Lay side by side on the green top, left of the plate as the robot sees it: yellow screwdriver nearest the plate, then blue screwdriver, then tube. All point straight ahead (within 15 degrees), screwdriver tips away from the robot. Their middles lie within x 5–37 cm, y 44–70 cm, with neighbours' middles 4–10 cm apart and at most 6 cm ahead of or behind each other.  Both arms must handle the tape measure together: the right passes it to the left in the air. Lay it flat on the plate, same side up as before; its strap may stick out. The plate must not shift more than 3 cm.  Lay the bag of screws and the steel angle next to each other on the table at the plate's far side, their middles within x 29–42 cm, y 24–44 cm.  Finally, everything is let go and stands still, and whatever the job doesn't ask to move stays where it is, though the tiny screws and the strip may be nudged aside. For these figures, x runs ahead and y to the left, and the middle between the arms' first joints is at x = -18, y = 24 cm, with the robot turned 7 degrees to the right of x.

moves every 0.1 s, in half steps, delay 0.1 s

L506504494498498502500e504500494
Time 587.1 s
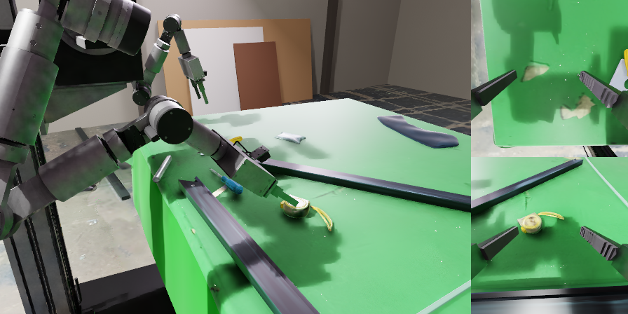C523 R528596409570564532540503408092e420571347 L471591598529595511538499407093e415576582

R504496498 L524518472494494504500e514502475
R504496498 L544534447490486505500e526504454
R502496498 L560544423487482509500e537502435
R502496498 L570548403487478511500e546496421
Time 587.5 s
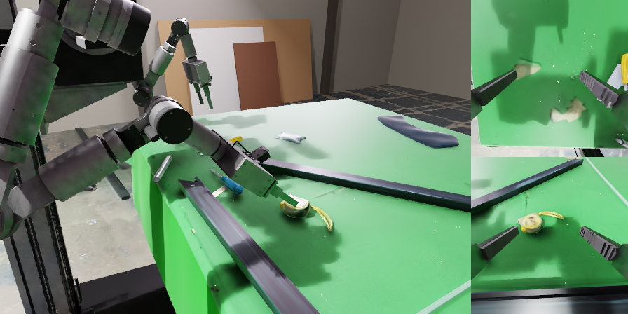C523 R528596409570564532539503408092e420571346 L478598589522597507548495412093e420576574

R504498498 L577546390491478511500e549490412
L576540380495482510500e548484406
L572528379502484506500e544478407
L563516385506486504500e539474415
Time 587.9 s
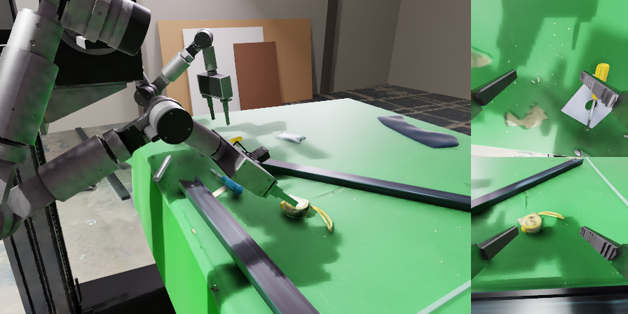C523 R528596409570564532539503408092e420571346 L493608566513599507563498422093e429573558

L554504400506492500500e532472426
L542496423504496498500e523476442
L526494452504498498500e513484465
L512496479e505494486
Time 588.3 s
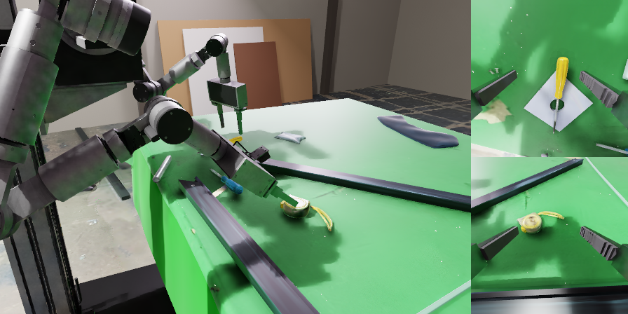C523 R528596409570564532539503408092e420571346 L501608550511599512567501426093e435569546

L505498492
L504498494
L504498494
L502498496
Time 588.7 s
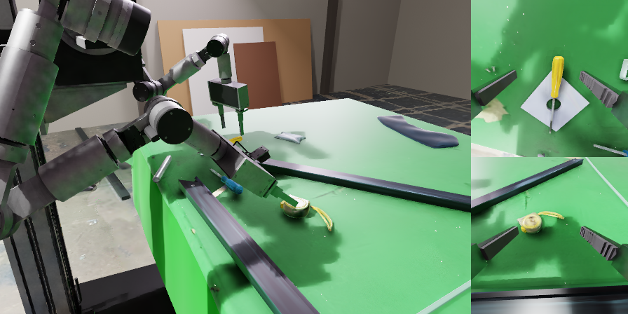C523 R528596409570564532539503408092e420571346 L502608550511599512567502426093e435569545

hold
hold
L508504495500504498460
L513508489500508500460
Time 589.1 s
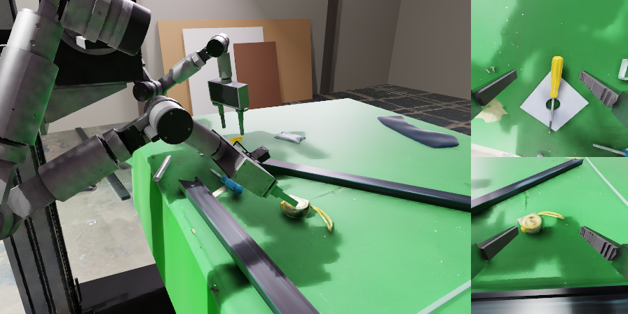C523 R528596409570564532539503408092e420571346 L503608549513598512566501425083e435569545

L511516489500508500465
L511522491498508500478
L506514494498504500491
L502514498500502500500
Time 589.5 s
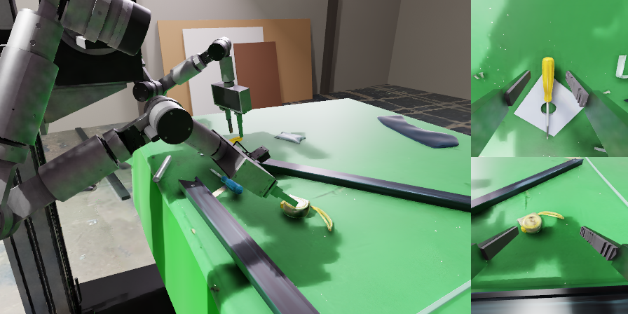C523 R528596409570564532539503408092e420571346 L505611547513599511562501421051e435569545

L502518498
L502520498
L502512498
L500512500e497504512
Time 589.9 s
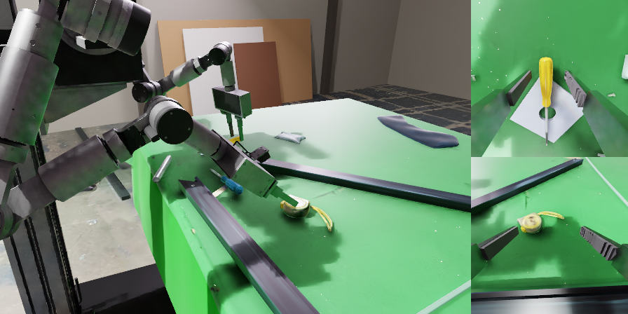C523 R528596409570564532539503408092e420571346 L505615547513599511562501421049e434570546

L500514500e495506514
L500510500
L500506500
L498506500
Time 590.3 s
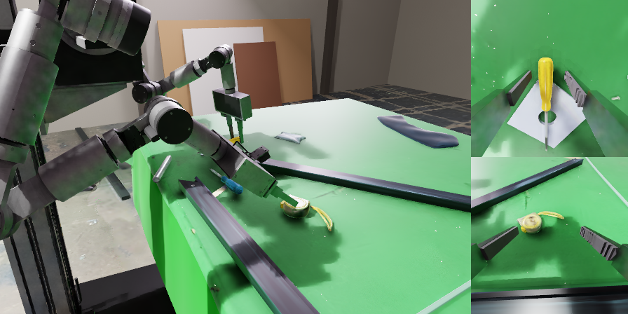C523 R528596409570564532539503408092e420571346 L506617547513599511562501421049e434570547

L498504500500502500460
L500502498500502500460
L500502500500500500463
L500500500500500500476
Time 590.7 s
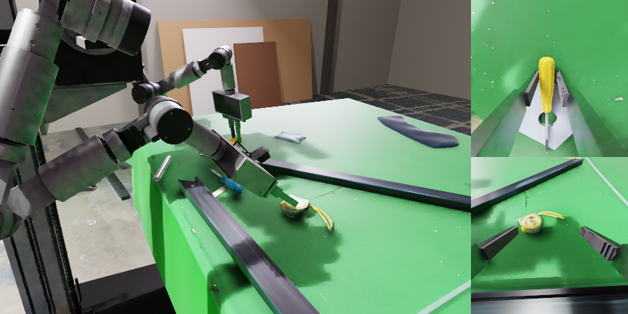C523 R528596409570564532539503408092e420571346 L505617547513599511561501421021e433570547

L500500498500500500481
L500500500500500500481
L500500500500500500481
L500488500
L500476500
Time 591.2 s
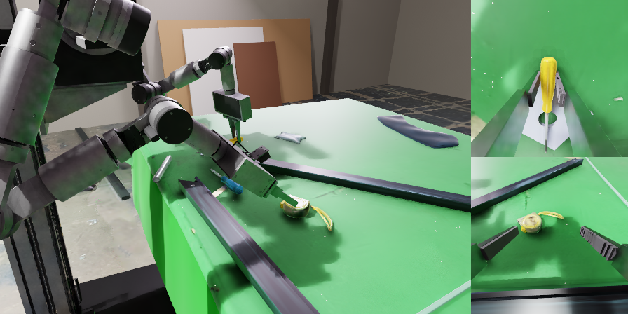C523 R528596409570564532539503408092e420571346 L505617547513599511561501421021e434570547

L500472500
L500470500
L500484500
L500496498
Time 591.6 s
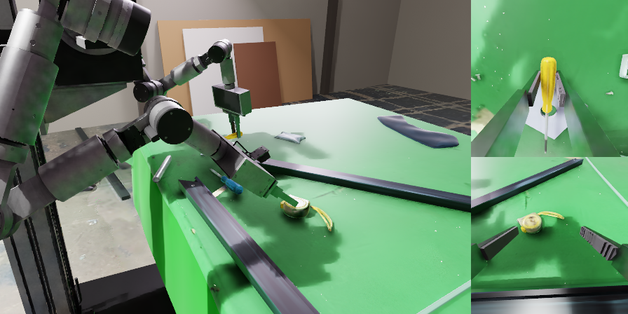C523 R528596409570564532539503408092e420571346 L505612547513599511561501421021e435569547

hold
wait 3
L500500500500502500490e500500502
L500500502500506500490e500502504
L502500502500512500490e499502508
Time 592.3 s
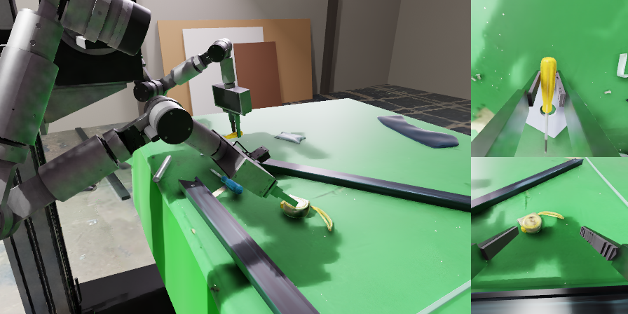C523 R528596409570564532539503408092e420571346 L505612547513599511560501420021e435569547

L502500502502518500490e499502512
L500500504502522500490e499504516
L500500504502526500490e498504520
L500500504502532500490e498504522
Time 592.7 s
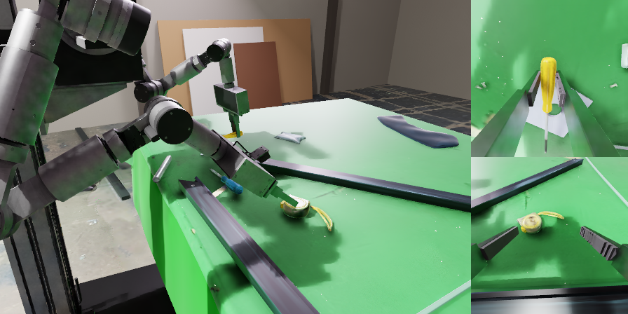C523 R528596409570564532539503408092e420571346 L505612548514599509543502410021e435569551

L500498504502538500490e498504526
L498498504504540502490e498502530
L496500506504544502490e497502532
L494500506504548500490e495504534
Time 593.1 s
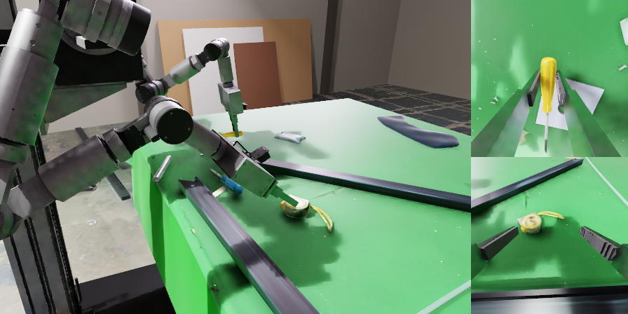C523 R528596409570564532539503408092e420571346 L505612548515599507516504401021e434570556

L492500505506552500490e493504536
L490500503506554502490e495502538
L488500503506556502490e495500540
L484500505506560502490e493500542
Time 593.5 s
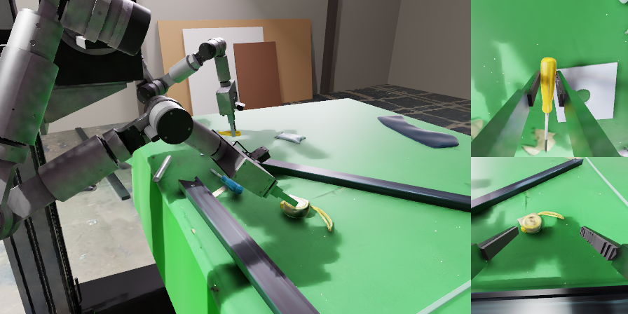C523 R528596409570564532539503408092e420571346 L502612549516599504475508403021e433570564

L480500504506562502490e492500544
L478502504506564502490e491498543
L474502504506564504490e491496543
L470502504506564504490e491494543
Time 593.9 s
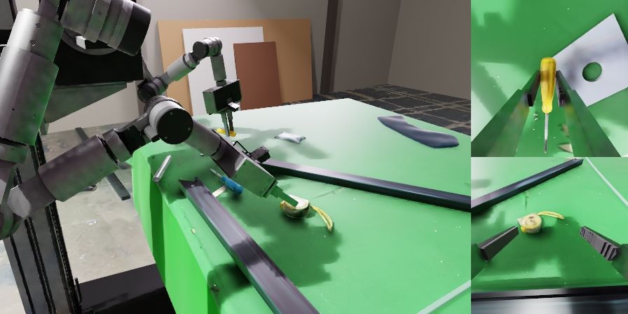C523 R528596409570564532539503408092e420571346 L498612549515599500433510427021e431570572

L468504503506566504490e488494545
L464504503504566504490e488494545
L461504505504566504490e487492543
L457504507504566504490e487490543
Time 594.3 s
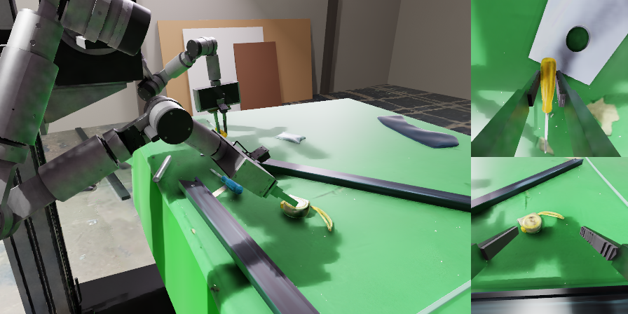C523 R528596409570564532539503408092e420571346 L490612550511599496405509469021e429568582

L456504504504564506490e487490541
L453504506502562506490e489488539
L451504506500560506490e487488539
L449504506500560506490e487488537
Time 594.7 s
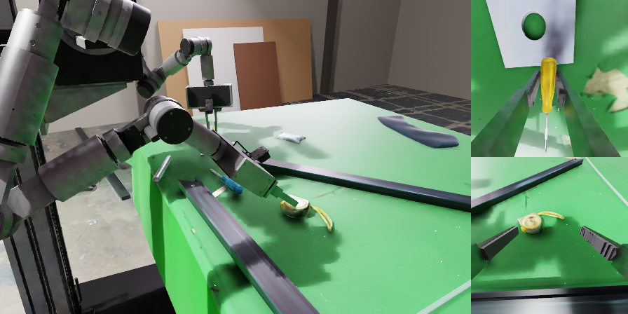C523 R528596409570564532539503408092e420571346 L480613551504600494401505516021e427566590

L449504508499558508490e489486535
L451502508499554508490e489486531
L453500508498550506490e490486529
L453500508498546506490e488488529
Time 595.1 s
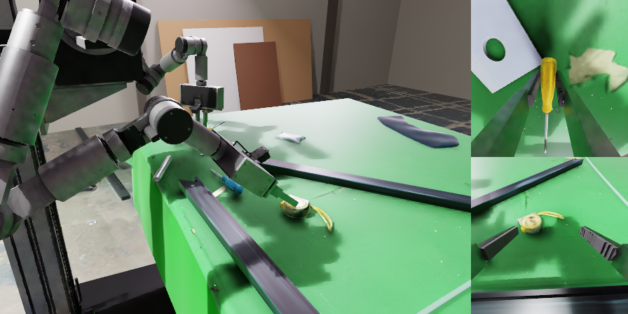C523 R528596409570564532539503408092e420571346 L470613552496600492417501555021e424563597

L455502506498542506490e490488525
L457500507497540508490e490488523
L461500507496534506490e492488521
L467498505496530506490e490490519
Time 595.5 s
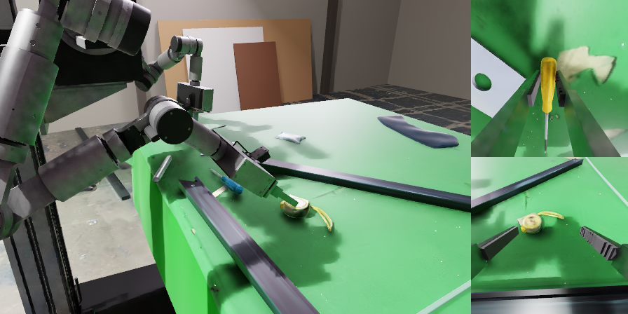C523 R528596409570564532539503408092e420571346 L461613553488599492439499579021e422561602

L471500506498526506490e493492513
L478498504498518504490e493494511
L484498503498512502490e493496509
L490500503498508500490e496498506
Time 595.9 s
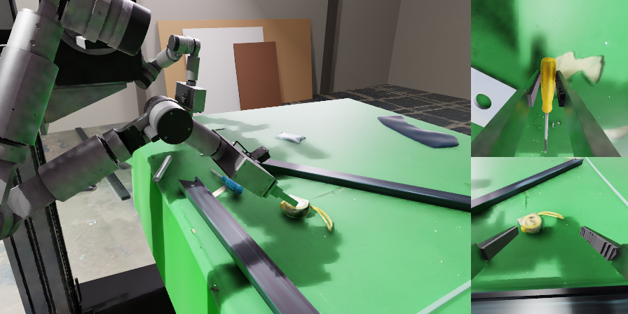C523 R528596409570564532539503408092e420571346 L457613554485599492448499586021e421560604

L496500502e498500502
hold
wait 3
L500512500
L500522500
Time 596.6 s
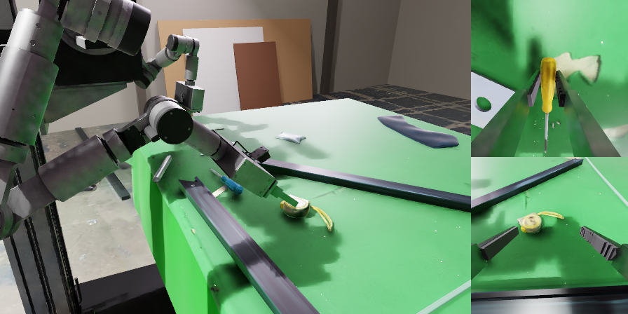C523 R528596409570564532539503408092e420571346 L456614554486599491450500587021e420561604

L500516500e488532473
L498514500e487538467
L498516498
L498514500
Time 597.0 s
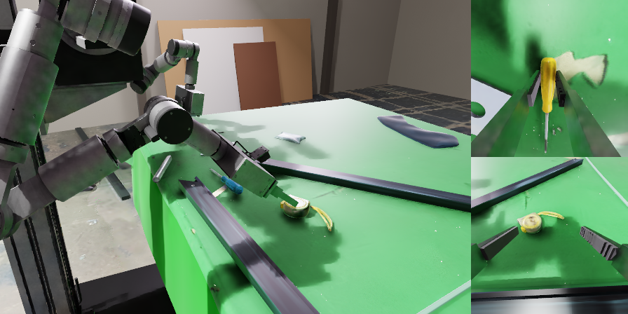C523 R528596409570564532539503408092e420571346 L455618554485598492450499587021e417565600

L500508500e494520479
L500504500500500500516e496518480
L498502498500500502516
L500500500500500502512
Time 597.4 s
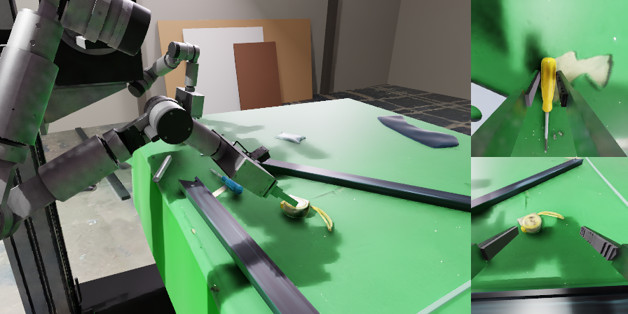C523 R528596409570564532539503408092e420571346 L456619554485598492450500587035e416568598

hold
hold
hold
L500488500
L500476500
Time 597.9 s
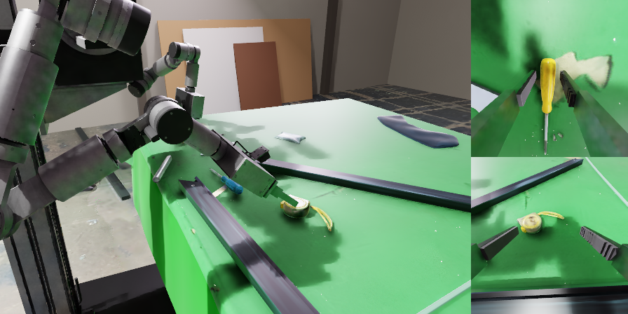C523 R528596409570564532539503408092e420571346 L456618554484598492450499587035e417568598

L500472500500500498521
L500472500500500500521e509504485
L500472500500500500512e512506481
L500472498
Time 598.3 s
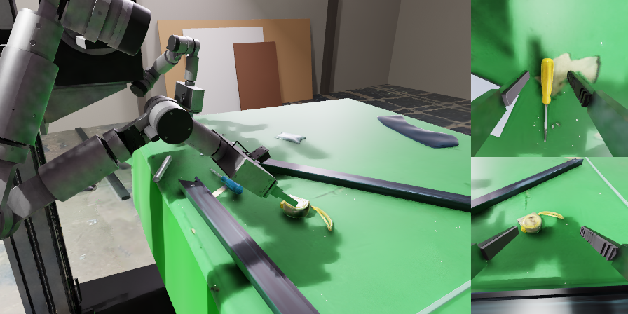C523 R528596409570564532539503408092e420571346 L456612554485598492450499587056e419567597

L500484500
L502496500
hold
hold
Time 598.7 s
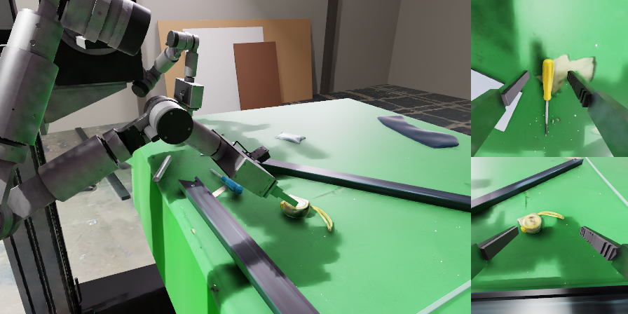C523 R528596409570564532539503408092e420571346 L456610554485598492450499587057e420567595

L502500496e502500496
L509502485498492500500e507502491
L519506467496482500500e509504485
L528510452494476500500e514506475
L537512437492472499500e517510467
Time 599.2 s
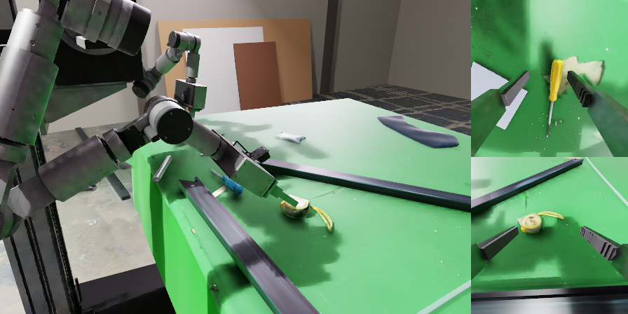C523 R528596409570564532539503408092e420571346 L459611548486598488440502580057e422568592

L542514425490464501500e519510459
L547512413488458501500e520510455
L554510404486456503500e522510450
L556508396486454505500e525508442
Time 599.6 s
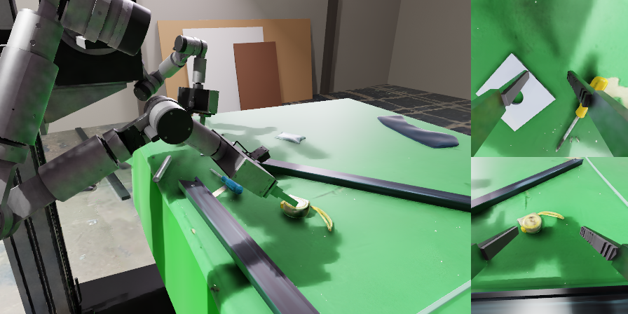C523 R528596409570564532539503408092e420571346 L470614530491597476419507558057e426570583

L557504390486450505500e525506440
L557500386483450507500e523504438
L557498384483450509500e523502434
L558494382483448511500e521498433
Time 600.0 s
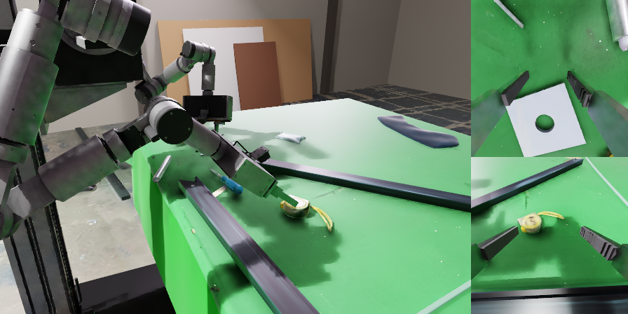C523 R528596409570564532539503408092e420571346 L482614507498593463403506522057e431571570

L553488384483450511500e521494433
L551484386481452513500e519492435
L547482389481456513500e517490437
L542478397483458513500e515488439
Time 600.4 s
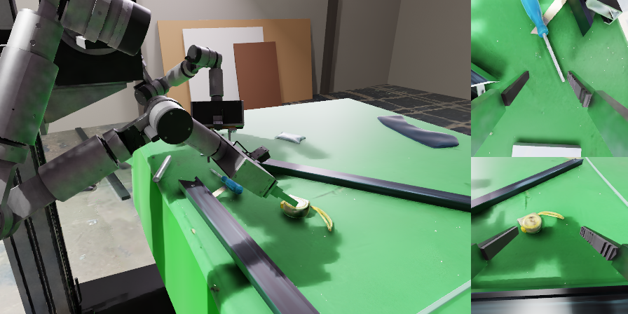C523 R528596409570564532539503408092e420571346 L493612483506587452401497484057e435569557

L538476405485462513500e513486443
L533476412485466511500e512486449
L528476424485470511500e509486457
L523480436487476509500e507486462
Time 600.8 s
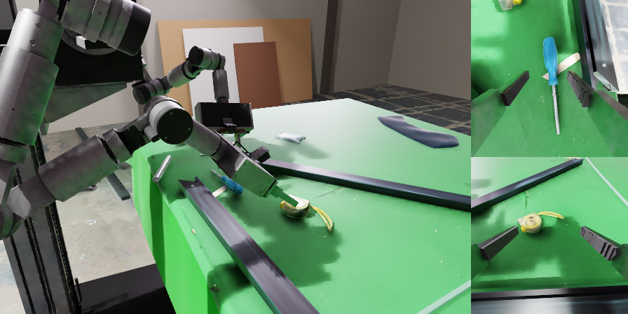C523 R528596409570564532539503408092e420571346 L501607463512582444411484458057e438567545

L518482447489482507500e507488468
L511486463494486506500e504490476
L508492479496492504500e503494486
L503496492e502496494
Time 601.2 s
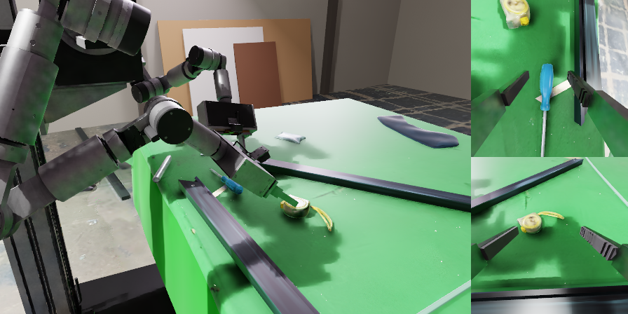C523 R528596409570564532539503408092e420571346 L503604456515580442415479451057e438565541

hold
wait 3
L498512498
L496522496500504500500
L496526498
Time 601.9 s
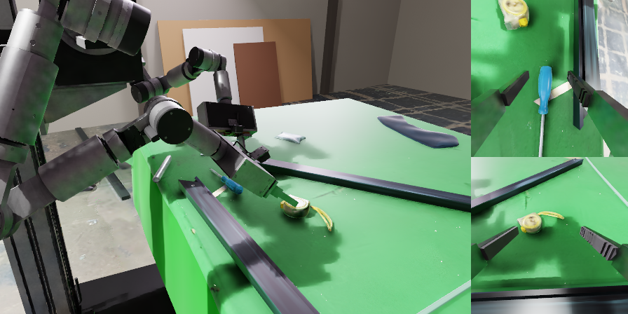C523 R528596409570564532539503408092e420571346 L503606455514580441415479452057e438566540

L498526498500502500500e487508485
L498526498e485508481
L496524496500502500500
L498514498
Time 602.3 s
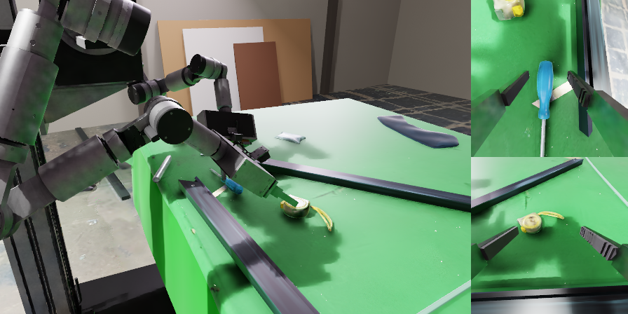C523 R528596409570564532539503408092e420571346 L502612455513580441414480454057e436567539

L500512500
L500518500
L498516500
L498514500e493504487
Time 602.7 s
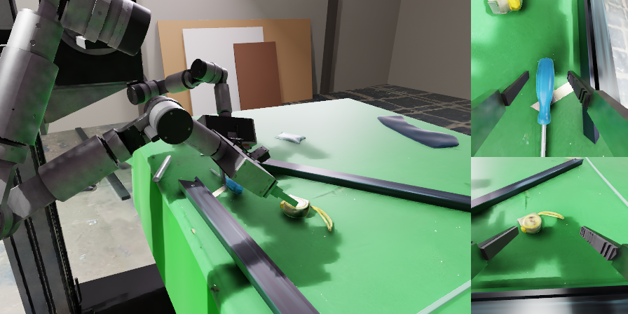C523 R528596409570564532539503408092e420571346 L502614455513580441414479454057e435568538

L500516500e491502485
L500510498
L500506500
L500506500
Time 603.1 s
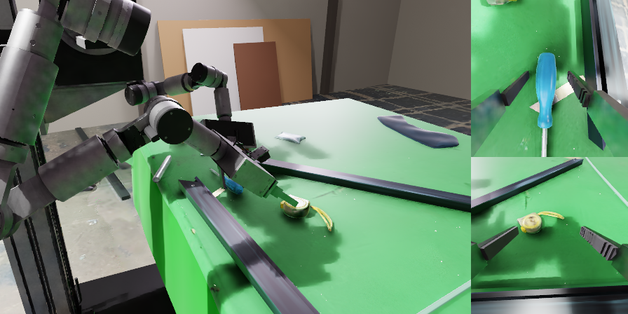C523 R528596409570564532539503408092e420571346 L502617455513580441414480454057e434568537

L500504500500502500460
L500502500500502500460
L500500500500500502460
L500500500500500500468
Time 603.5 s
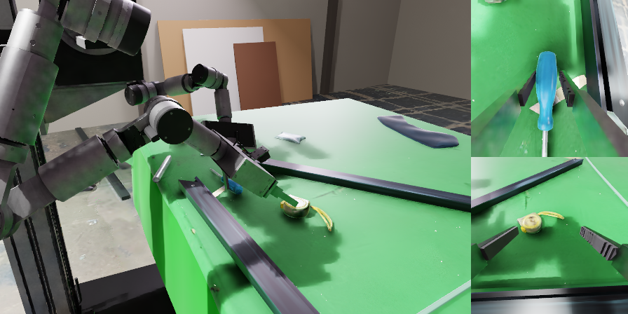C523 R528596409570564532539503408092e420571346 L502618454512580441413479455029e434568537

L500500500500500500473
L500502500500500500473
L500500500500500500473
L500486500
L500476500
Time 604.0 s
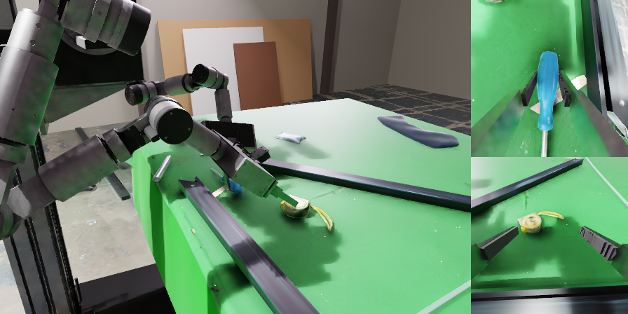C523 R528596409570564532539503408092e420571346 L502617455511580441413479455029e434568537

L502484500
L502484500
L500476500
L500482500
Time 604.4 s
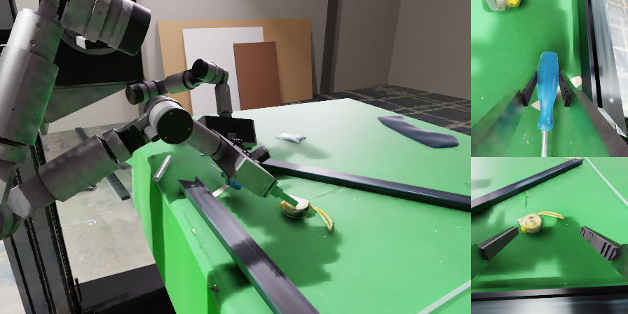C523 R528596409570564532539503408092e420571346 L502613455512580441413479455029e435567537

L500494500
hold
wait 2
L493502511502504500490e501500508
L481502543508516501490e510500529
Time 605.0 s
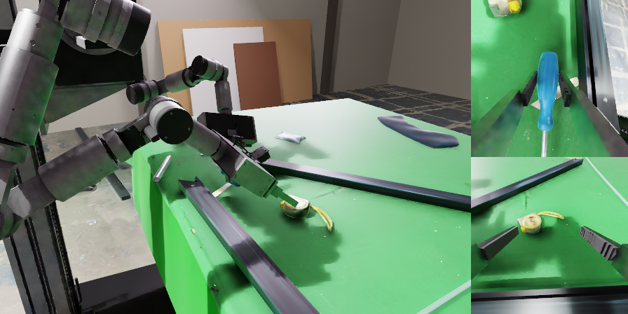C523 R528596409570564532539503408092e420571346 L501612457510581442412479457029e437567541

L463498583514532499490e520494556
L448488618516546499490e526488580
L436478645518556499490e531478595
L431464659520562500490e530468599
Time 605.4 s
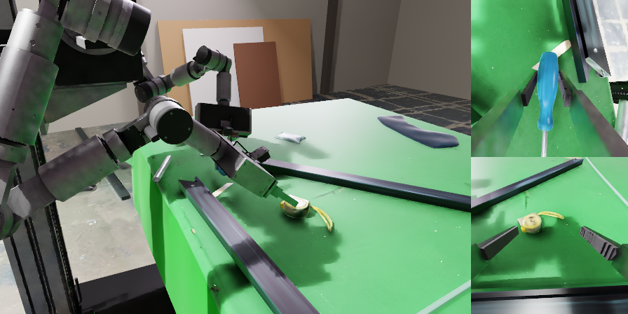C523 R528596409570564532539503408092e420571346 L490609478493586450403483484029e440564552

L431452661518562499490e528462597
L438448650514556499490e521460588
L450456622512546501490e514466569
L472470574508528501490e509476541
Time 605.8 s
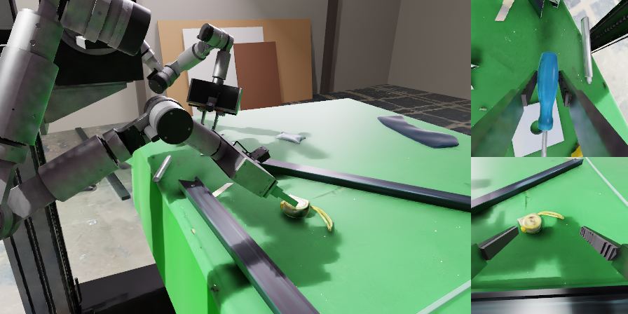C523 R528596409570564532539503408092e420571346 L477600509475591467405482523029e444558569

L492488529502510500490e503490516
L498498506
hold
hold
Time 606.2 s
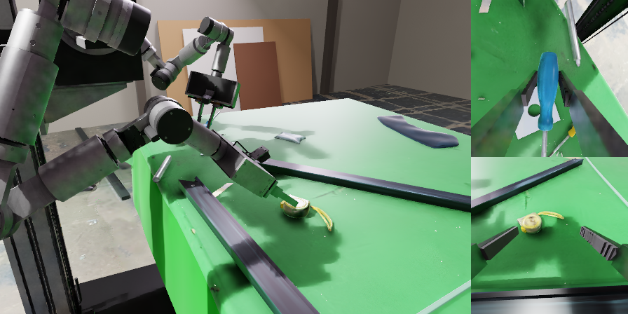C523 R528596409570564532539503408092e420571346 L476598513473591468406482528029e445556573

hold
L500502506500502500490e500500504
L494510520502508500490e497500512
L487518541502516502490e494498524
L479524561502524504490e491496535
L472528576502528504490e488494545
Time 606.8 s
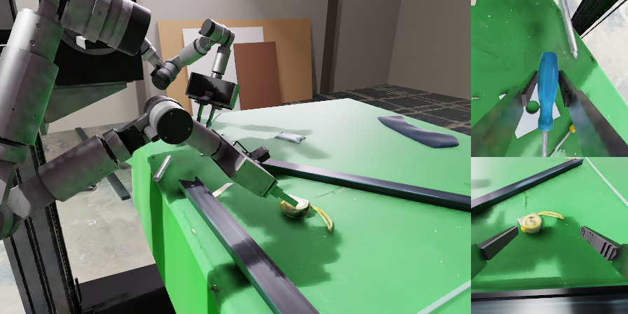C523 R528596409570564532539503408092e420571346 L473601520469591472410481538029e444555578

L467530588502532506490e484492553
L462528597499534508490e481490557
L458524603497534510490e479486559
L453520605495534512490e477484558
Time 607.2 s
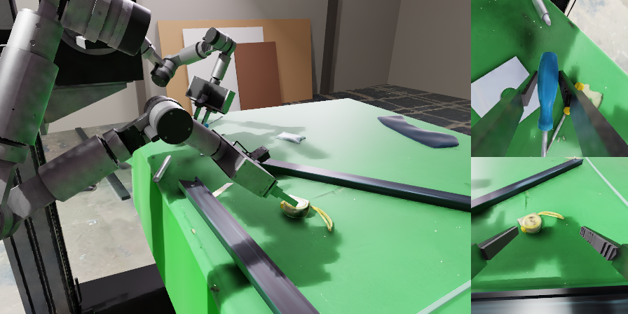C523 R528596409570564532539503408092e420571346 L465607540458589480424477561029e440553589

L454514601491532513490e475482556
L454508595489530513490e476482554
L455502587489526511490e476482548
L458500575491520511490e477482542
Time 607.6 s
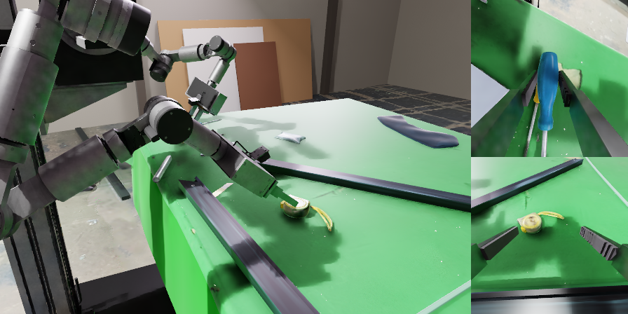C523 R528596409570564532539503408092e420571346 L455608560446583485442477578029e435550599

L465498561491516509490e481484535
L474496544492512505490e484488525
L484498527496506504490e491494515
L493500509e498496506
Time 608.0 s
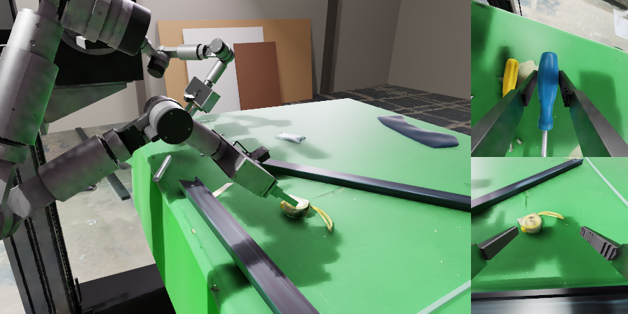C523 R528596409570564532539503408092e420571346 L450608570441579485451479584029e432547605

hold
hold
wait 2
L500512500
L500524500
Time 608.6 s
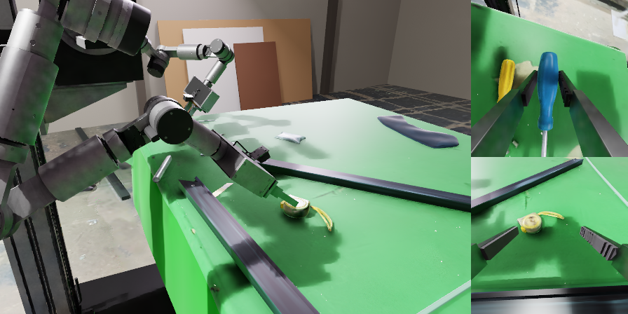C523 R528596409570564532539503408092e420571346 L450609570441579486451479585029e432548605

L500516500e495528482
L500516500e494532479
L500524498
L500516500
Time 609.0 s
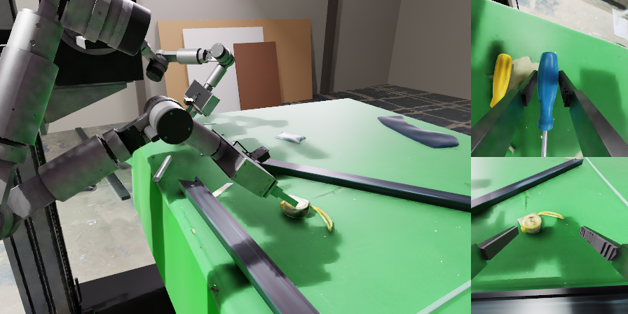C523 R528596409570564532539503408092e420571346 L450613571441579486451479584029e431552603

L500512500
L500516500e495520486
L500514500e495522484
L498508498
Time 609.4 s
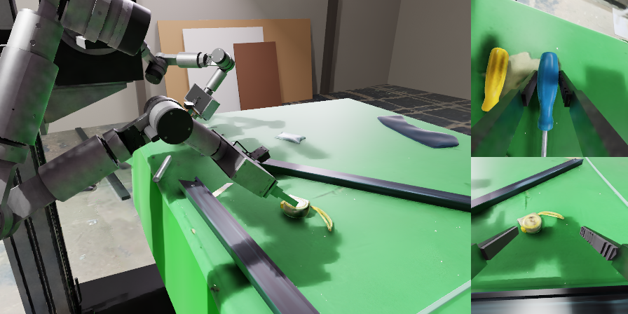C523 R528596409570564532539503408092e420571346 L449616570440579486451478585029e430554601

L498504498500500500516
L500502500500500500516
L500500500500500500512
hold
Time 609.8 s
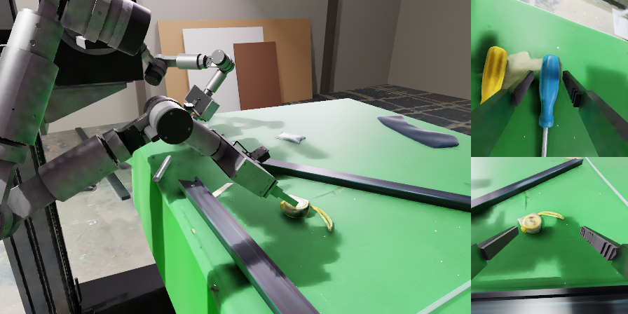C523 R528596409570564532539503408092e420571346 L449616570440579486451478585044e430555600

hold
hold
L500488500
L500476500
L500484500
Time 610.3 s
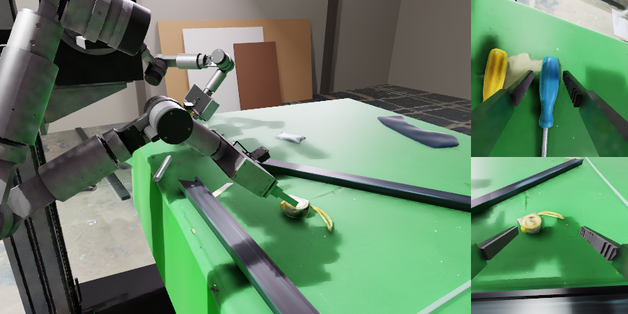C523 R528596409570564532539503408092e420571346 L449614570440579486451478585044e430555601

L500484500500500500505
L500476500500500500505
L500484502
L500484500
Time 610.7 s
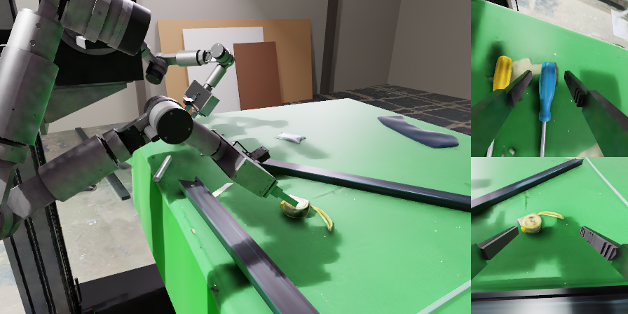C523 R528596409570564532539503408092e420571346 L449611570440579486451478585048e431553601

L500474500
L500482500
L500496500e500506494
hold
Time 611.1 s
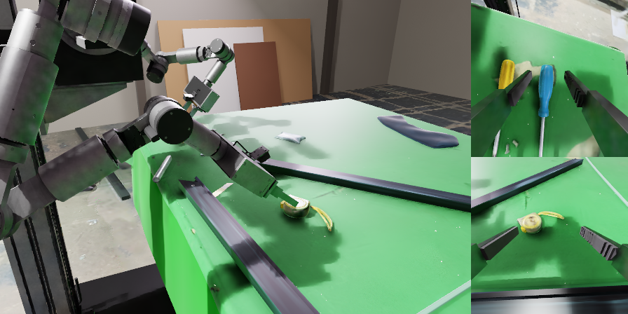C523 R528596409570564532539503408092e420571346 L449607571441579486451478584048e431553602

hold
hold
hold
L501502488e501508492
L501504458502502494500e502524472
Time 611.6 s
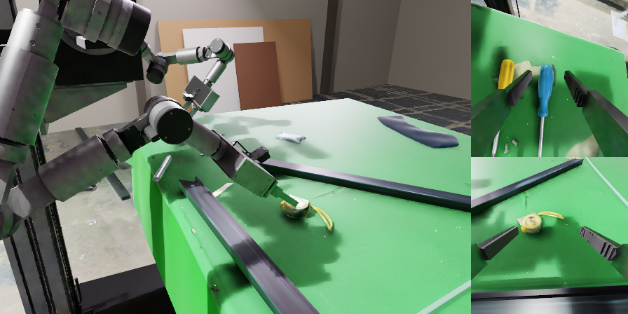C523 R528596409570564532539503408092e420571346 L449608570440579486451478585048e431555599

L498504420503502488500e500546446
L497500389501498484500e498560424
L498494375497492482500e493564407
L498484375494486479500e488560403
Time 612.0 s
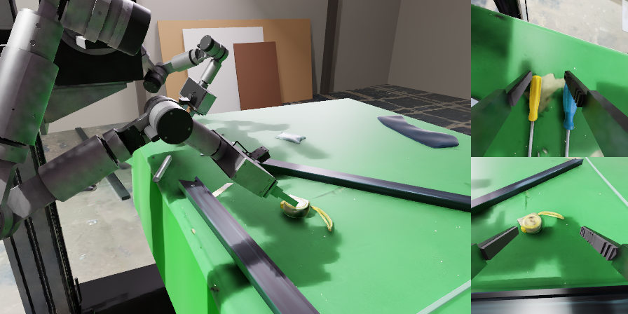C523 R528596409570564532539503408092e420571346 L450607549450586486447483583048e430564586

L495478387491480481500e485550409
L495478413491480485500e486536425
L496484448495488492500e492520453
L500492480e498506480
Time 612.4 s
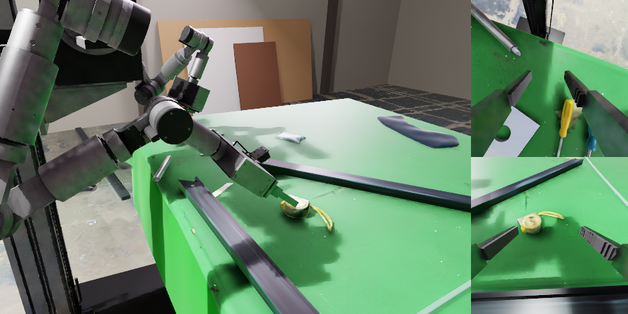C523 R528596409570564532539503408092e420571346 L449603530462590476436493576048e428573572

hold
hold
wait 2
L499506492498496500500e494506494
L497516468496490500500e482518474
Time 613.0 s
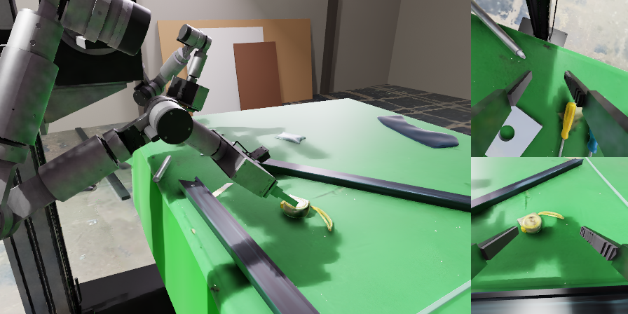C523 R528596409570564532539503408092e420571346 L449604530463590476435493575048e426575568

L493526437494480498500e466532451
L493530411490468495500e447540430
L492528397486460497500e435542413
L493522391484454499500e426536402
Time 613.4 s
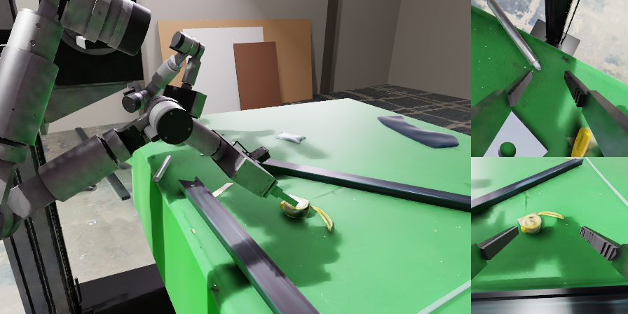C523 R528596409570564532539503408092e420571346 L448609513472589463419500559048e417581556

L496514395486448501500e420526397
L499506410486446505500e422514399
L502500426485448507500e427504408
L502498446489454507500e436496421
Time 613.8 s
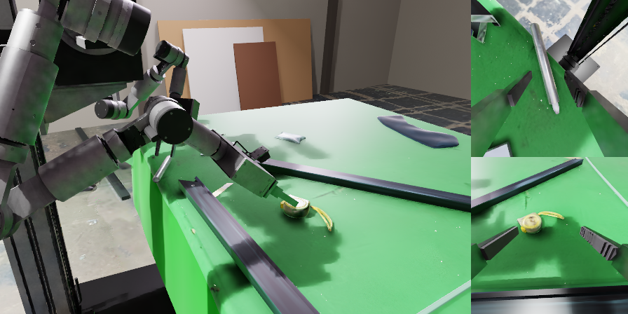C523 R528596409570564532539503408092e420571346 L448611494489584446403502524048e402585537

L501498466493464507500e453492440
L501498482496478506500e471494466
L500498494498492502500e489498487
hold
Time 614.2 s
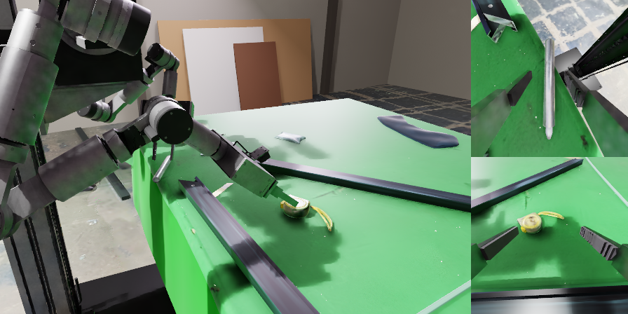C523 R528596409570564532539503408092e420571346 L448611489495581442400499507048e394584528

hold
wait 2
L498512500
L498522500
L498516502
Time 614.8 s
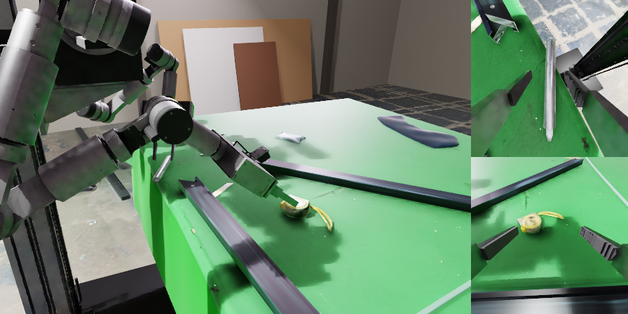C523 R528596409570564532539503408092e420571346 L448612488496581442400500507048e393585528

L498514502
L498518500
L498518500
L498516502
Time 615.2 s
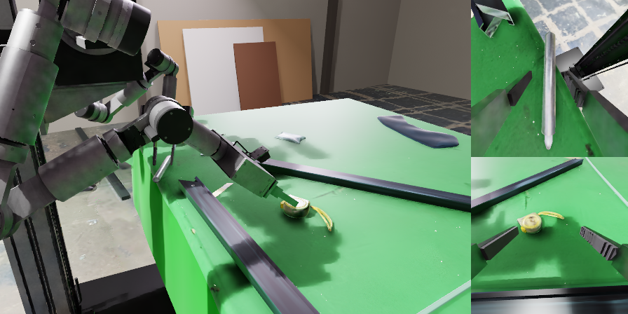C523 R528596409570564532539503408092e420571346 L448616489496581442400500507048e391585529

L500516502
L500510500
L500506500
L500506500
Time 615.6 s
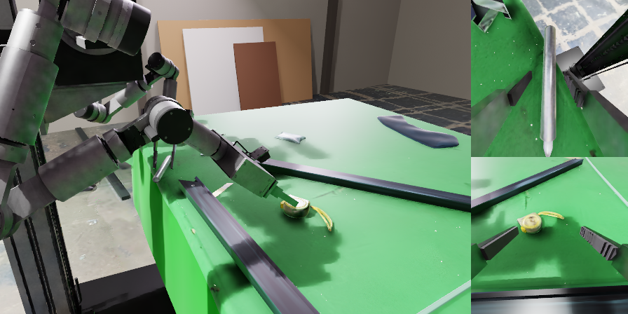C523 R528596409570564532539503408092e420571346 L448618489496581442400500507048e390586530

L500504500500500500460
L498502500500500500460
L498500500500500500463
L500500500500500500476
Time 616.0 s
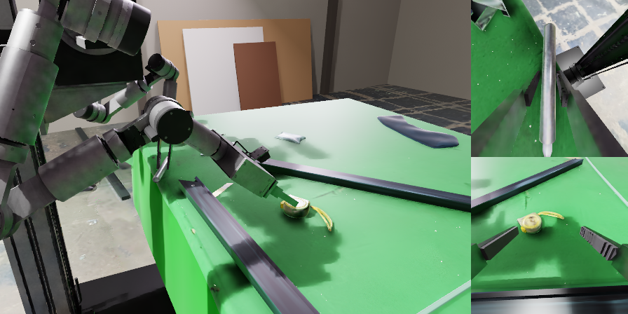C523 R528596409570564532539503408092e420571346 L448619489496581442400499507020e390586530

L500500500500500500482
L500500500500500500482
L500500500500500500482
L500488500
L500476500
L500484498
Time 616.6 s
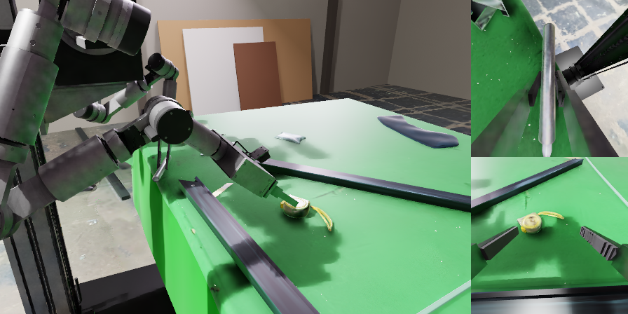C523 R528596409570564532539503408092e420571346 L448617489496581442400499506020e390585529

L500484500
L500476500
L502482500
L502494500
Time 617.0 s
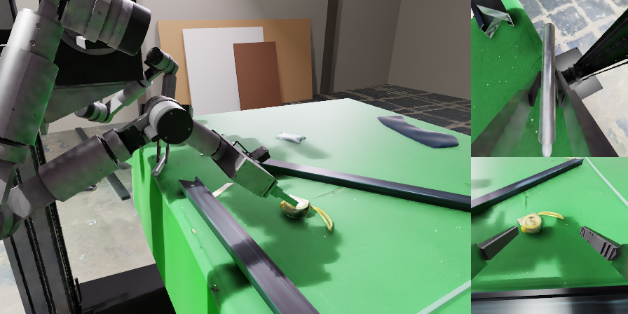C523 R528596409570564532539503408092e420571346 L448613489496581442400499506020e392585528

hold
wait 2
L500500502500504500490e506502504
L499502508502512498490e516504521
L498502520504524494490e531508541
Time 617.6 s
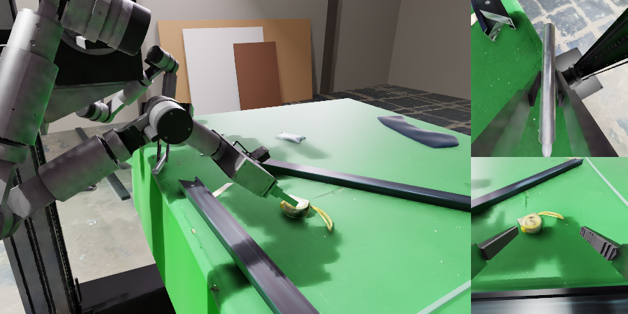C523 R528596409570564532539503408092e420571346 L448613489494581442400500510020e395585531

L497502536507536493490e545506562
L500500552508542495490e560502577
L503496568508546495490e571496590
L505492587510548497490e574486600
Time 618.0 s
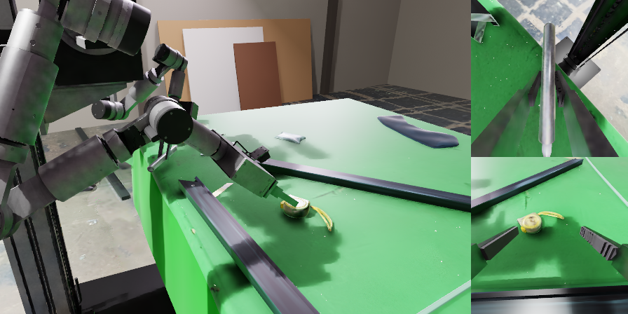C523 R528596409570564532539503408092e420571346 L447613499482585450408503539020e406585545

L506484601512546499490e578474605
L509474609514544499490e576462604
L511464613512540501490e572452600
L511456611510534503490e565446593
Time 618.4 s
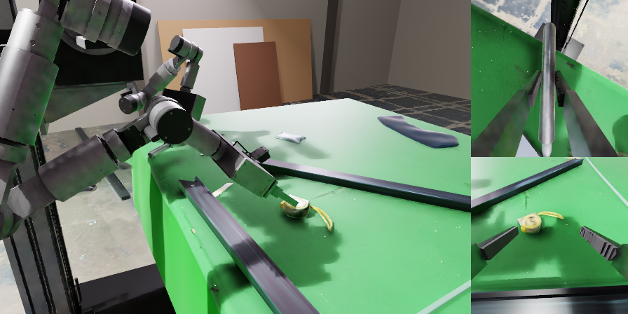C523 R528596409570564532539503408092e420571346 L448608521467588466426498567020e420578565

L510452599510528505490e554444583
L509452583508522505490e543448566
L507460563504516502490e530458549
L505476539502508502490e516474529
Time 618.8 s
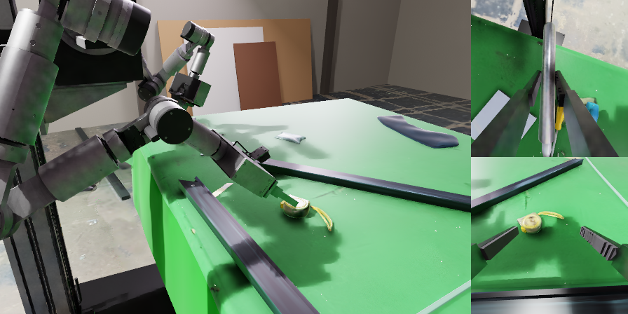C523 R528596409570564532539503408092e420571346 L450599539460589477438493578020e429569579

L501490516e507490513
L500496504
hold
hold
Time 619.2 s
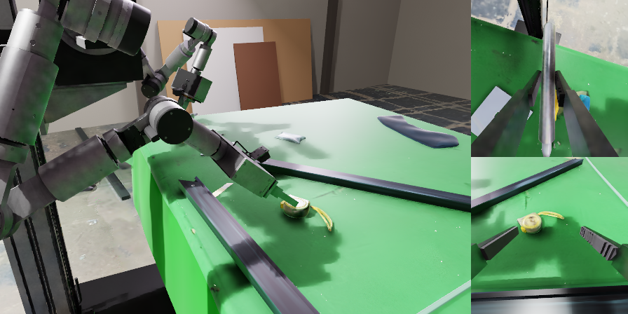C523 R528596409570564532539503408092e420571346 L450597540459588477439492579020e431566583

hold
L502502504e500498504
L503506516500504502490e501492514
L503512532500510504490e500486528
L506518549500512506490e499478540
L509520561497510508490e498472550
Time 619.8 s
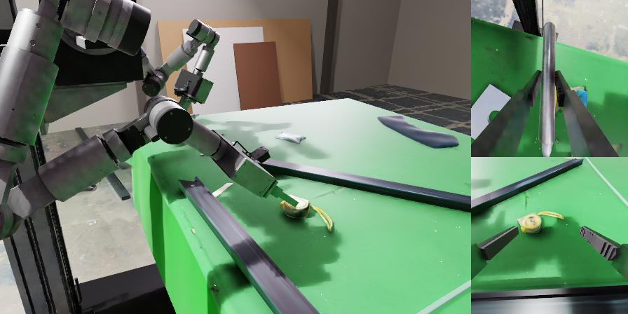C523 R528596409570564532539503408092e420571346 L451600547455587479444491582020e431564588

L510522575495510510490e495466558
L509520585495508510490e493460560
L507518593493506507490e489458561
L506516597492504503490e487456561
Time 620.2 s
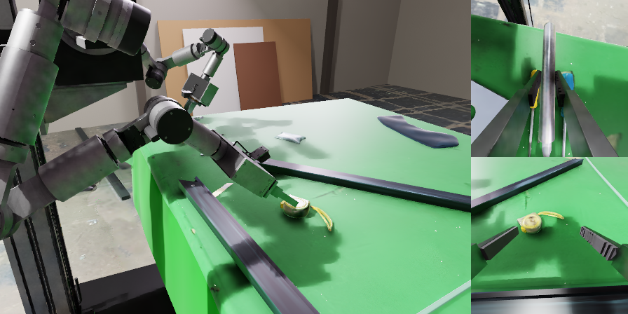C523 R528596409570564532539503408092e420571346 L452604564448583478451492587020e429556599

L506512597492500503490e485454557
L502508594492498501490e486454551
L501504586494498500490e484460545
L500500574494498498490e487466535
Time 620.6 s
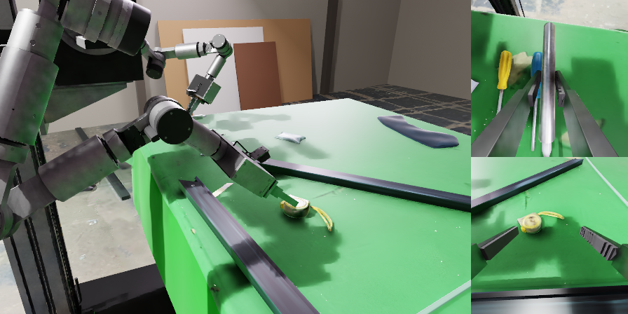C523 R528596409570564532539503408092e420571346 L453607584447581473451497587020e426548610

L500500556e488474527
L497500532e493484515
L499498512e498494506
hold
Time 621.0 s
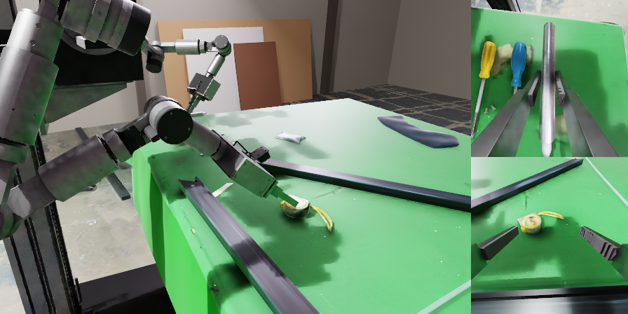C523 R528596409570564532539503408092e420571346 L453607591448581472450499587020e425543614

hold
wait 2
L500512500
L500524500
L502516500
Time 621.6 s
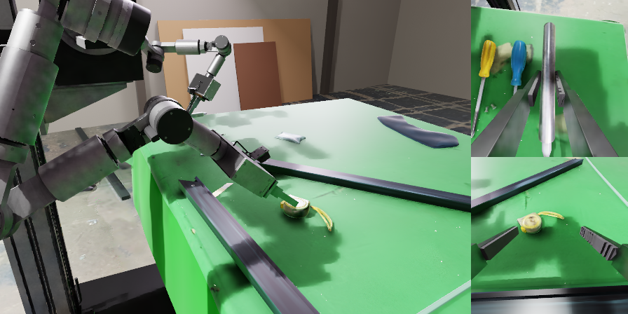C523 R528596409570564532539503408092e420571346 L453608592449581472450499587020e425544614

L500516500
L500524500
L500516500
L500516498
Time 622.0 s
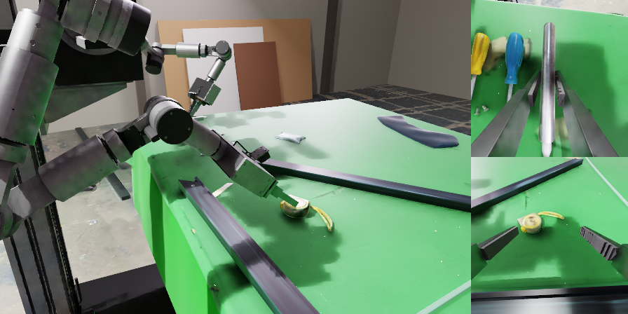C523 R528596409570564532539503408092e420571346 L453612592449581472450499587020e425545613

L500524500
L500516500
L498512500
L498516498
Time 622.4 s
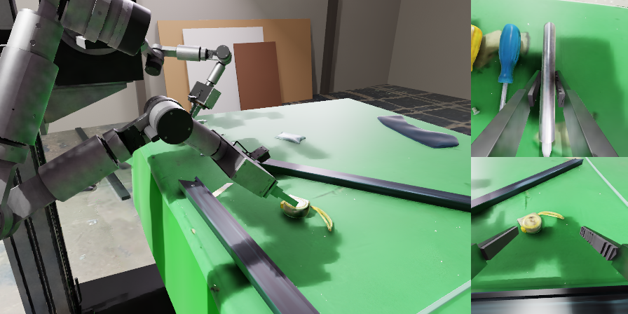C523 R528596409570564532539503408092e420571346 L453616592449581472450499587020e425546612

L500512500
L500508500
L500504500498498500516
L500502500498498500516
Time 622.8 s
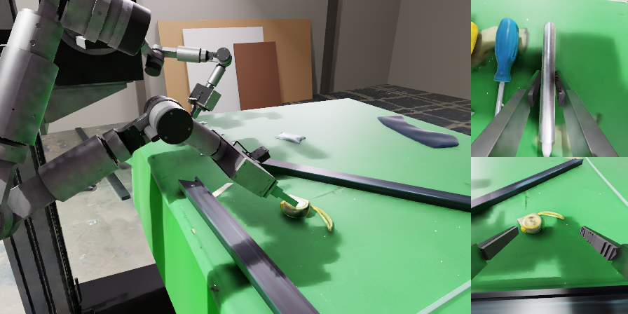C523 R528596409570564532539503408092e420571346 L453618592449581471450499587023e425547611

L500500500500500500512
hold
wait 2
L500488500
L500476500
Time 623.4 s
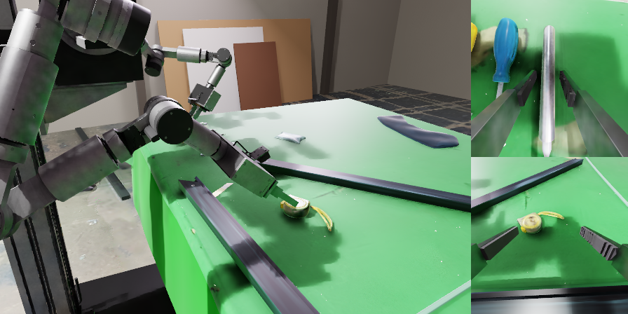C523 R528596409570564532539503408092e420571346 L453617591448581471450499587034e425547612

L498484500
L500484500
L500476500
L500484500
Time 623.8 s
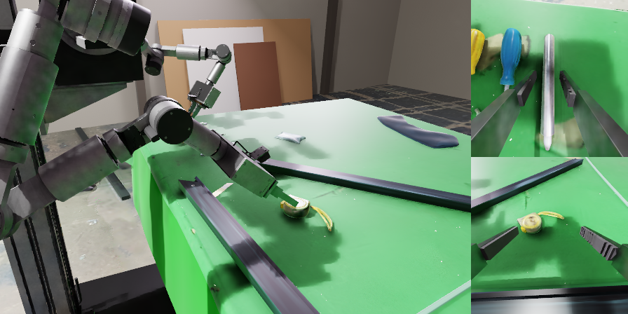C523 R528596409570564532539503408092e420571346 L453613591448581471450499587034e425546613

L500484500
L500476500
L500482500
L500482500500500500540
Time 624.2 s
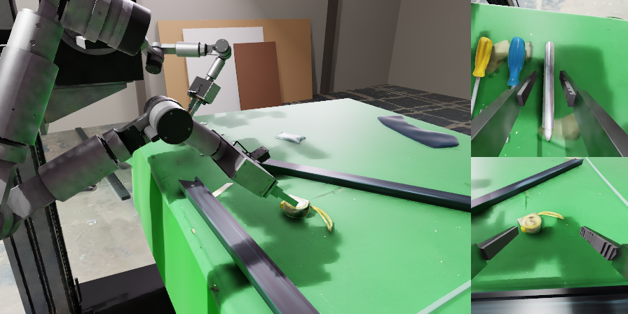C523 R528596409570564532539503408092e420571346 L453609591448581471450499587034e425544613

L500476500500500500540
L500484500500500500540
L500484500500500500535
L500476500500500500522
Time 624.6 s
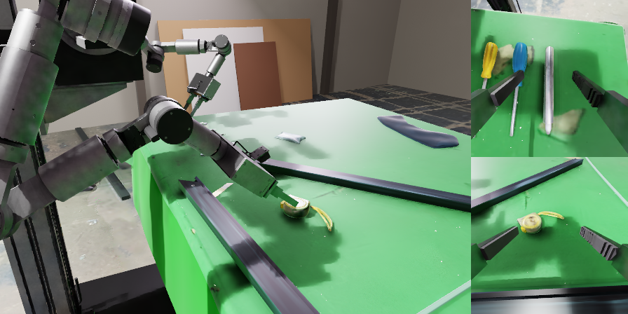C523 R528596409570564532539503408092e420571346 L453605591448580471450499587084e425543614

L500482502500500500508
L500494500
hold
hold
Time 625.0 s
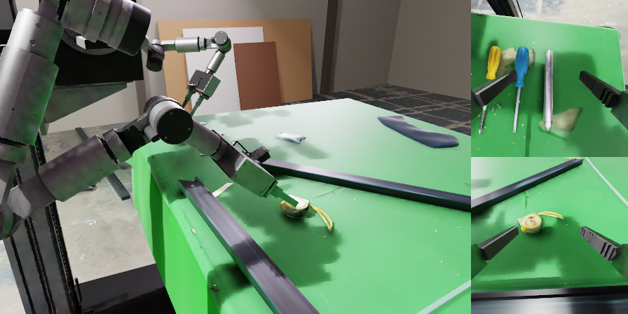C523 R528596409570564532539503408092e420571346 L453603591449581471450499587092e425543614

hold
L508504497500498498500e500502498
L531512486503488492500e505504492
L565520471503472488500e511510487
L594526457501460484500e518514477
L621528445500448480500e520518472
L643524441496438480500e523520466
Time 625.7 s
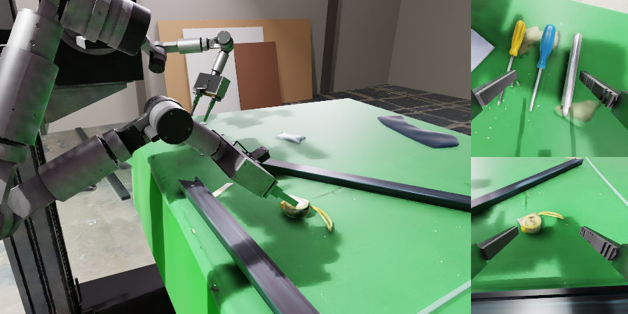C523 R528596409570564532539503408092e420571346 L472608583469586460427505568092e428545610

L659520441492430479500e527522458
L669514441489424483500e528524454
L671506447483422487500e530522448
L670500453477420488500e528522446
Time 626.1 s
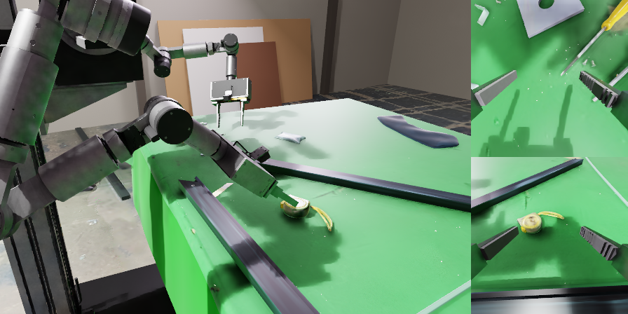C523 R528596409570564532539503408092e420571346 L508611571507584446403520517092e434549601

L661498463473420492500e525520444
L647498470470422498500e525518444
L630496476468428501500e523514444
L612498481468436501500e520512447
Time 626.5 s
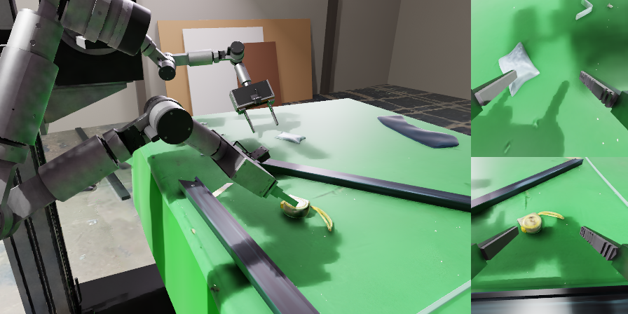C523 R528596409570564532539503408092e420571346 L540611565543571444412519456092e439553589

L594502483468442501500e514512451
L575504486472450502500e511510457
L555506488476462504500e511506463
L539504493482474503500e510500473
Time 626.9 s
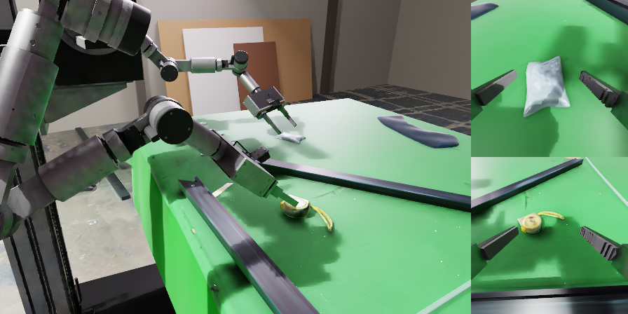C523 R528596409570564532539503408092e420571346 L557612562561561450435504424092e442555581

L520504496490484501500e505502484
L508500497496494500500e500502494
hold
hold
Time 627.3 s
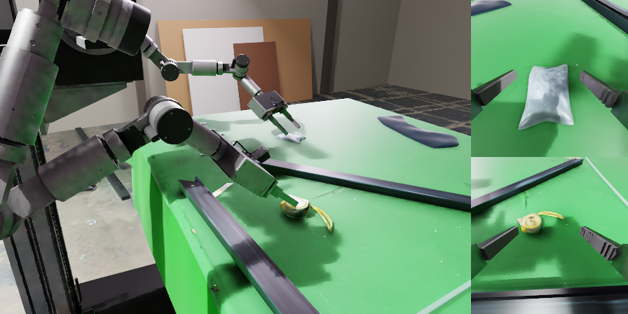C523 R528596409570564532539503408092e420571346 L559612562564559452440500420092e443555578

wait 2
L500510502
L498518504500502500500
L498520504
L500516502
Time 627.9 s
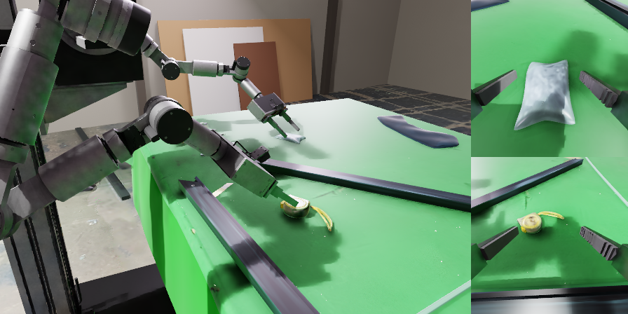C523 R528596409570564532539503408092e420571346 L559615562564559451439500421092e444554578

L500510502
L502510500e510484503
L502512500
L500508500
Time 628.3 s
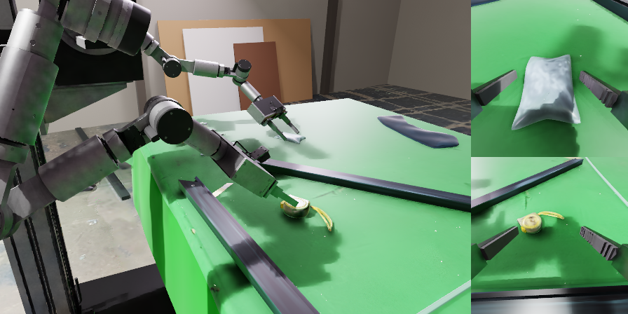C523 R528596409570564532539503408092e420571346 L559618562564559451439500421092e445552579

L500506500
L500506500e510484503
L500504500
L500504500e508486503
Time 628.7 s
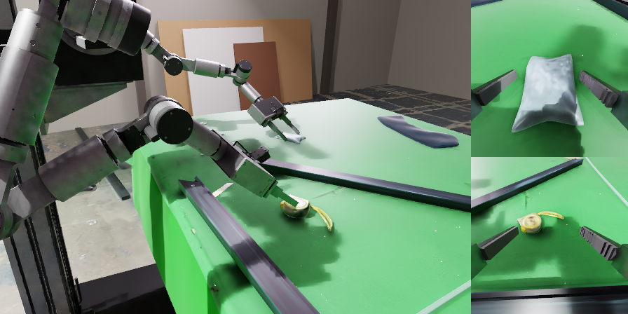C523 R528596409570564532539503408092e420571346 L560618563565558451439500421092e446550579

L500502500500500502460e508488505
L500500500500500502460e506490504
L500500500500500500460
L500502500500500500460
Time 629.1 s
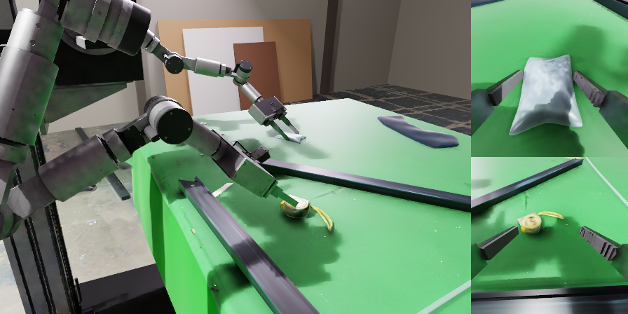C523 R528596409570564532539503408092e420571346 L560618563565559451440500420074e447549579

L500502500500502500460
L500500500500500500460
L500486500e488520499
L496480500
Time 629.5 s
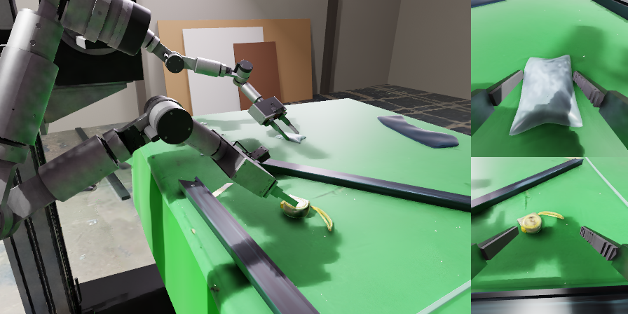C523 R528596409570564532539503408092e420571346 L560618562564559451440499420074e446550579

L500484500
L502484500
L502474500
L502482500
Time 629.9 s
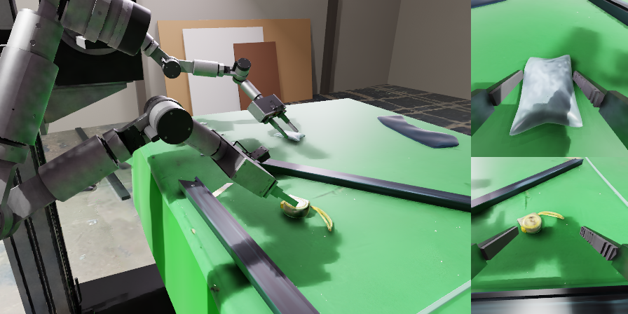C523 R528596409570564532539503408092e420571346 L559614562564559451440499420074e444553578

L502492502
hold
hold
hold
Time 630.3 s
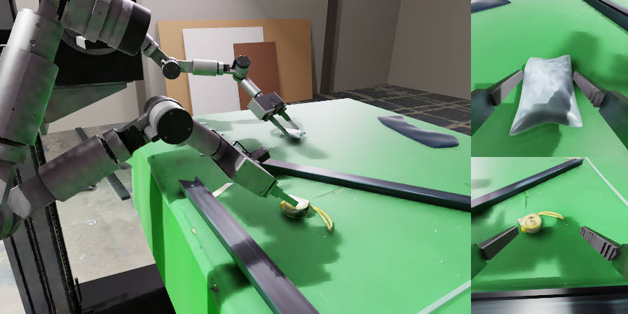C523 R528596409570564532539503408092e420571346 L559614563564559451440499420074e443554578

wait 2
L494500498500502500490e498502502
L476500496498506500490e486518503
L452500498496512500460e469534506
L426502500494516500460e453548508
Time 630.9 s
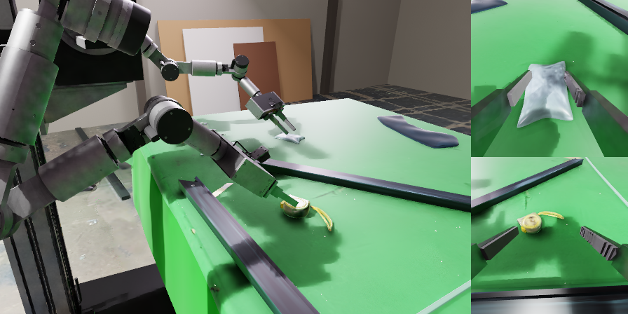C523 R528596409570564532539503408092e420571346 L554613562562558447435499424035e441556579

L500500500500500500466
L500500500500500500479
L484490495498506498492
L488502503
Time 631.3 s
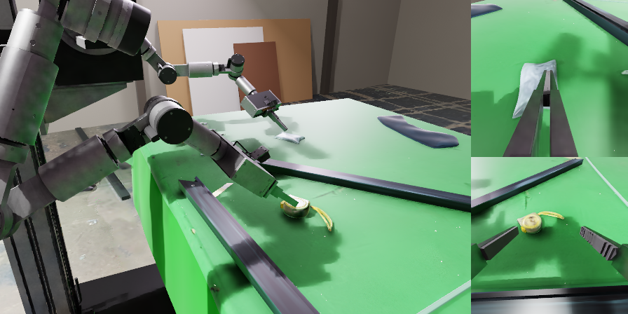C523 R528596409570564532539503408092e420571346 L550613562560557444433498425000e439559579

hold
hold
hold
hold
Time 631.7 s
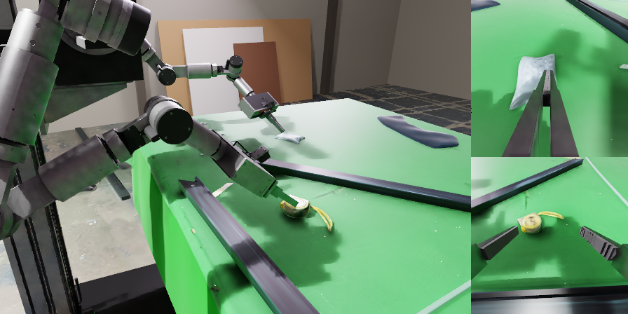C523 R528596409570564532539503408092e420571346 L550613562560557445433498425005e438560579

L508500501502498500540
L514498501502496500540
L518498499502494500540
L520500500502494500540
L520502500502494500540
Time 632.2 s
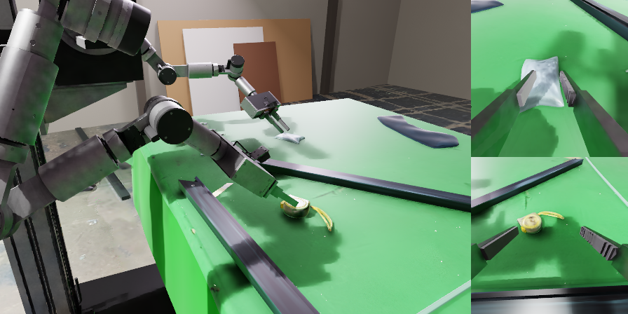C523 R528596409570564532539503408092e420571346 L553613562562558447436499423048e439559579

L520502502502494500540
L512500499500496500532
L512500499500496500519
L514504501502496502505
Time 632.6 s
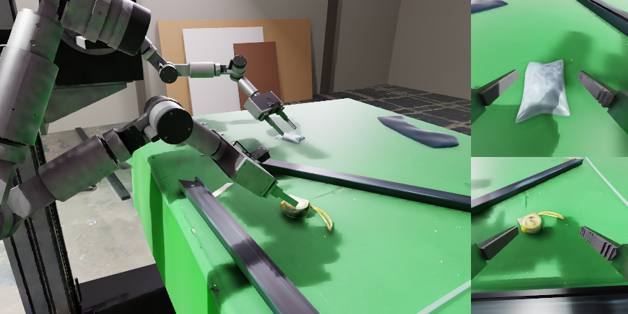C523 R528596409570564532539503408092e420571346 L556613562564558450439499421092e441557578

L510502501
L508504499
L508508501500498500500
L506504500
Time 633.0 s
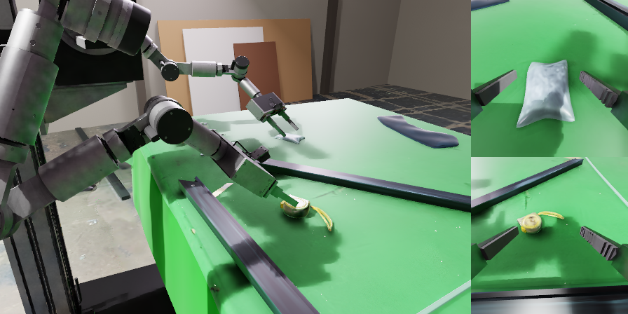C523 R528596409570564532539503408092e420571346 L558614562564559451440499420092e443556577

L502504500
L500508500
L500510500
L500508500
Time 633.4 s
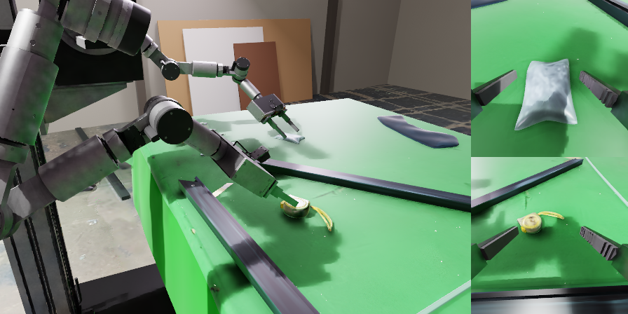C523 R528596409570564532539503408092e420571346 L558616562564560451440499420092e443555577

hold
L500504500
L502504500
L502504500
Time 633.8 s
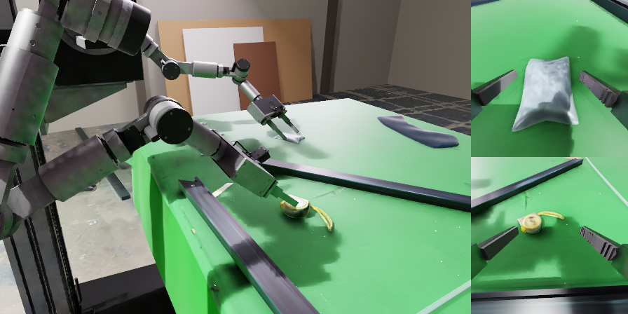C523 R528596409570564532539503408092e420571346 L558617562564560451440499420092e444554577

L500504500
L500506500
L500504500
L500504500
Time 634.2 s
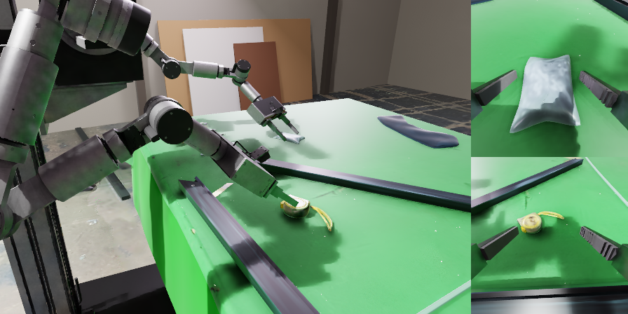C523 R528596409570564532539503408092e420571346 L558618562564560451440500420092e444554577

L500504500
L500504500
L500506500
L500506500
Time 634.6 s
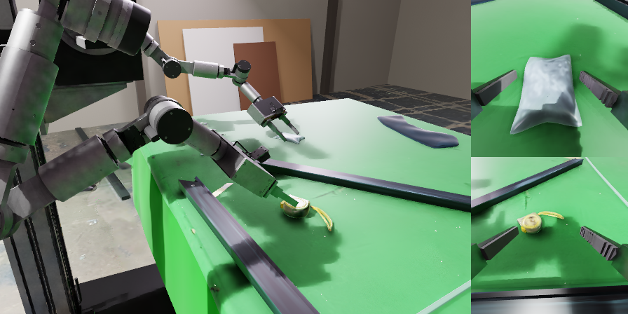C523 R528596409570564532539503408092e420571346 L559618562564559451440500420092e444553577

L500504502
hold
L500504500
L500504500
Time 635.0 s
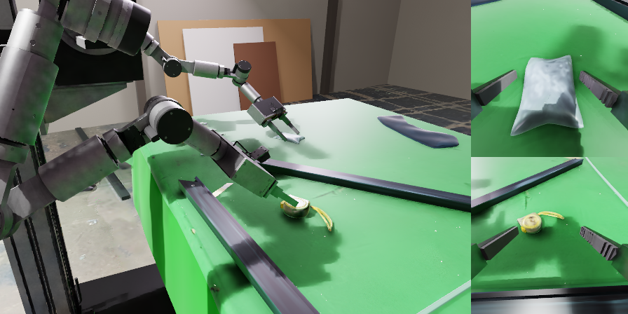C523 R528596409570564532539503408092e420571346 L559618562565559451440500420092e445553578

hold
hold
hold
hold
L500502500500500500471
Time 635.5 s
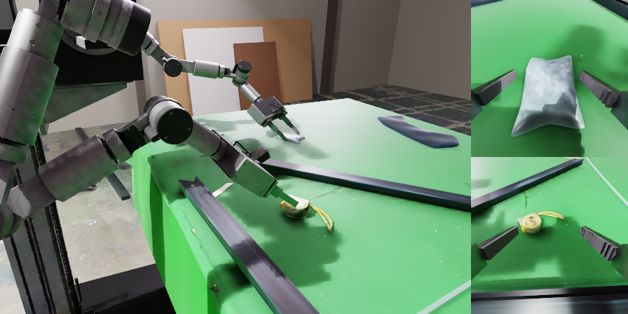C523 R528596409570564532539503408092e420571346 L559618562565559451440500420092e445552578

L500502502500500500471
L498502500500500500481
L498502500500500500490
L498502500500500500490
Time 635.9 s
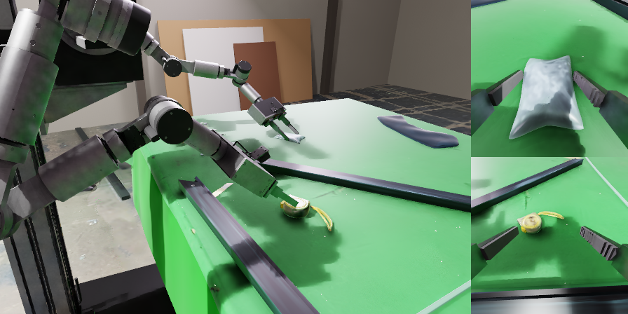C523 R528596409570564532539503408092e420571346 L560618562565558452440500420074e445552578

L500500500500500500490
L500498500
L500492500
L488492501
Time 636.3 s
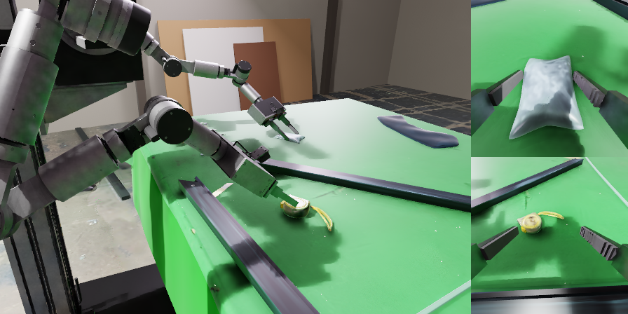C523 R528596409570564532539503408092e420571346 L559618562565559452440500420074e444554578

L476496502500504500490
L472502502500506500490
L474498502500506500490
L472500502
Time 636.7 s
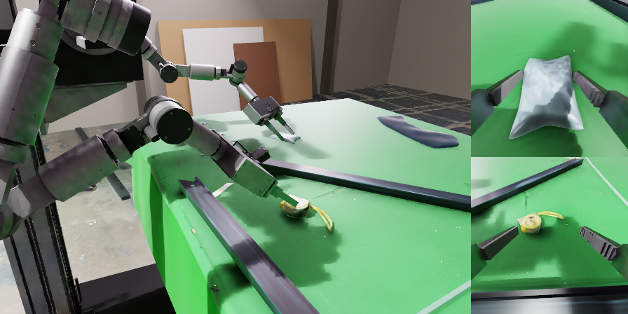C523 R528596409570564532539503408092e420571346 L554618562563559449437500422074e440559578

L472500504500504500490
L472502502500506500490
L474498502
L474498502500504500490
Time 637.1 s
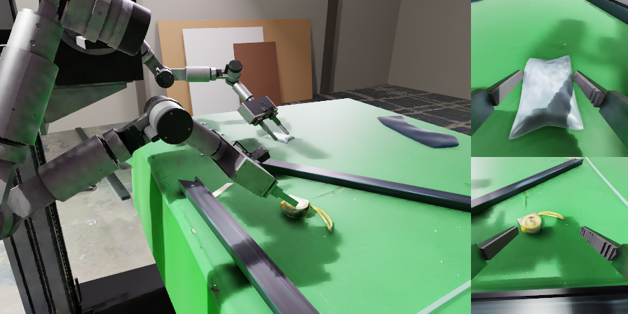C523 R528596409570564532539503408092e420571346 L548618562561559447434500425074e436563578

L472500502500506500490
L472500502500506500490
L472500502500506500490
L474498502
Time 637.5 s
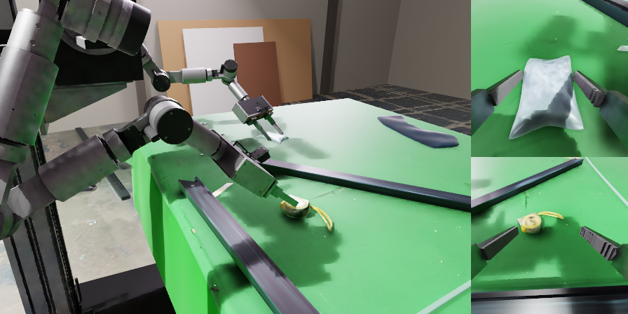C523 R528596409570564532539503408092e420571346 L542618562558560444431500428074e432566579

L474498502498504500490
L472500502498506500490
L472500504500506500490
L472500502
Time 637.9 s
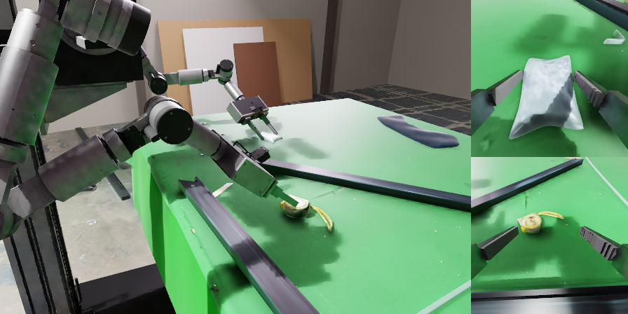C523 R528596409570564532539503408092e420571346 L536618563555560442428500431074e428568581

L472500502500504500490
L472500502500506500490
L474498504500506500490
L472500502
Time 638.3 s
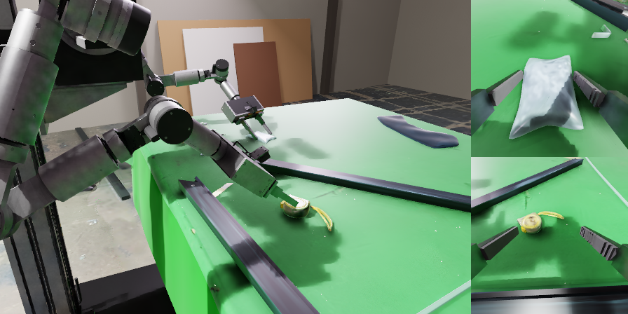C523 R528596409570564532539503408092e420571346 L530618563553560440425500434074e425571582

L472498502500504500490
L472500502500506498490
L474500502500506498490
L474498502498504500490
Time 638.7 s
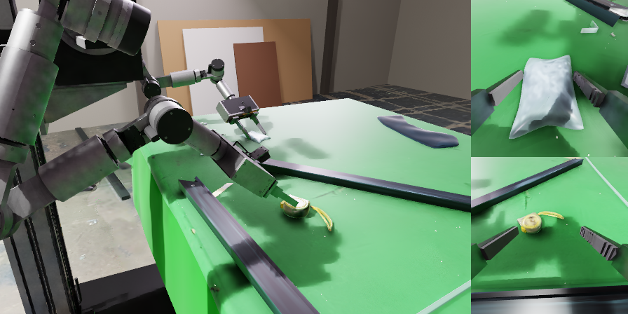C523 R528596409570564532539503408092e420571346 L524618563551559438423500437074e421573583

L474498504500504500490
L482500503
L494500500500500500515
L500498500498500500515
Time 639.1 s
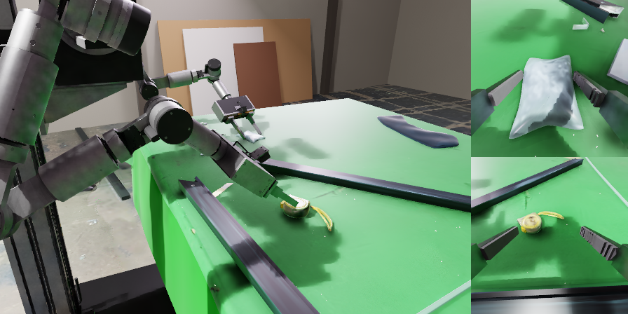C523 R528596409570564532539503408092e420571346 L521618564550560437421500438080e419574583

L500498500500500500509
hold
hold
hold
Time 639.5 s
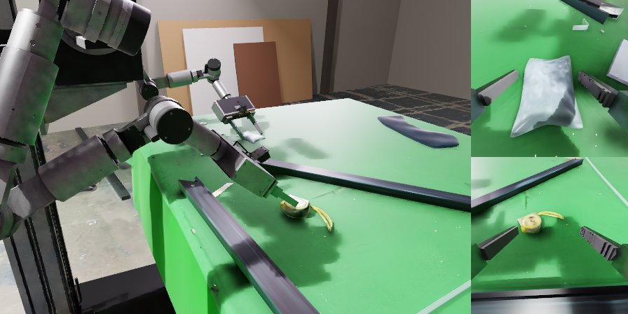C523 R528596409570564532539503408092e420571346 L521618564550559437422500438088e419574583

L502486500
L500476500
L500484500
L500484500
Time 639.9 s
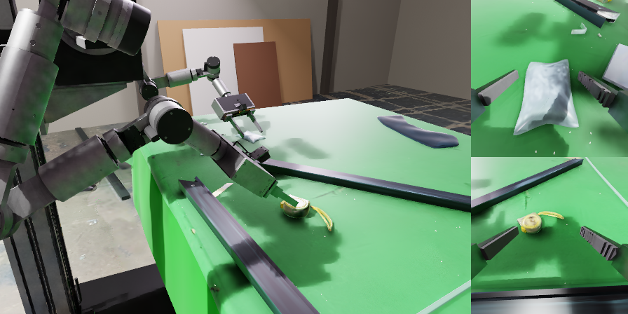C523 R528596409570564532539503408092e420571346 L521615564550559437422500438088e419574583

L500476500
L500482500
L500484500
L500476500
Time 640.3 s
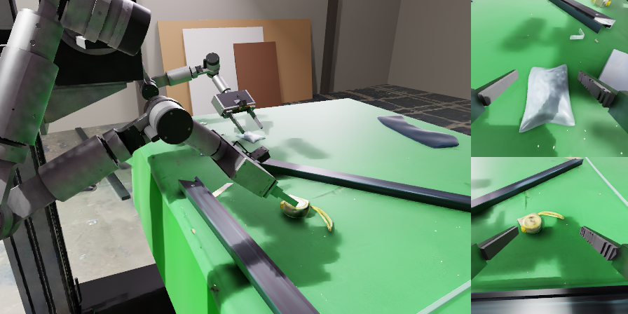C523 R528596409570564532539503408092e420571346 L521612564550559437422499438088e419573584

L500484500
L500484500
L500474500
L500482500
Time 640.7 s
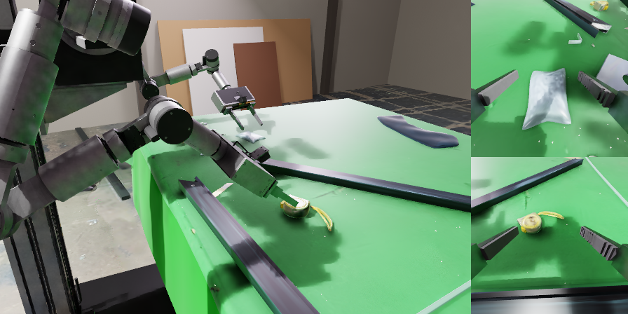C523 R528596409570564532539503408092e420571346 L521607564550559437422499438088e419573584

L500496500
hold
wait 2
L501504490500500502500e504500496
L503516462501502512500e515498483
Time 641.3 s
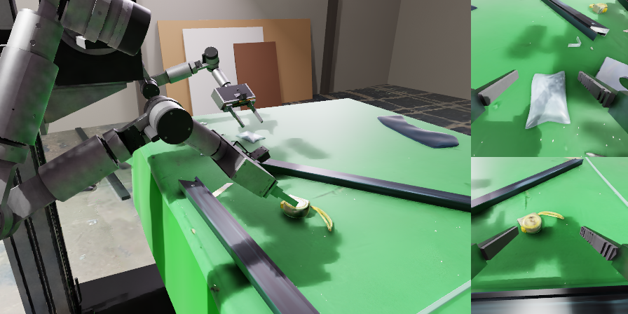C523 R528596409570564532539503408092e420571346 L521606564550560437422499438088e421573583

L504530428506504523500e529496466
L506536402512504527500e538496451
L507532388518502528500e543494439
L511520383522500526500e548488430
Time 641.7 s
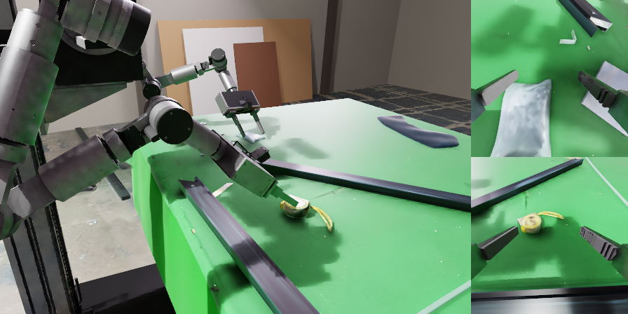C523 R528596409570564532539503408092e420571346 L521614545536573442422488438088e427571574

L517504385524496520500e548482426
L522486395527492512500e544478425
L527472408526492504500e540476431
L528462424522492498500e533476440
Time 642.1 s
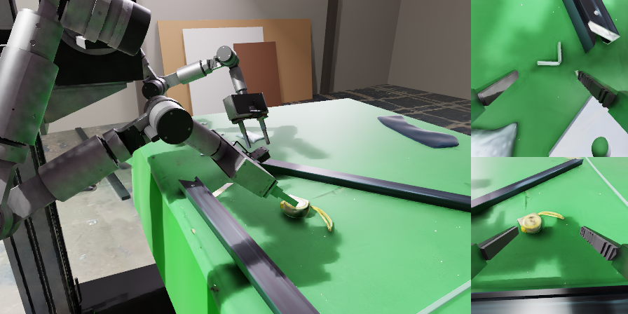C523 R528596409570564532539503408092e420571346 L526613523530586459427493432088e436568561

L525462444516492495500e524480454
L515476467510494497500e514488471
L505490488e505496488
hold
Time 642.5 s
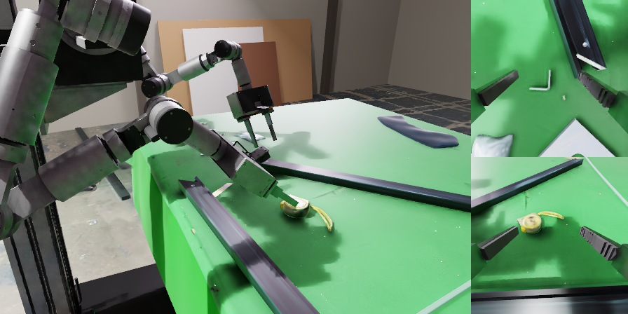C523 R528596409570564532539503408092e420571346 L529608515533589467430500429088e440565553

hold
hold
hold
L500510500500502500460
L498518498500502500460
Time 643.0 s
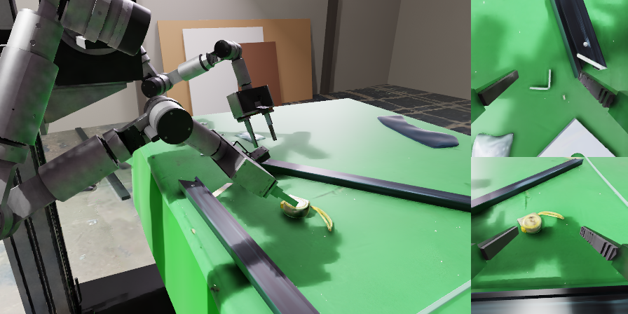C523 R528596409570564532539503408092e420571346 L529608515533589468429500429078e440565553

L498522500500502500460
L498522500500502500467
L498522500500502500480
L498522500500502500492
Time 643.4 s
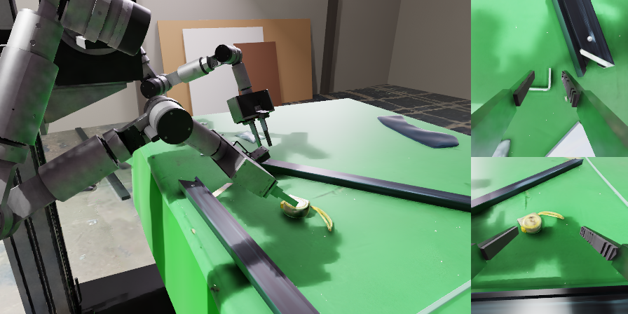C523 R528596409570564532539503408092e420571346 L529612515532589467429500430036e439566553

L498522500
L498520500
L500514500
L500512500
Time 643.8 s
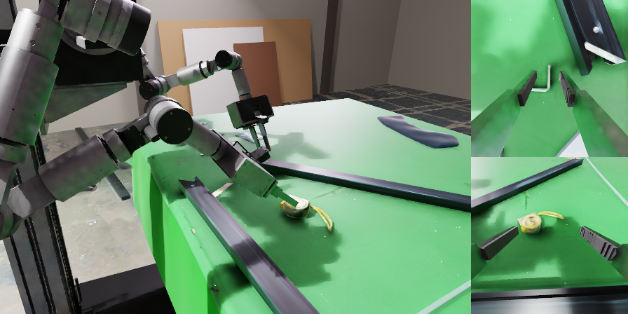C523 R528596409570564532539503408092e420571346 L529616515532589467428500430034e438567553

L500514500
L500510500
L500506500
L500506500
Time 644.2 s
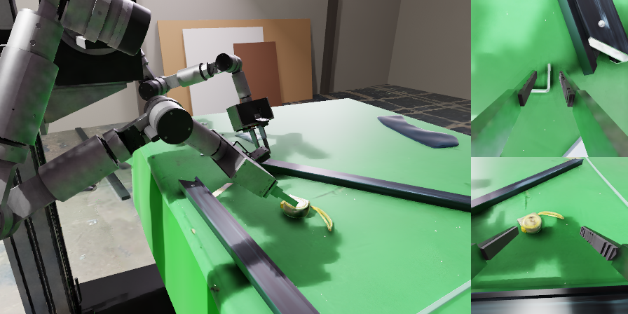C523 R528596409570564532539503408092e420571346 L529618515532589467428500430034e437567553

L500504500500502500467
L500502500500502500467
L500500500500500500478
L500500500500500500491
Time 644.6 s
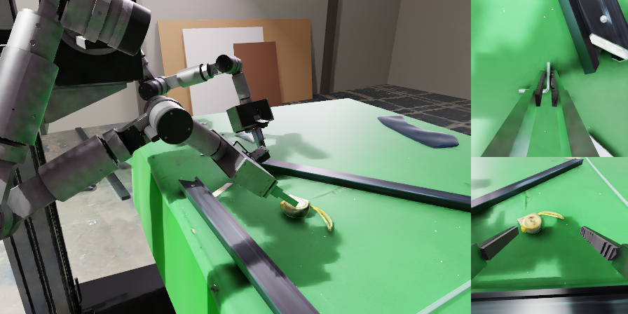C523 R528596409570564532539503408092e420571346 L528619515532589466428500431004e437567554

hold
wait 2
L500488500
L500476500
L500472500
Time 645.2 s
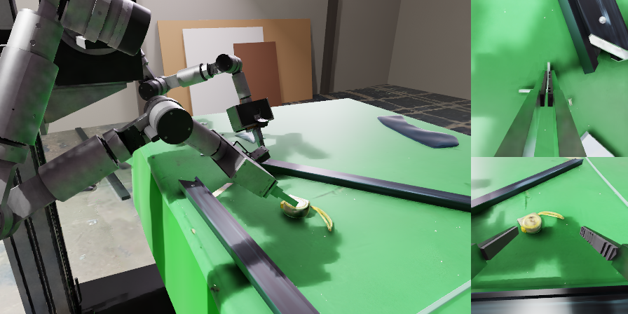C523 R528596409570564532539503408092e420571346 L528617515532589467428500431004e438567554

L500472500
L500484500
L500496500
hold
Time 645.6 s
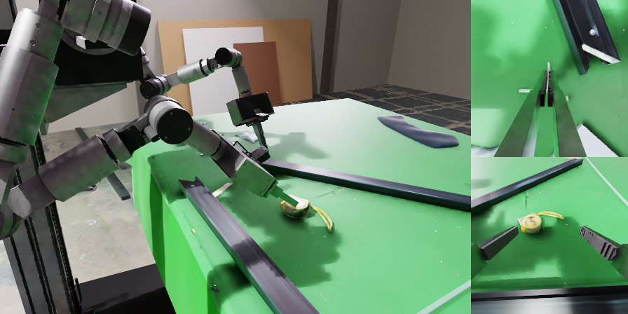C523 R528596409570564532539503408092e420571346 L529614515532589467428500431004e438566556

hold
L502504554e498500530
L502506653e493498584
L502498677e492494596
L503494593e498494550
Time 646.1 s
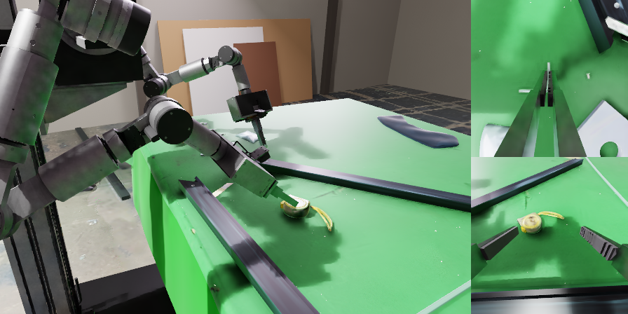C523 R528596409570564532539503408092e420571346 L528614539531589467428499431004e438566563

L501496516
hold
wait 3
L500512500
L500524500
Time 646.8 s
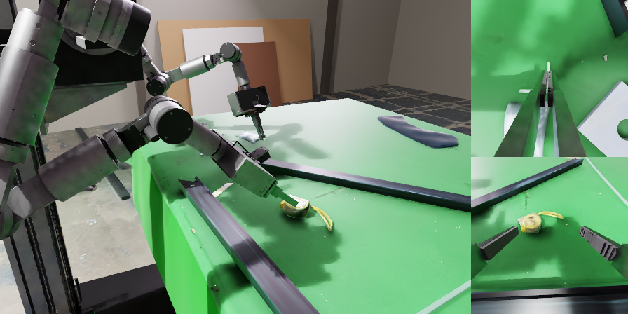C523 R528596409570564532539503408092e420571346 L529614541532589466428500431004e437566568

L500524500
L500518500
L500512502
L500508502
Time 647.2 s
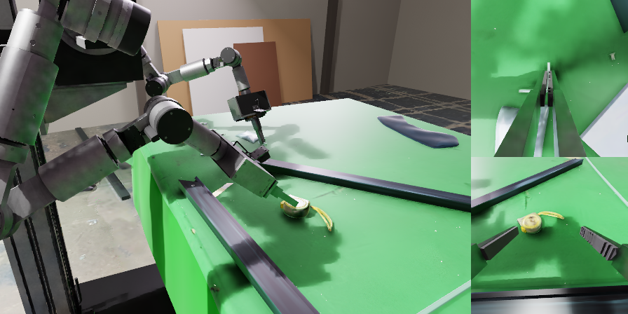C523 R528596409570564532539503408092e420571346 L529618540532589466428500431004e436566568

L500504500500500500516
L500502500500500500516
L500500500500500500509
hold
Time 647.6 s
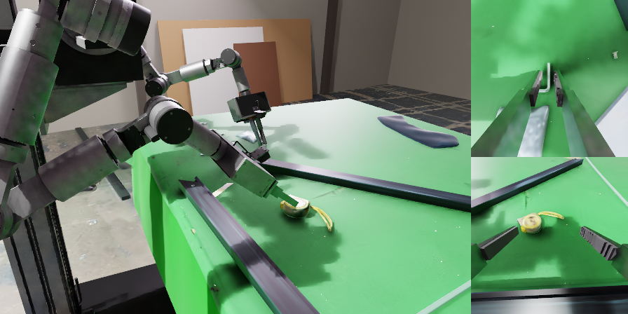C523 R528596409570564532539503408092e420571346 L529618540532589466428500431018e436567568

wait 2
L500488500
L500476500
L500472500
L502472500
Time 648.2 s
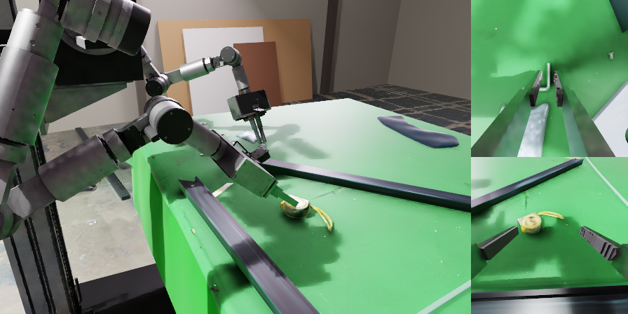C523 R528596409570564532539503408092e420571346 L528615541532589467428500431018e437566568

L500472500500500500540
L500472500500500500540
L500472500500500500540
L500470500500500500540
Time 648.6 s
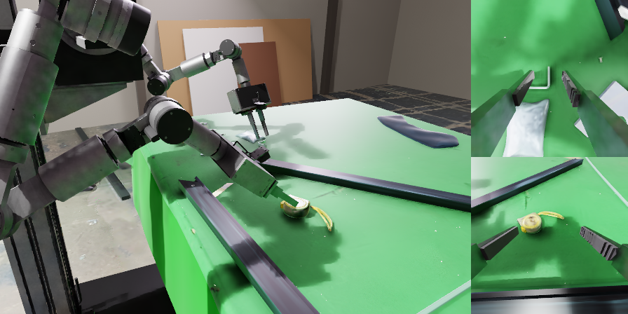C523 R528596409570564532539503408092e420571346 L528609541531589467428500431054e438564568

L500482500500500500532
L500496500500500500519
L500500500500500500506
hold
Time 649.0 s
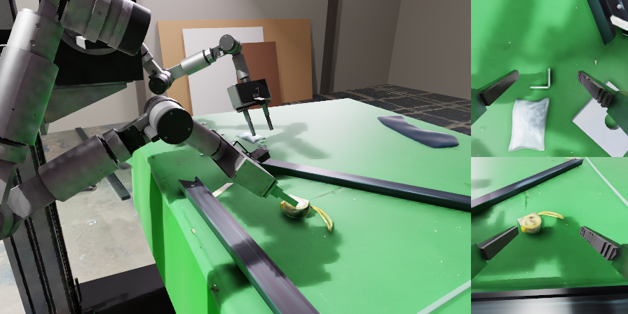C523 R528596409570564532539503408092e420572347 L529607541532589467427500431086e439563568

hold
R502504500e506506502
R510518503496496506500e523520514
R519534510491492509500e552538528
R529542518489488513500e573548540
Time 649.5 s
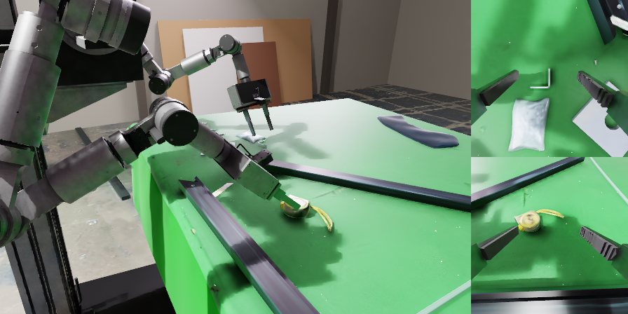C523 R531600409567568531542500409092e427575350 L529607541532589467427500431086e439563568

R532546529487484517500e594554552
R535538539486478519500e609550561
R532526547486472519500e619540566
R530512553488470519500e623526566
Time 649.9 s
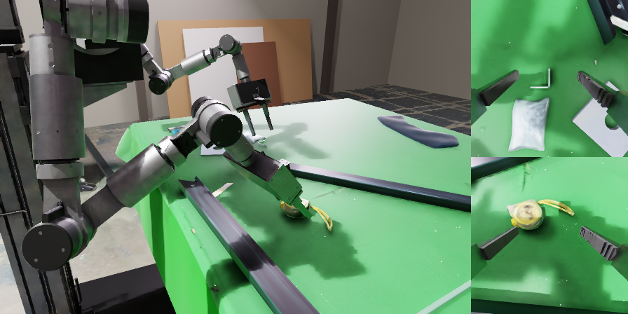C523 R537609416551580532556497417092e447584361 L529607541532589467427500431086e439563568

R524498554489468517500e621512564
R518486550491468513500e610502559
R513480541493472511500e592494552
R508480531493478509500e573490540
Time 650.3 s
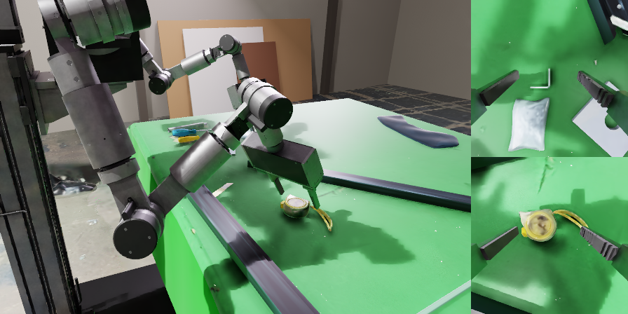C523 R541608426534587535574499432092e468586372 L529607541532589467427500431086e439563568

R505484518496486506500e544492524
R502492506498494502500e517496507
hold
hold
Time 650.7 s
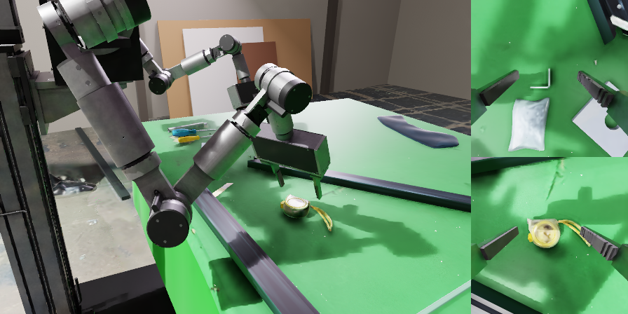C523 R542606428529589536578499437092e475585376 L529607541532589467427500431086e439563568

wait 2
R498510502
R496520504
R496522504500502500500
R494522504
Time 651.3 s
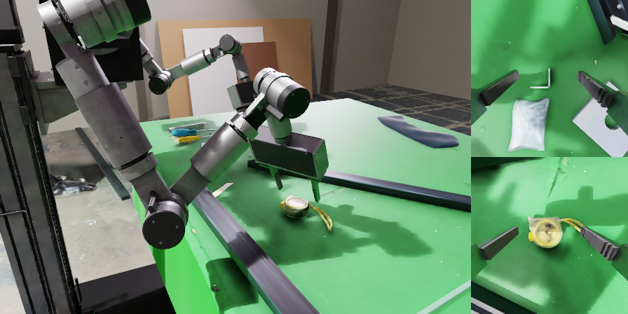C523 R541609429529589536578500437092e473586376 L529607541532589467427500431086e439563568

R494522504
R496522504
R498522504
R498520502500502500500
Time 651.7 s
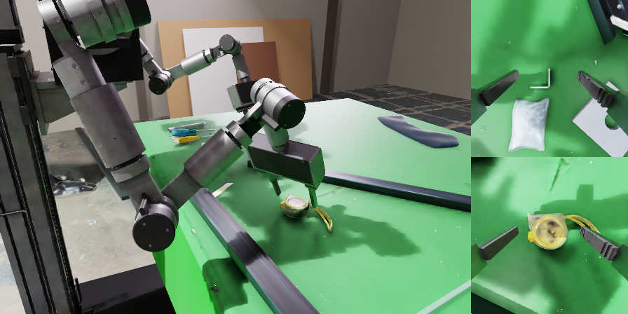C523 R540613429529589535578500437092e469587375 L529607541532589467427500431086e439563568

R498514500
R498512500
R500514500
R500510500
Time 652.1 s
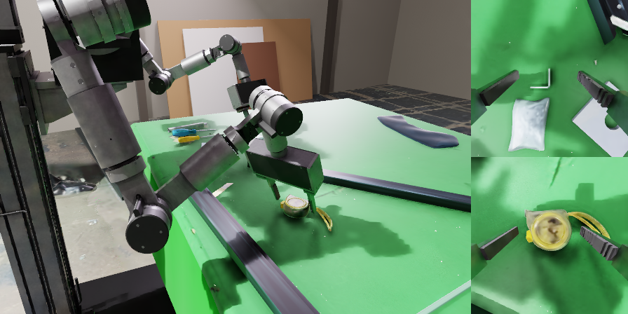C523 R540616429530589535577500436092e467587375 L529607541532589467427500431086e439563568

R500506500
R500506500
R500504500500500500460
R500502500500500500460
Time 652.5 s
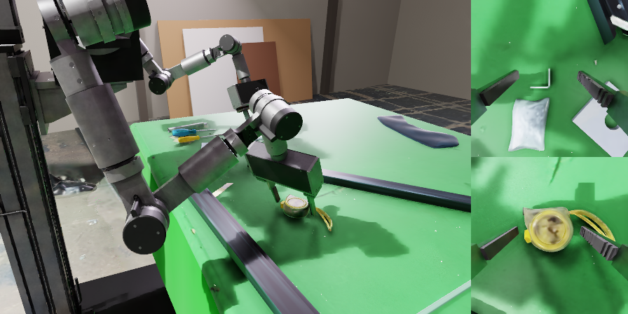C523 R540617429530589535577500436082e466587374 L529607541532589467427500431086e439563568

R500500500500500500460
R500500502500500500460
R500500500500500500460
R500500500500500500460
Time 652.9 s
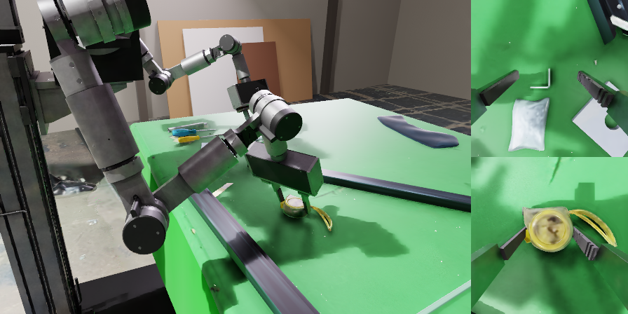C523 R540617429530589535577500436064e466587374 L529607541532589467427500431086e439563568

R500500500500500500460
R500488500
R500476500
R500472500
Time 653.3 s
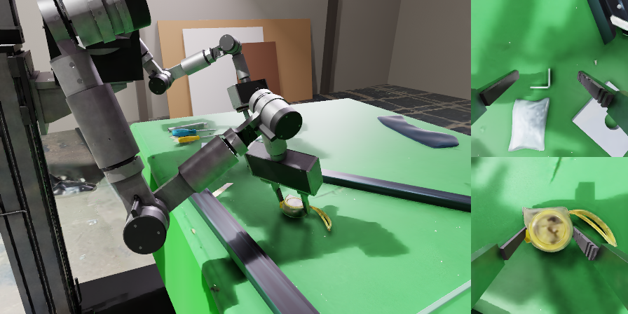C523 R539616429529589535577500436064e467587375 L529607541532589467427500431086e439563568

R500472500
R500484500
R502494500
hold
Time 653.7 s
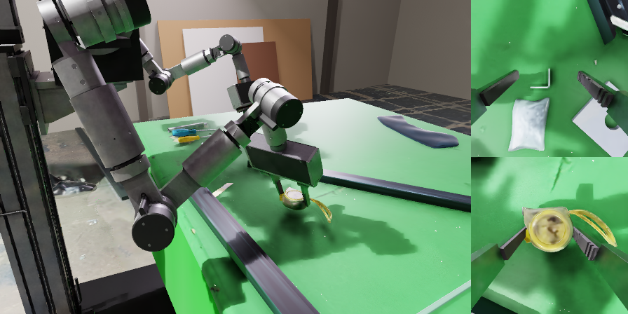C523 R539612430529589535577500436064e470587377 L529607541532589467427500431086e439563568

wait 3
R503500518502502502490e505500512
R511500567507504507490e518498552
R516496628511506511490e534492599
R514480682511506513490e545478636
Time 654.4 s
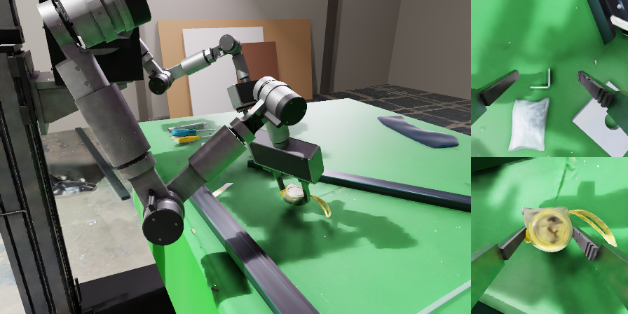C523 R541613443526589537574506433064e474585388 L529607541532589467427500431086e439563568

R503458715505502508490e549458658
R490434724500496502490e543438662
R477418709494494494490e532424651
R472414674493494485490e516424628
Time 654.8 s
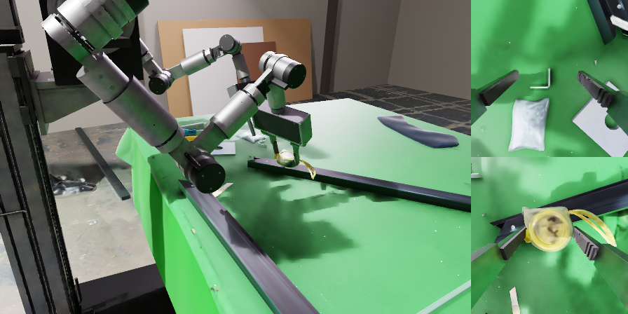C523 R540601487524590538574508433064e482575417 L529607541532589467427500431086e439563568

R474424628493496483490e504434595
R482450575495498488490e502456556
R492478529496498494490e500482522
R500496506
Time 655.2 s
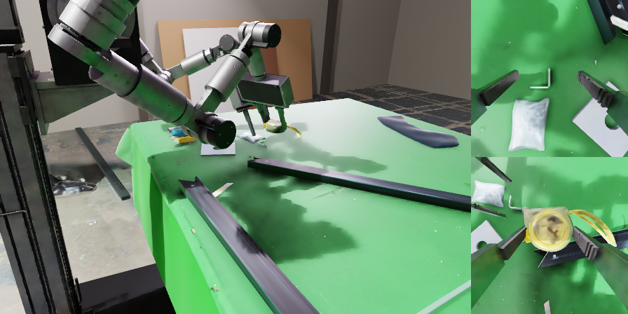C523 R535590506530588535576500435064e483565433 L529607541532589467427500431086e439563568

hold
hold
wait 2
L500500472490504495500e489514489
L499490408466512479500e463542465
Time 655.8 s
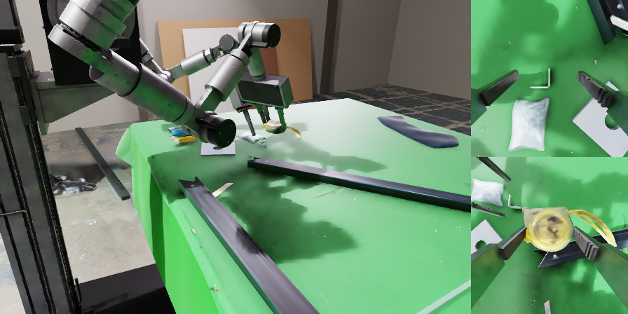C523 R535591506530589535576500435064e483565433 L529607539532588464427499432086e436566565

L495466357441516461500e429570436
L493438365432508448500e405578414
L495420417436492445500e393568409
L494428473450480454500e402550420
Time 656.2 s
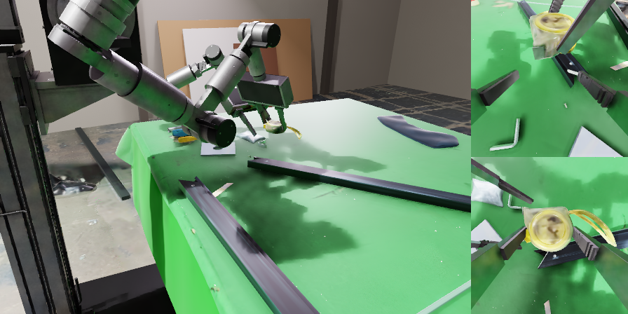C523 R535591506530589535576500435064e483565433 L529594513555547431422499437086e423577553

L494456504470480472500e434528445
L496484506489490489500e472510476
hold
hold
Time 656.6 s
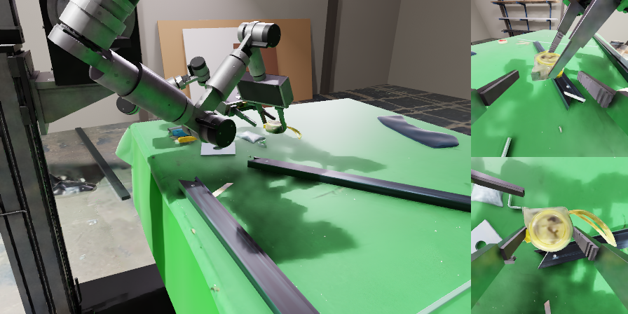C523 R535591506530589535576500435064e483565433 L528588514566530431428499431086e412582545

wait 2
L507504493
L513506487
L509504491
L509502491
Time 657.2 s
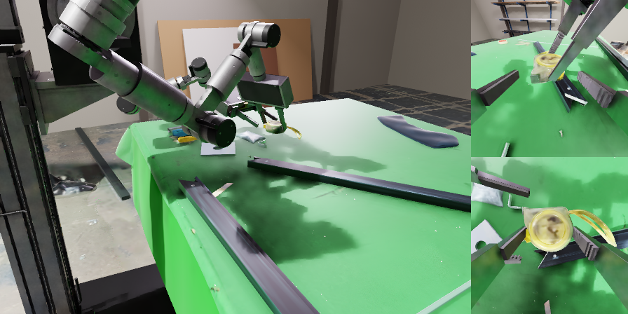C523 R535591506530589535576500435064e483565433 L529589512566530431428499431086e413582544

L511506489
L511504489
L509504491
L509504491
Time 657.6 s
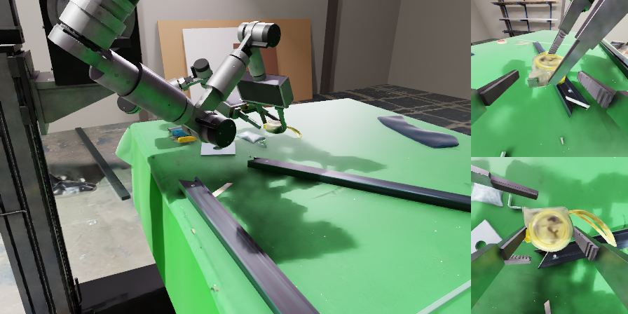C523 R535591506530589535576500435064e483565433 L532590510566530431428499431086e414581543

L509504491
L509502493
L506502494
L506504494
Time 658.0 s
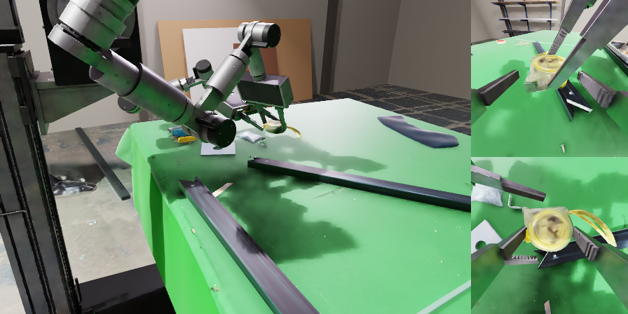C523 R535591506530589535576500435064e483565433 L533591508566530431428499431086e415581542

L507502493
L504502494
L504502496
L504502496
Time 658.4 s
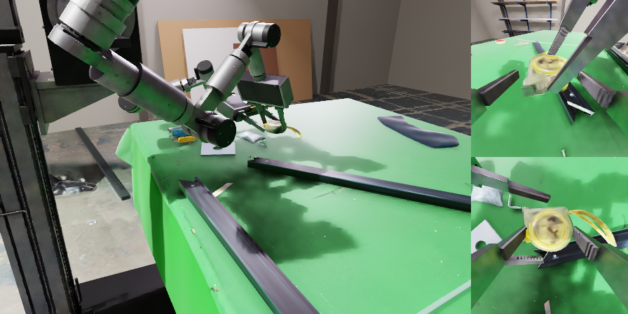C523 R535591506530589535576500435064e483565433 L534591507566530431428499431086e416580542

L504502496
L502502496
L502500498
L504500496
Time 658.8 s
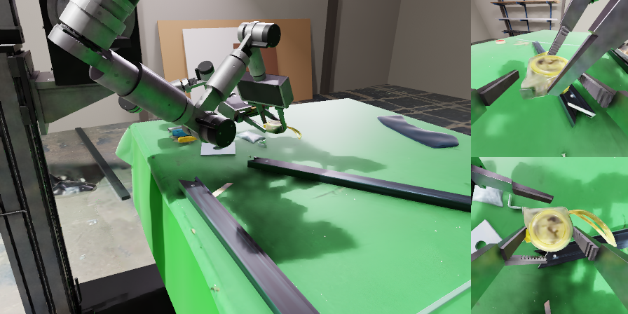C523 R535591506530589535576500435064e483565433 L535591507566530431428499431086e416580541

L504502496
L504502496
L502502498
L502500498
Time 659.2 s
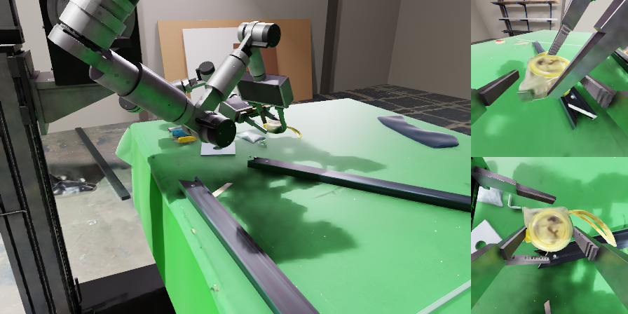C523 R535591506530589535576500435064e483565433 L536592506566530431428499431086e417580541

L504500496
L504502496
L502502496
hold
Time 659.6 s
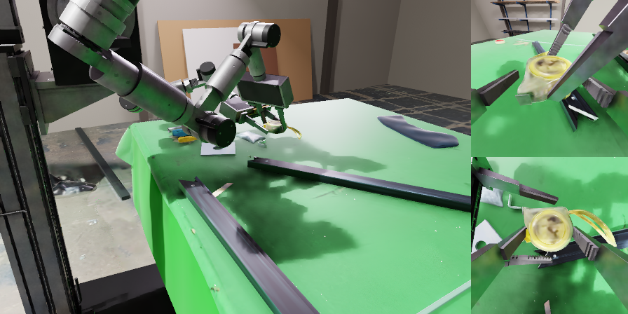C523 R535591506530589535576500435064e483565433 L536592505566530431428499431086e417580541

L502500500500500500460
L502500500500500500460
L500500500500500500460
L500500500500500500460
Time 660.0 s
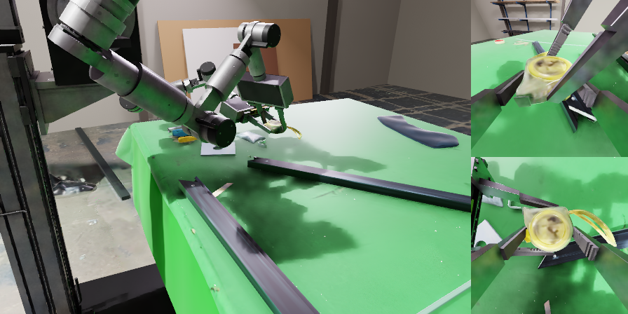C523 R535591506530589535576500435064e483565433 L536592505566530431428499431062e418579541

L500500500500500500460
L500500500500500500460
L500500500500500502460
hold
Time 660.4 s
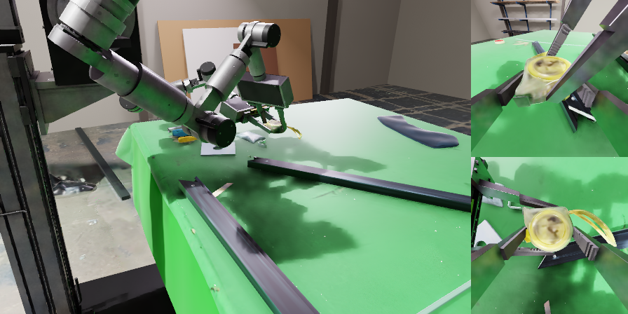C523 R535591506530589535576500435064e483565433 L536592505566530431428499431062e418579541

hold
hold
hold
R500500500500500500514
R500500500500500500513
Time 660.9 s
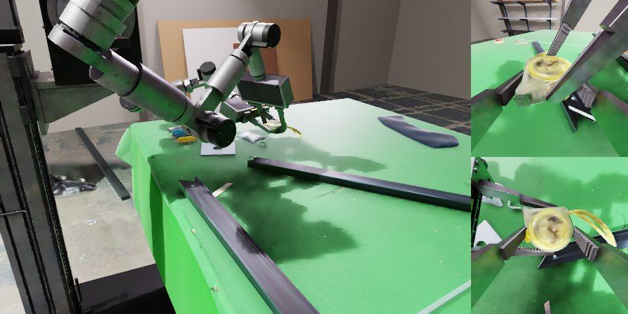C523 R535591506530589535576500435066e483565433 L536592505566530431428499431062e418579541

R500500500500500500510
hold
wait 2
R500488500
R500476500
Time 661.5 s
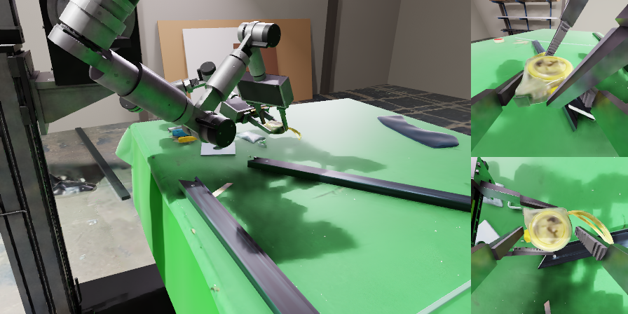C523 R536590506530589535576499435076e484564433 L536593505566530431428499431062e418579541

R500470500
R500470500
R500472500
R500472500
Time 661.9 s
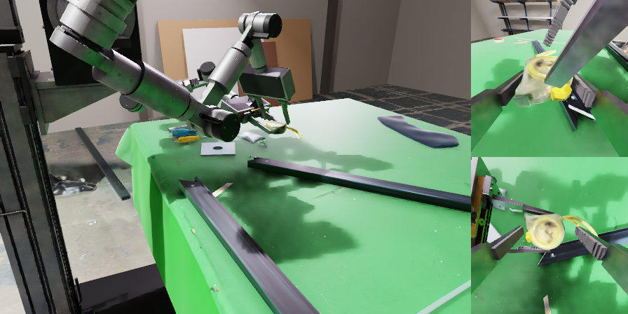C523 R536584505531589535576499435076e486562435 L536593505566530431428499431062e418579541

R500470500
R500472500
R500484500
R500494500
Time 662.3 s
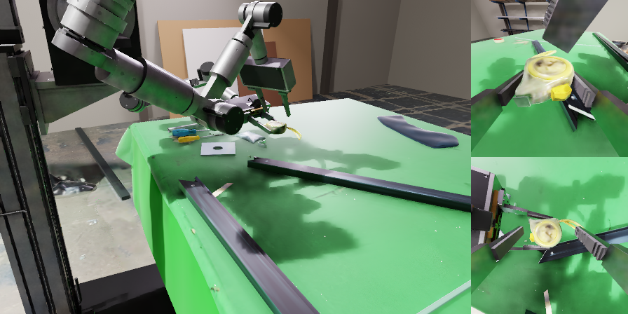C523 R536579505531589535576499435076e487559436 L536593505566530431428499431062e417579541

hold
hold
L476520518e480510504
L414560565494498504490e429532512
L343594610494498506490e372548518
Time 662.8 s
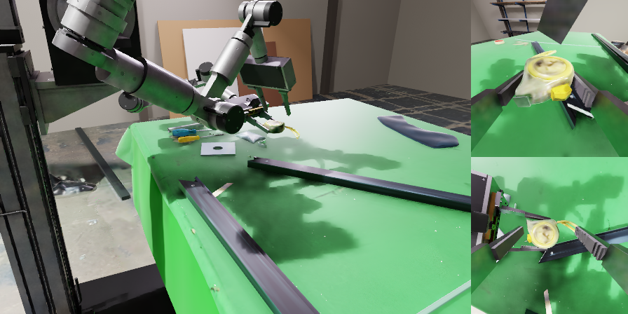C523 R536579505531589535576499435076e488559437 L529596510566529431428498431062e409582542

L296592622e342544519
L300564598504500498490e346526516
L361534559506502496490e393510509
L440512519e456502504
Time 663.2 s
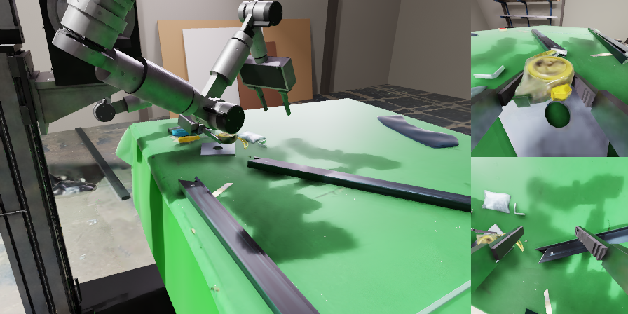C523 R536579505531589535576499435076e488559437 L491611531566530431428499431062e386588545

L490502503
hold
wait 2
L500510500
L500520500
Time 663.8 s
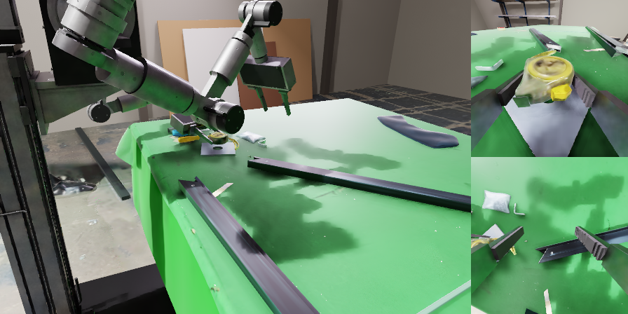C523 R536579505531589535576499435076e488559437 L490612532566530431428500431062e382588546

L500520500
L500516500
L500512500
L500508500
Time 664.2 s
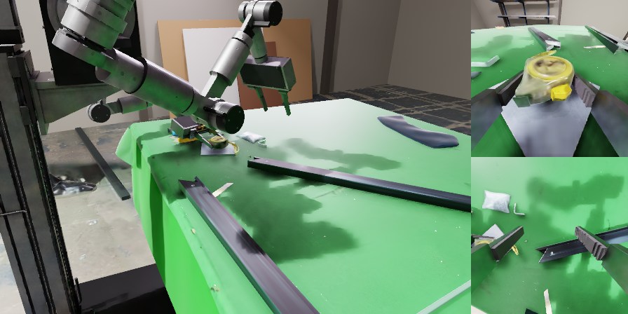C523 R536579505531589535576499435076e488559437 L490615531566530431427499431062e382588546

L500504500500500500520
L500502500500500500520
L500500500500500500516
hold
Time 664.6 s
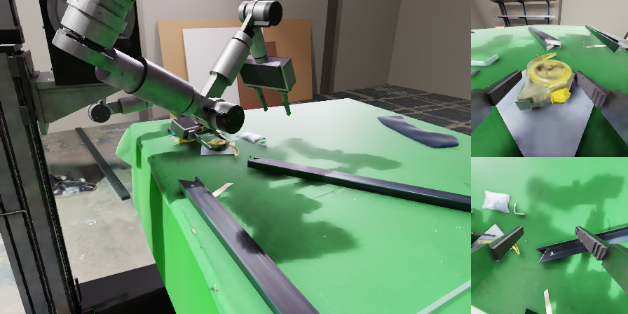C523 R536579505531589535576499435076e488559437 L490615531566529430427499431080e381588546

hold
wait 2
L496490504
L493478507
L493474507
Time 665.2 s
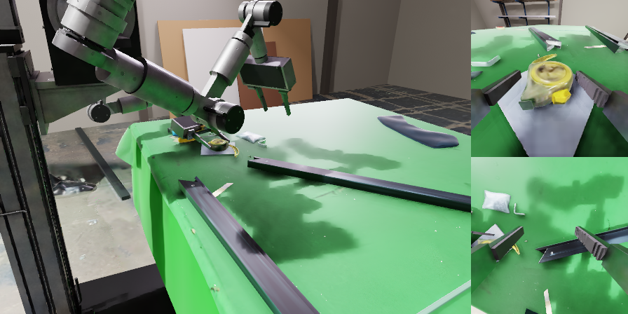C523 R536579505531589535576499435076e488559437 L490613532566529431428500431080e381588546

L493474507
L493476507
L493476507
L491474507
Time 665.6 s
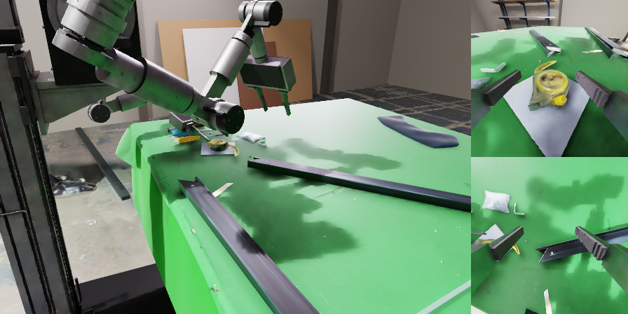C523 R536579505531589535576499435076e488559437 L489608533566529431428500431080e381588547

L491474507
L496486504
hold
hold
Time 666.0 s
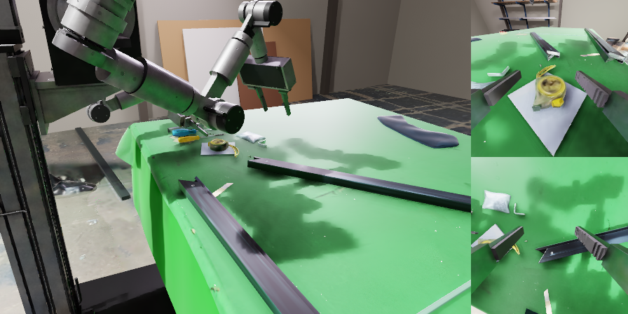C523 R536579505531589535576499435076e488559437 L488604534566529431428500431080e380588547

hold
hold
hold
hold
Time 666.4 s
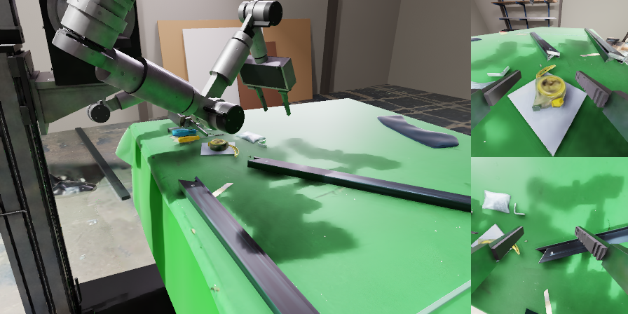C523 R536579505531589535576499435076e488559437 L488604534566529431428500431080e380588547

hold
hold
hold
hold
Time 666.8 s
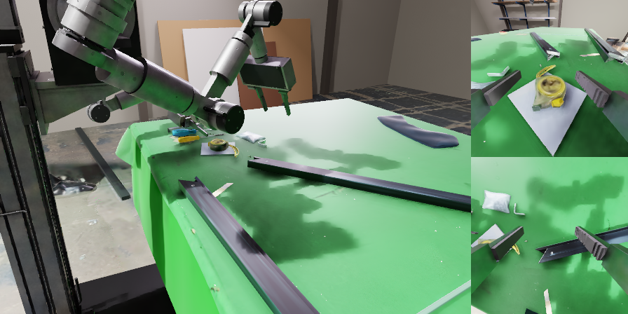C523 R536579505531589535576499435076e488559437 L488604534566529431428500431080e380588547

hold
hold
hold
hold
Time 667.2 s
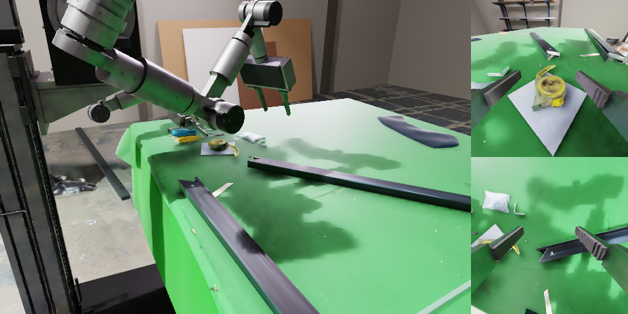C523 R536579505531589535576499435076e488559437 L488604534566529431428500431080e380588547

done
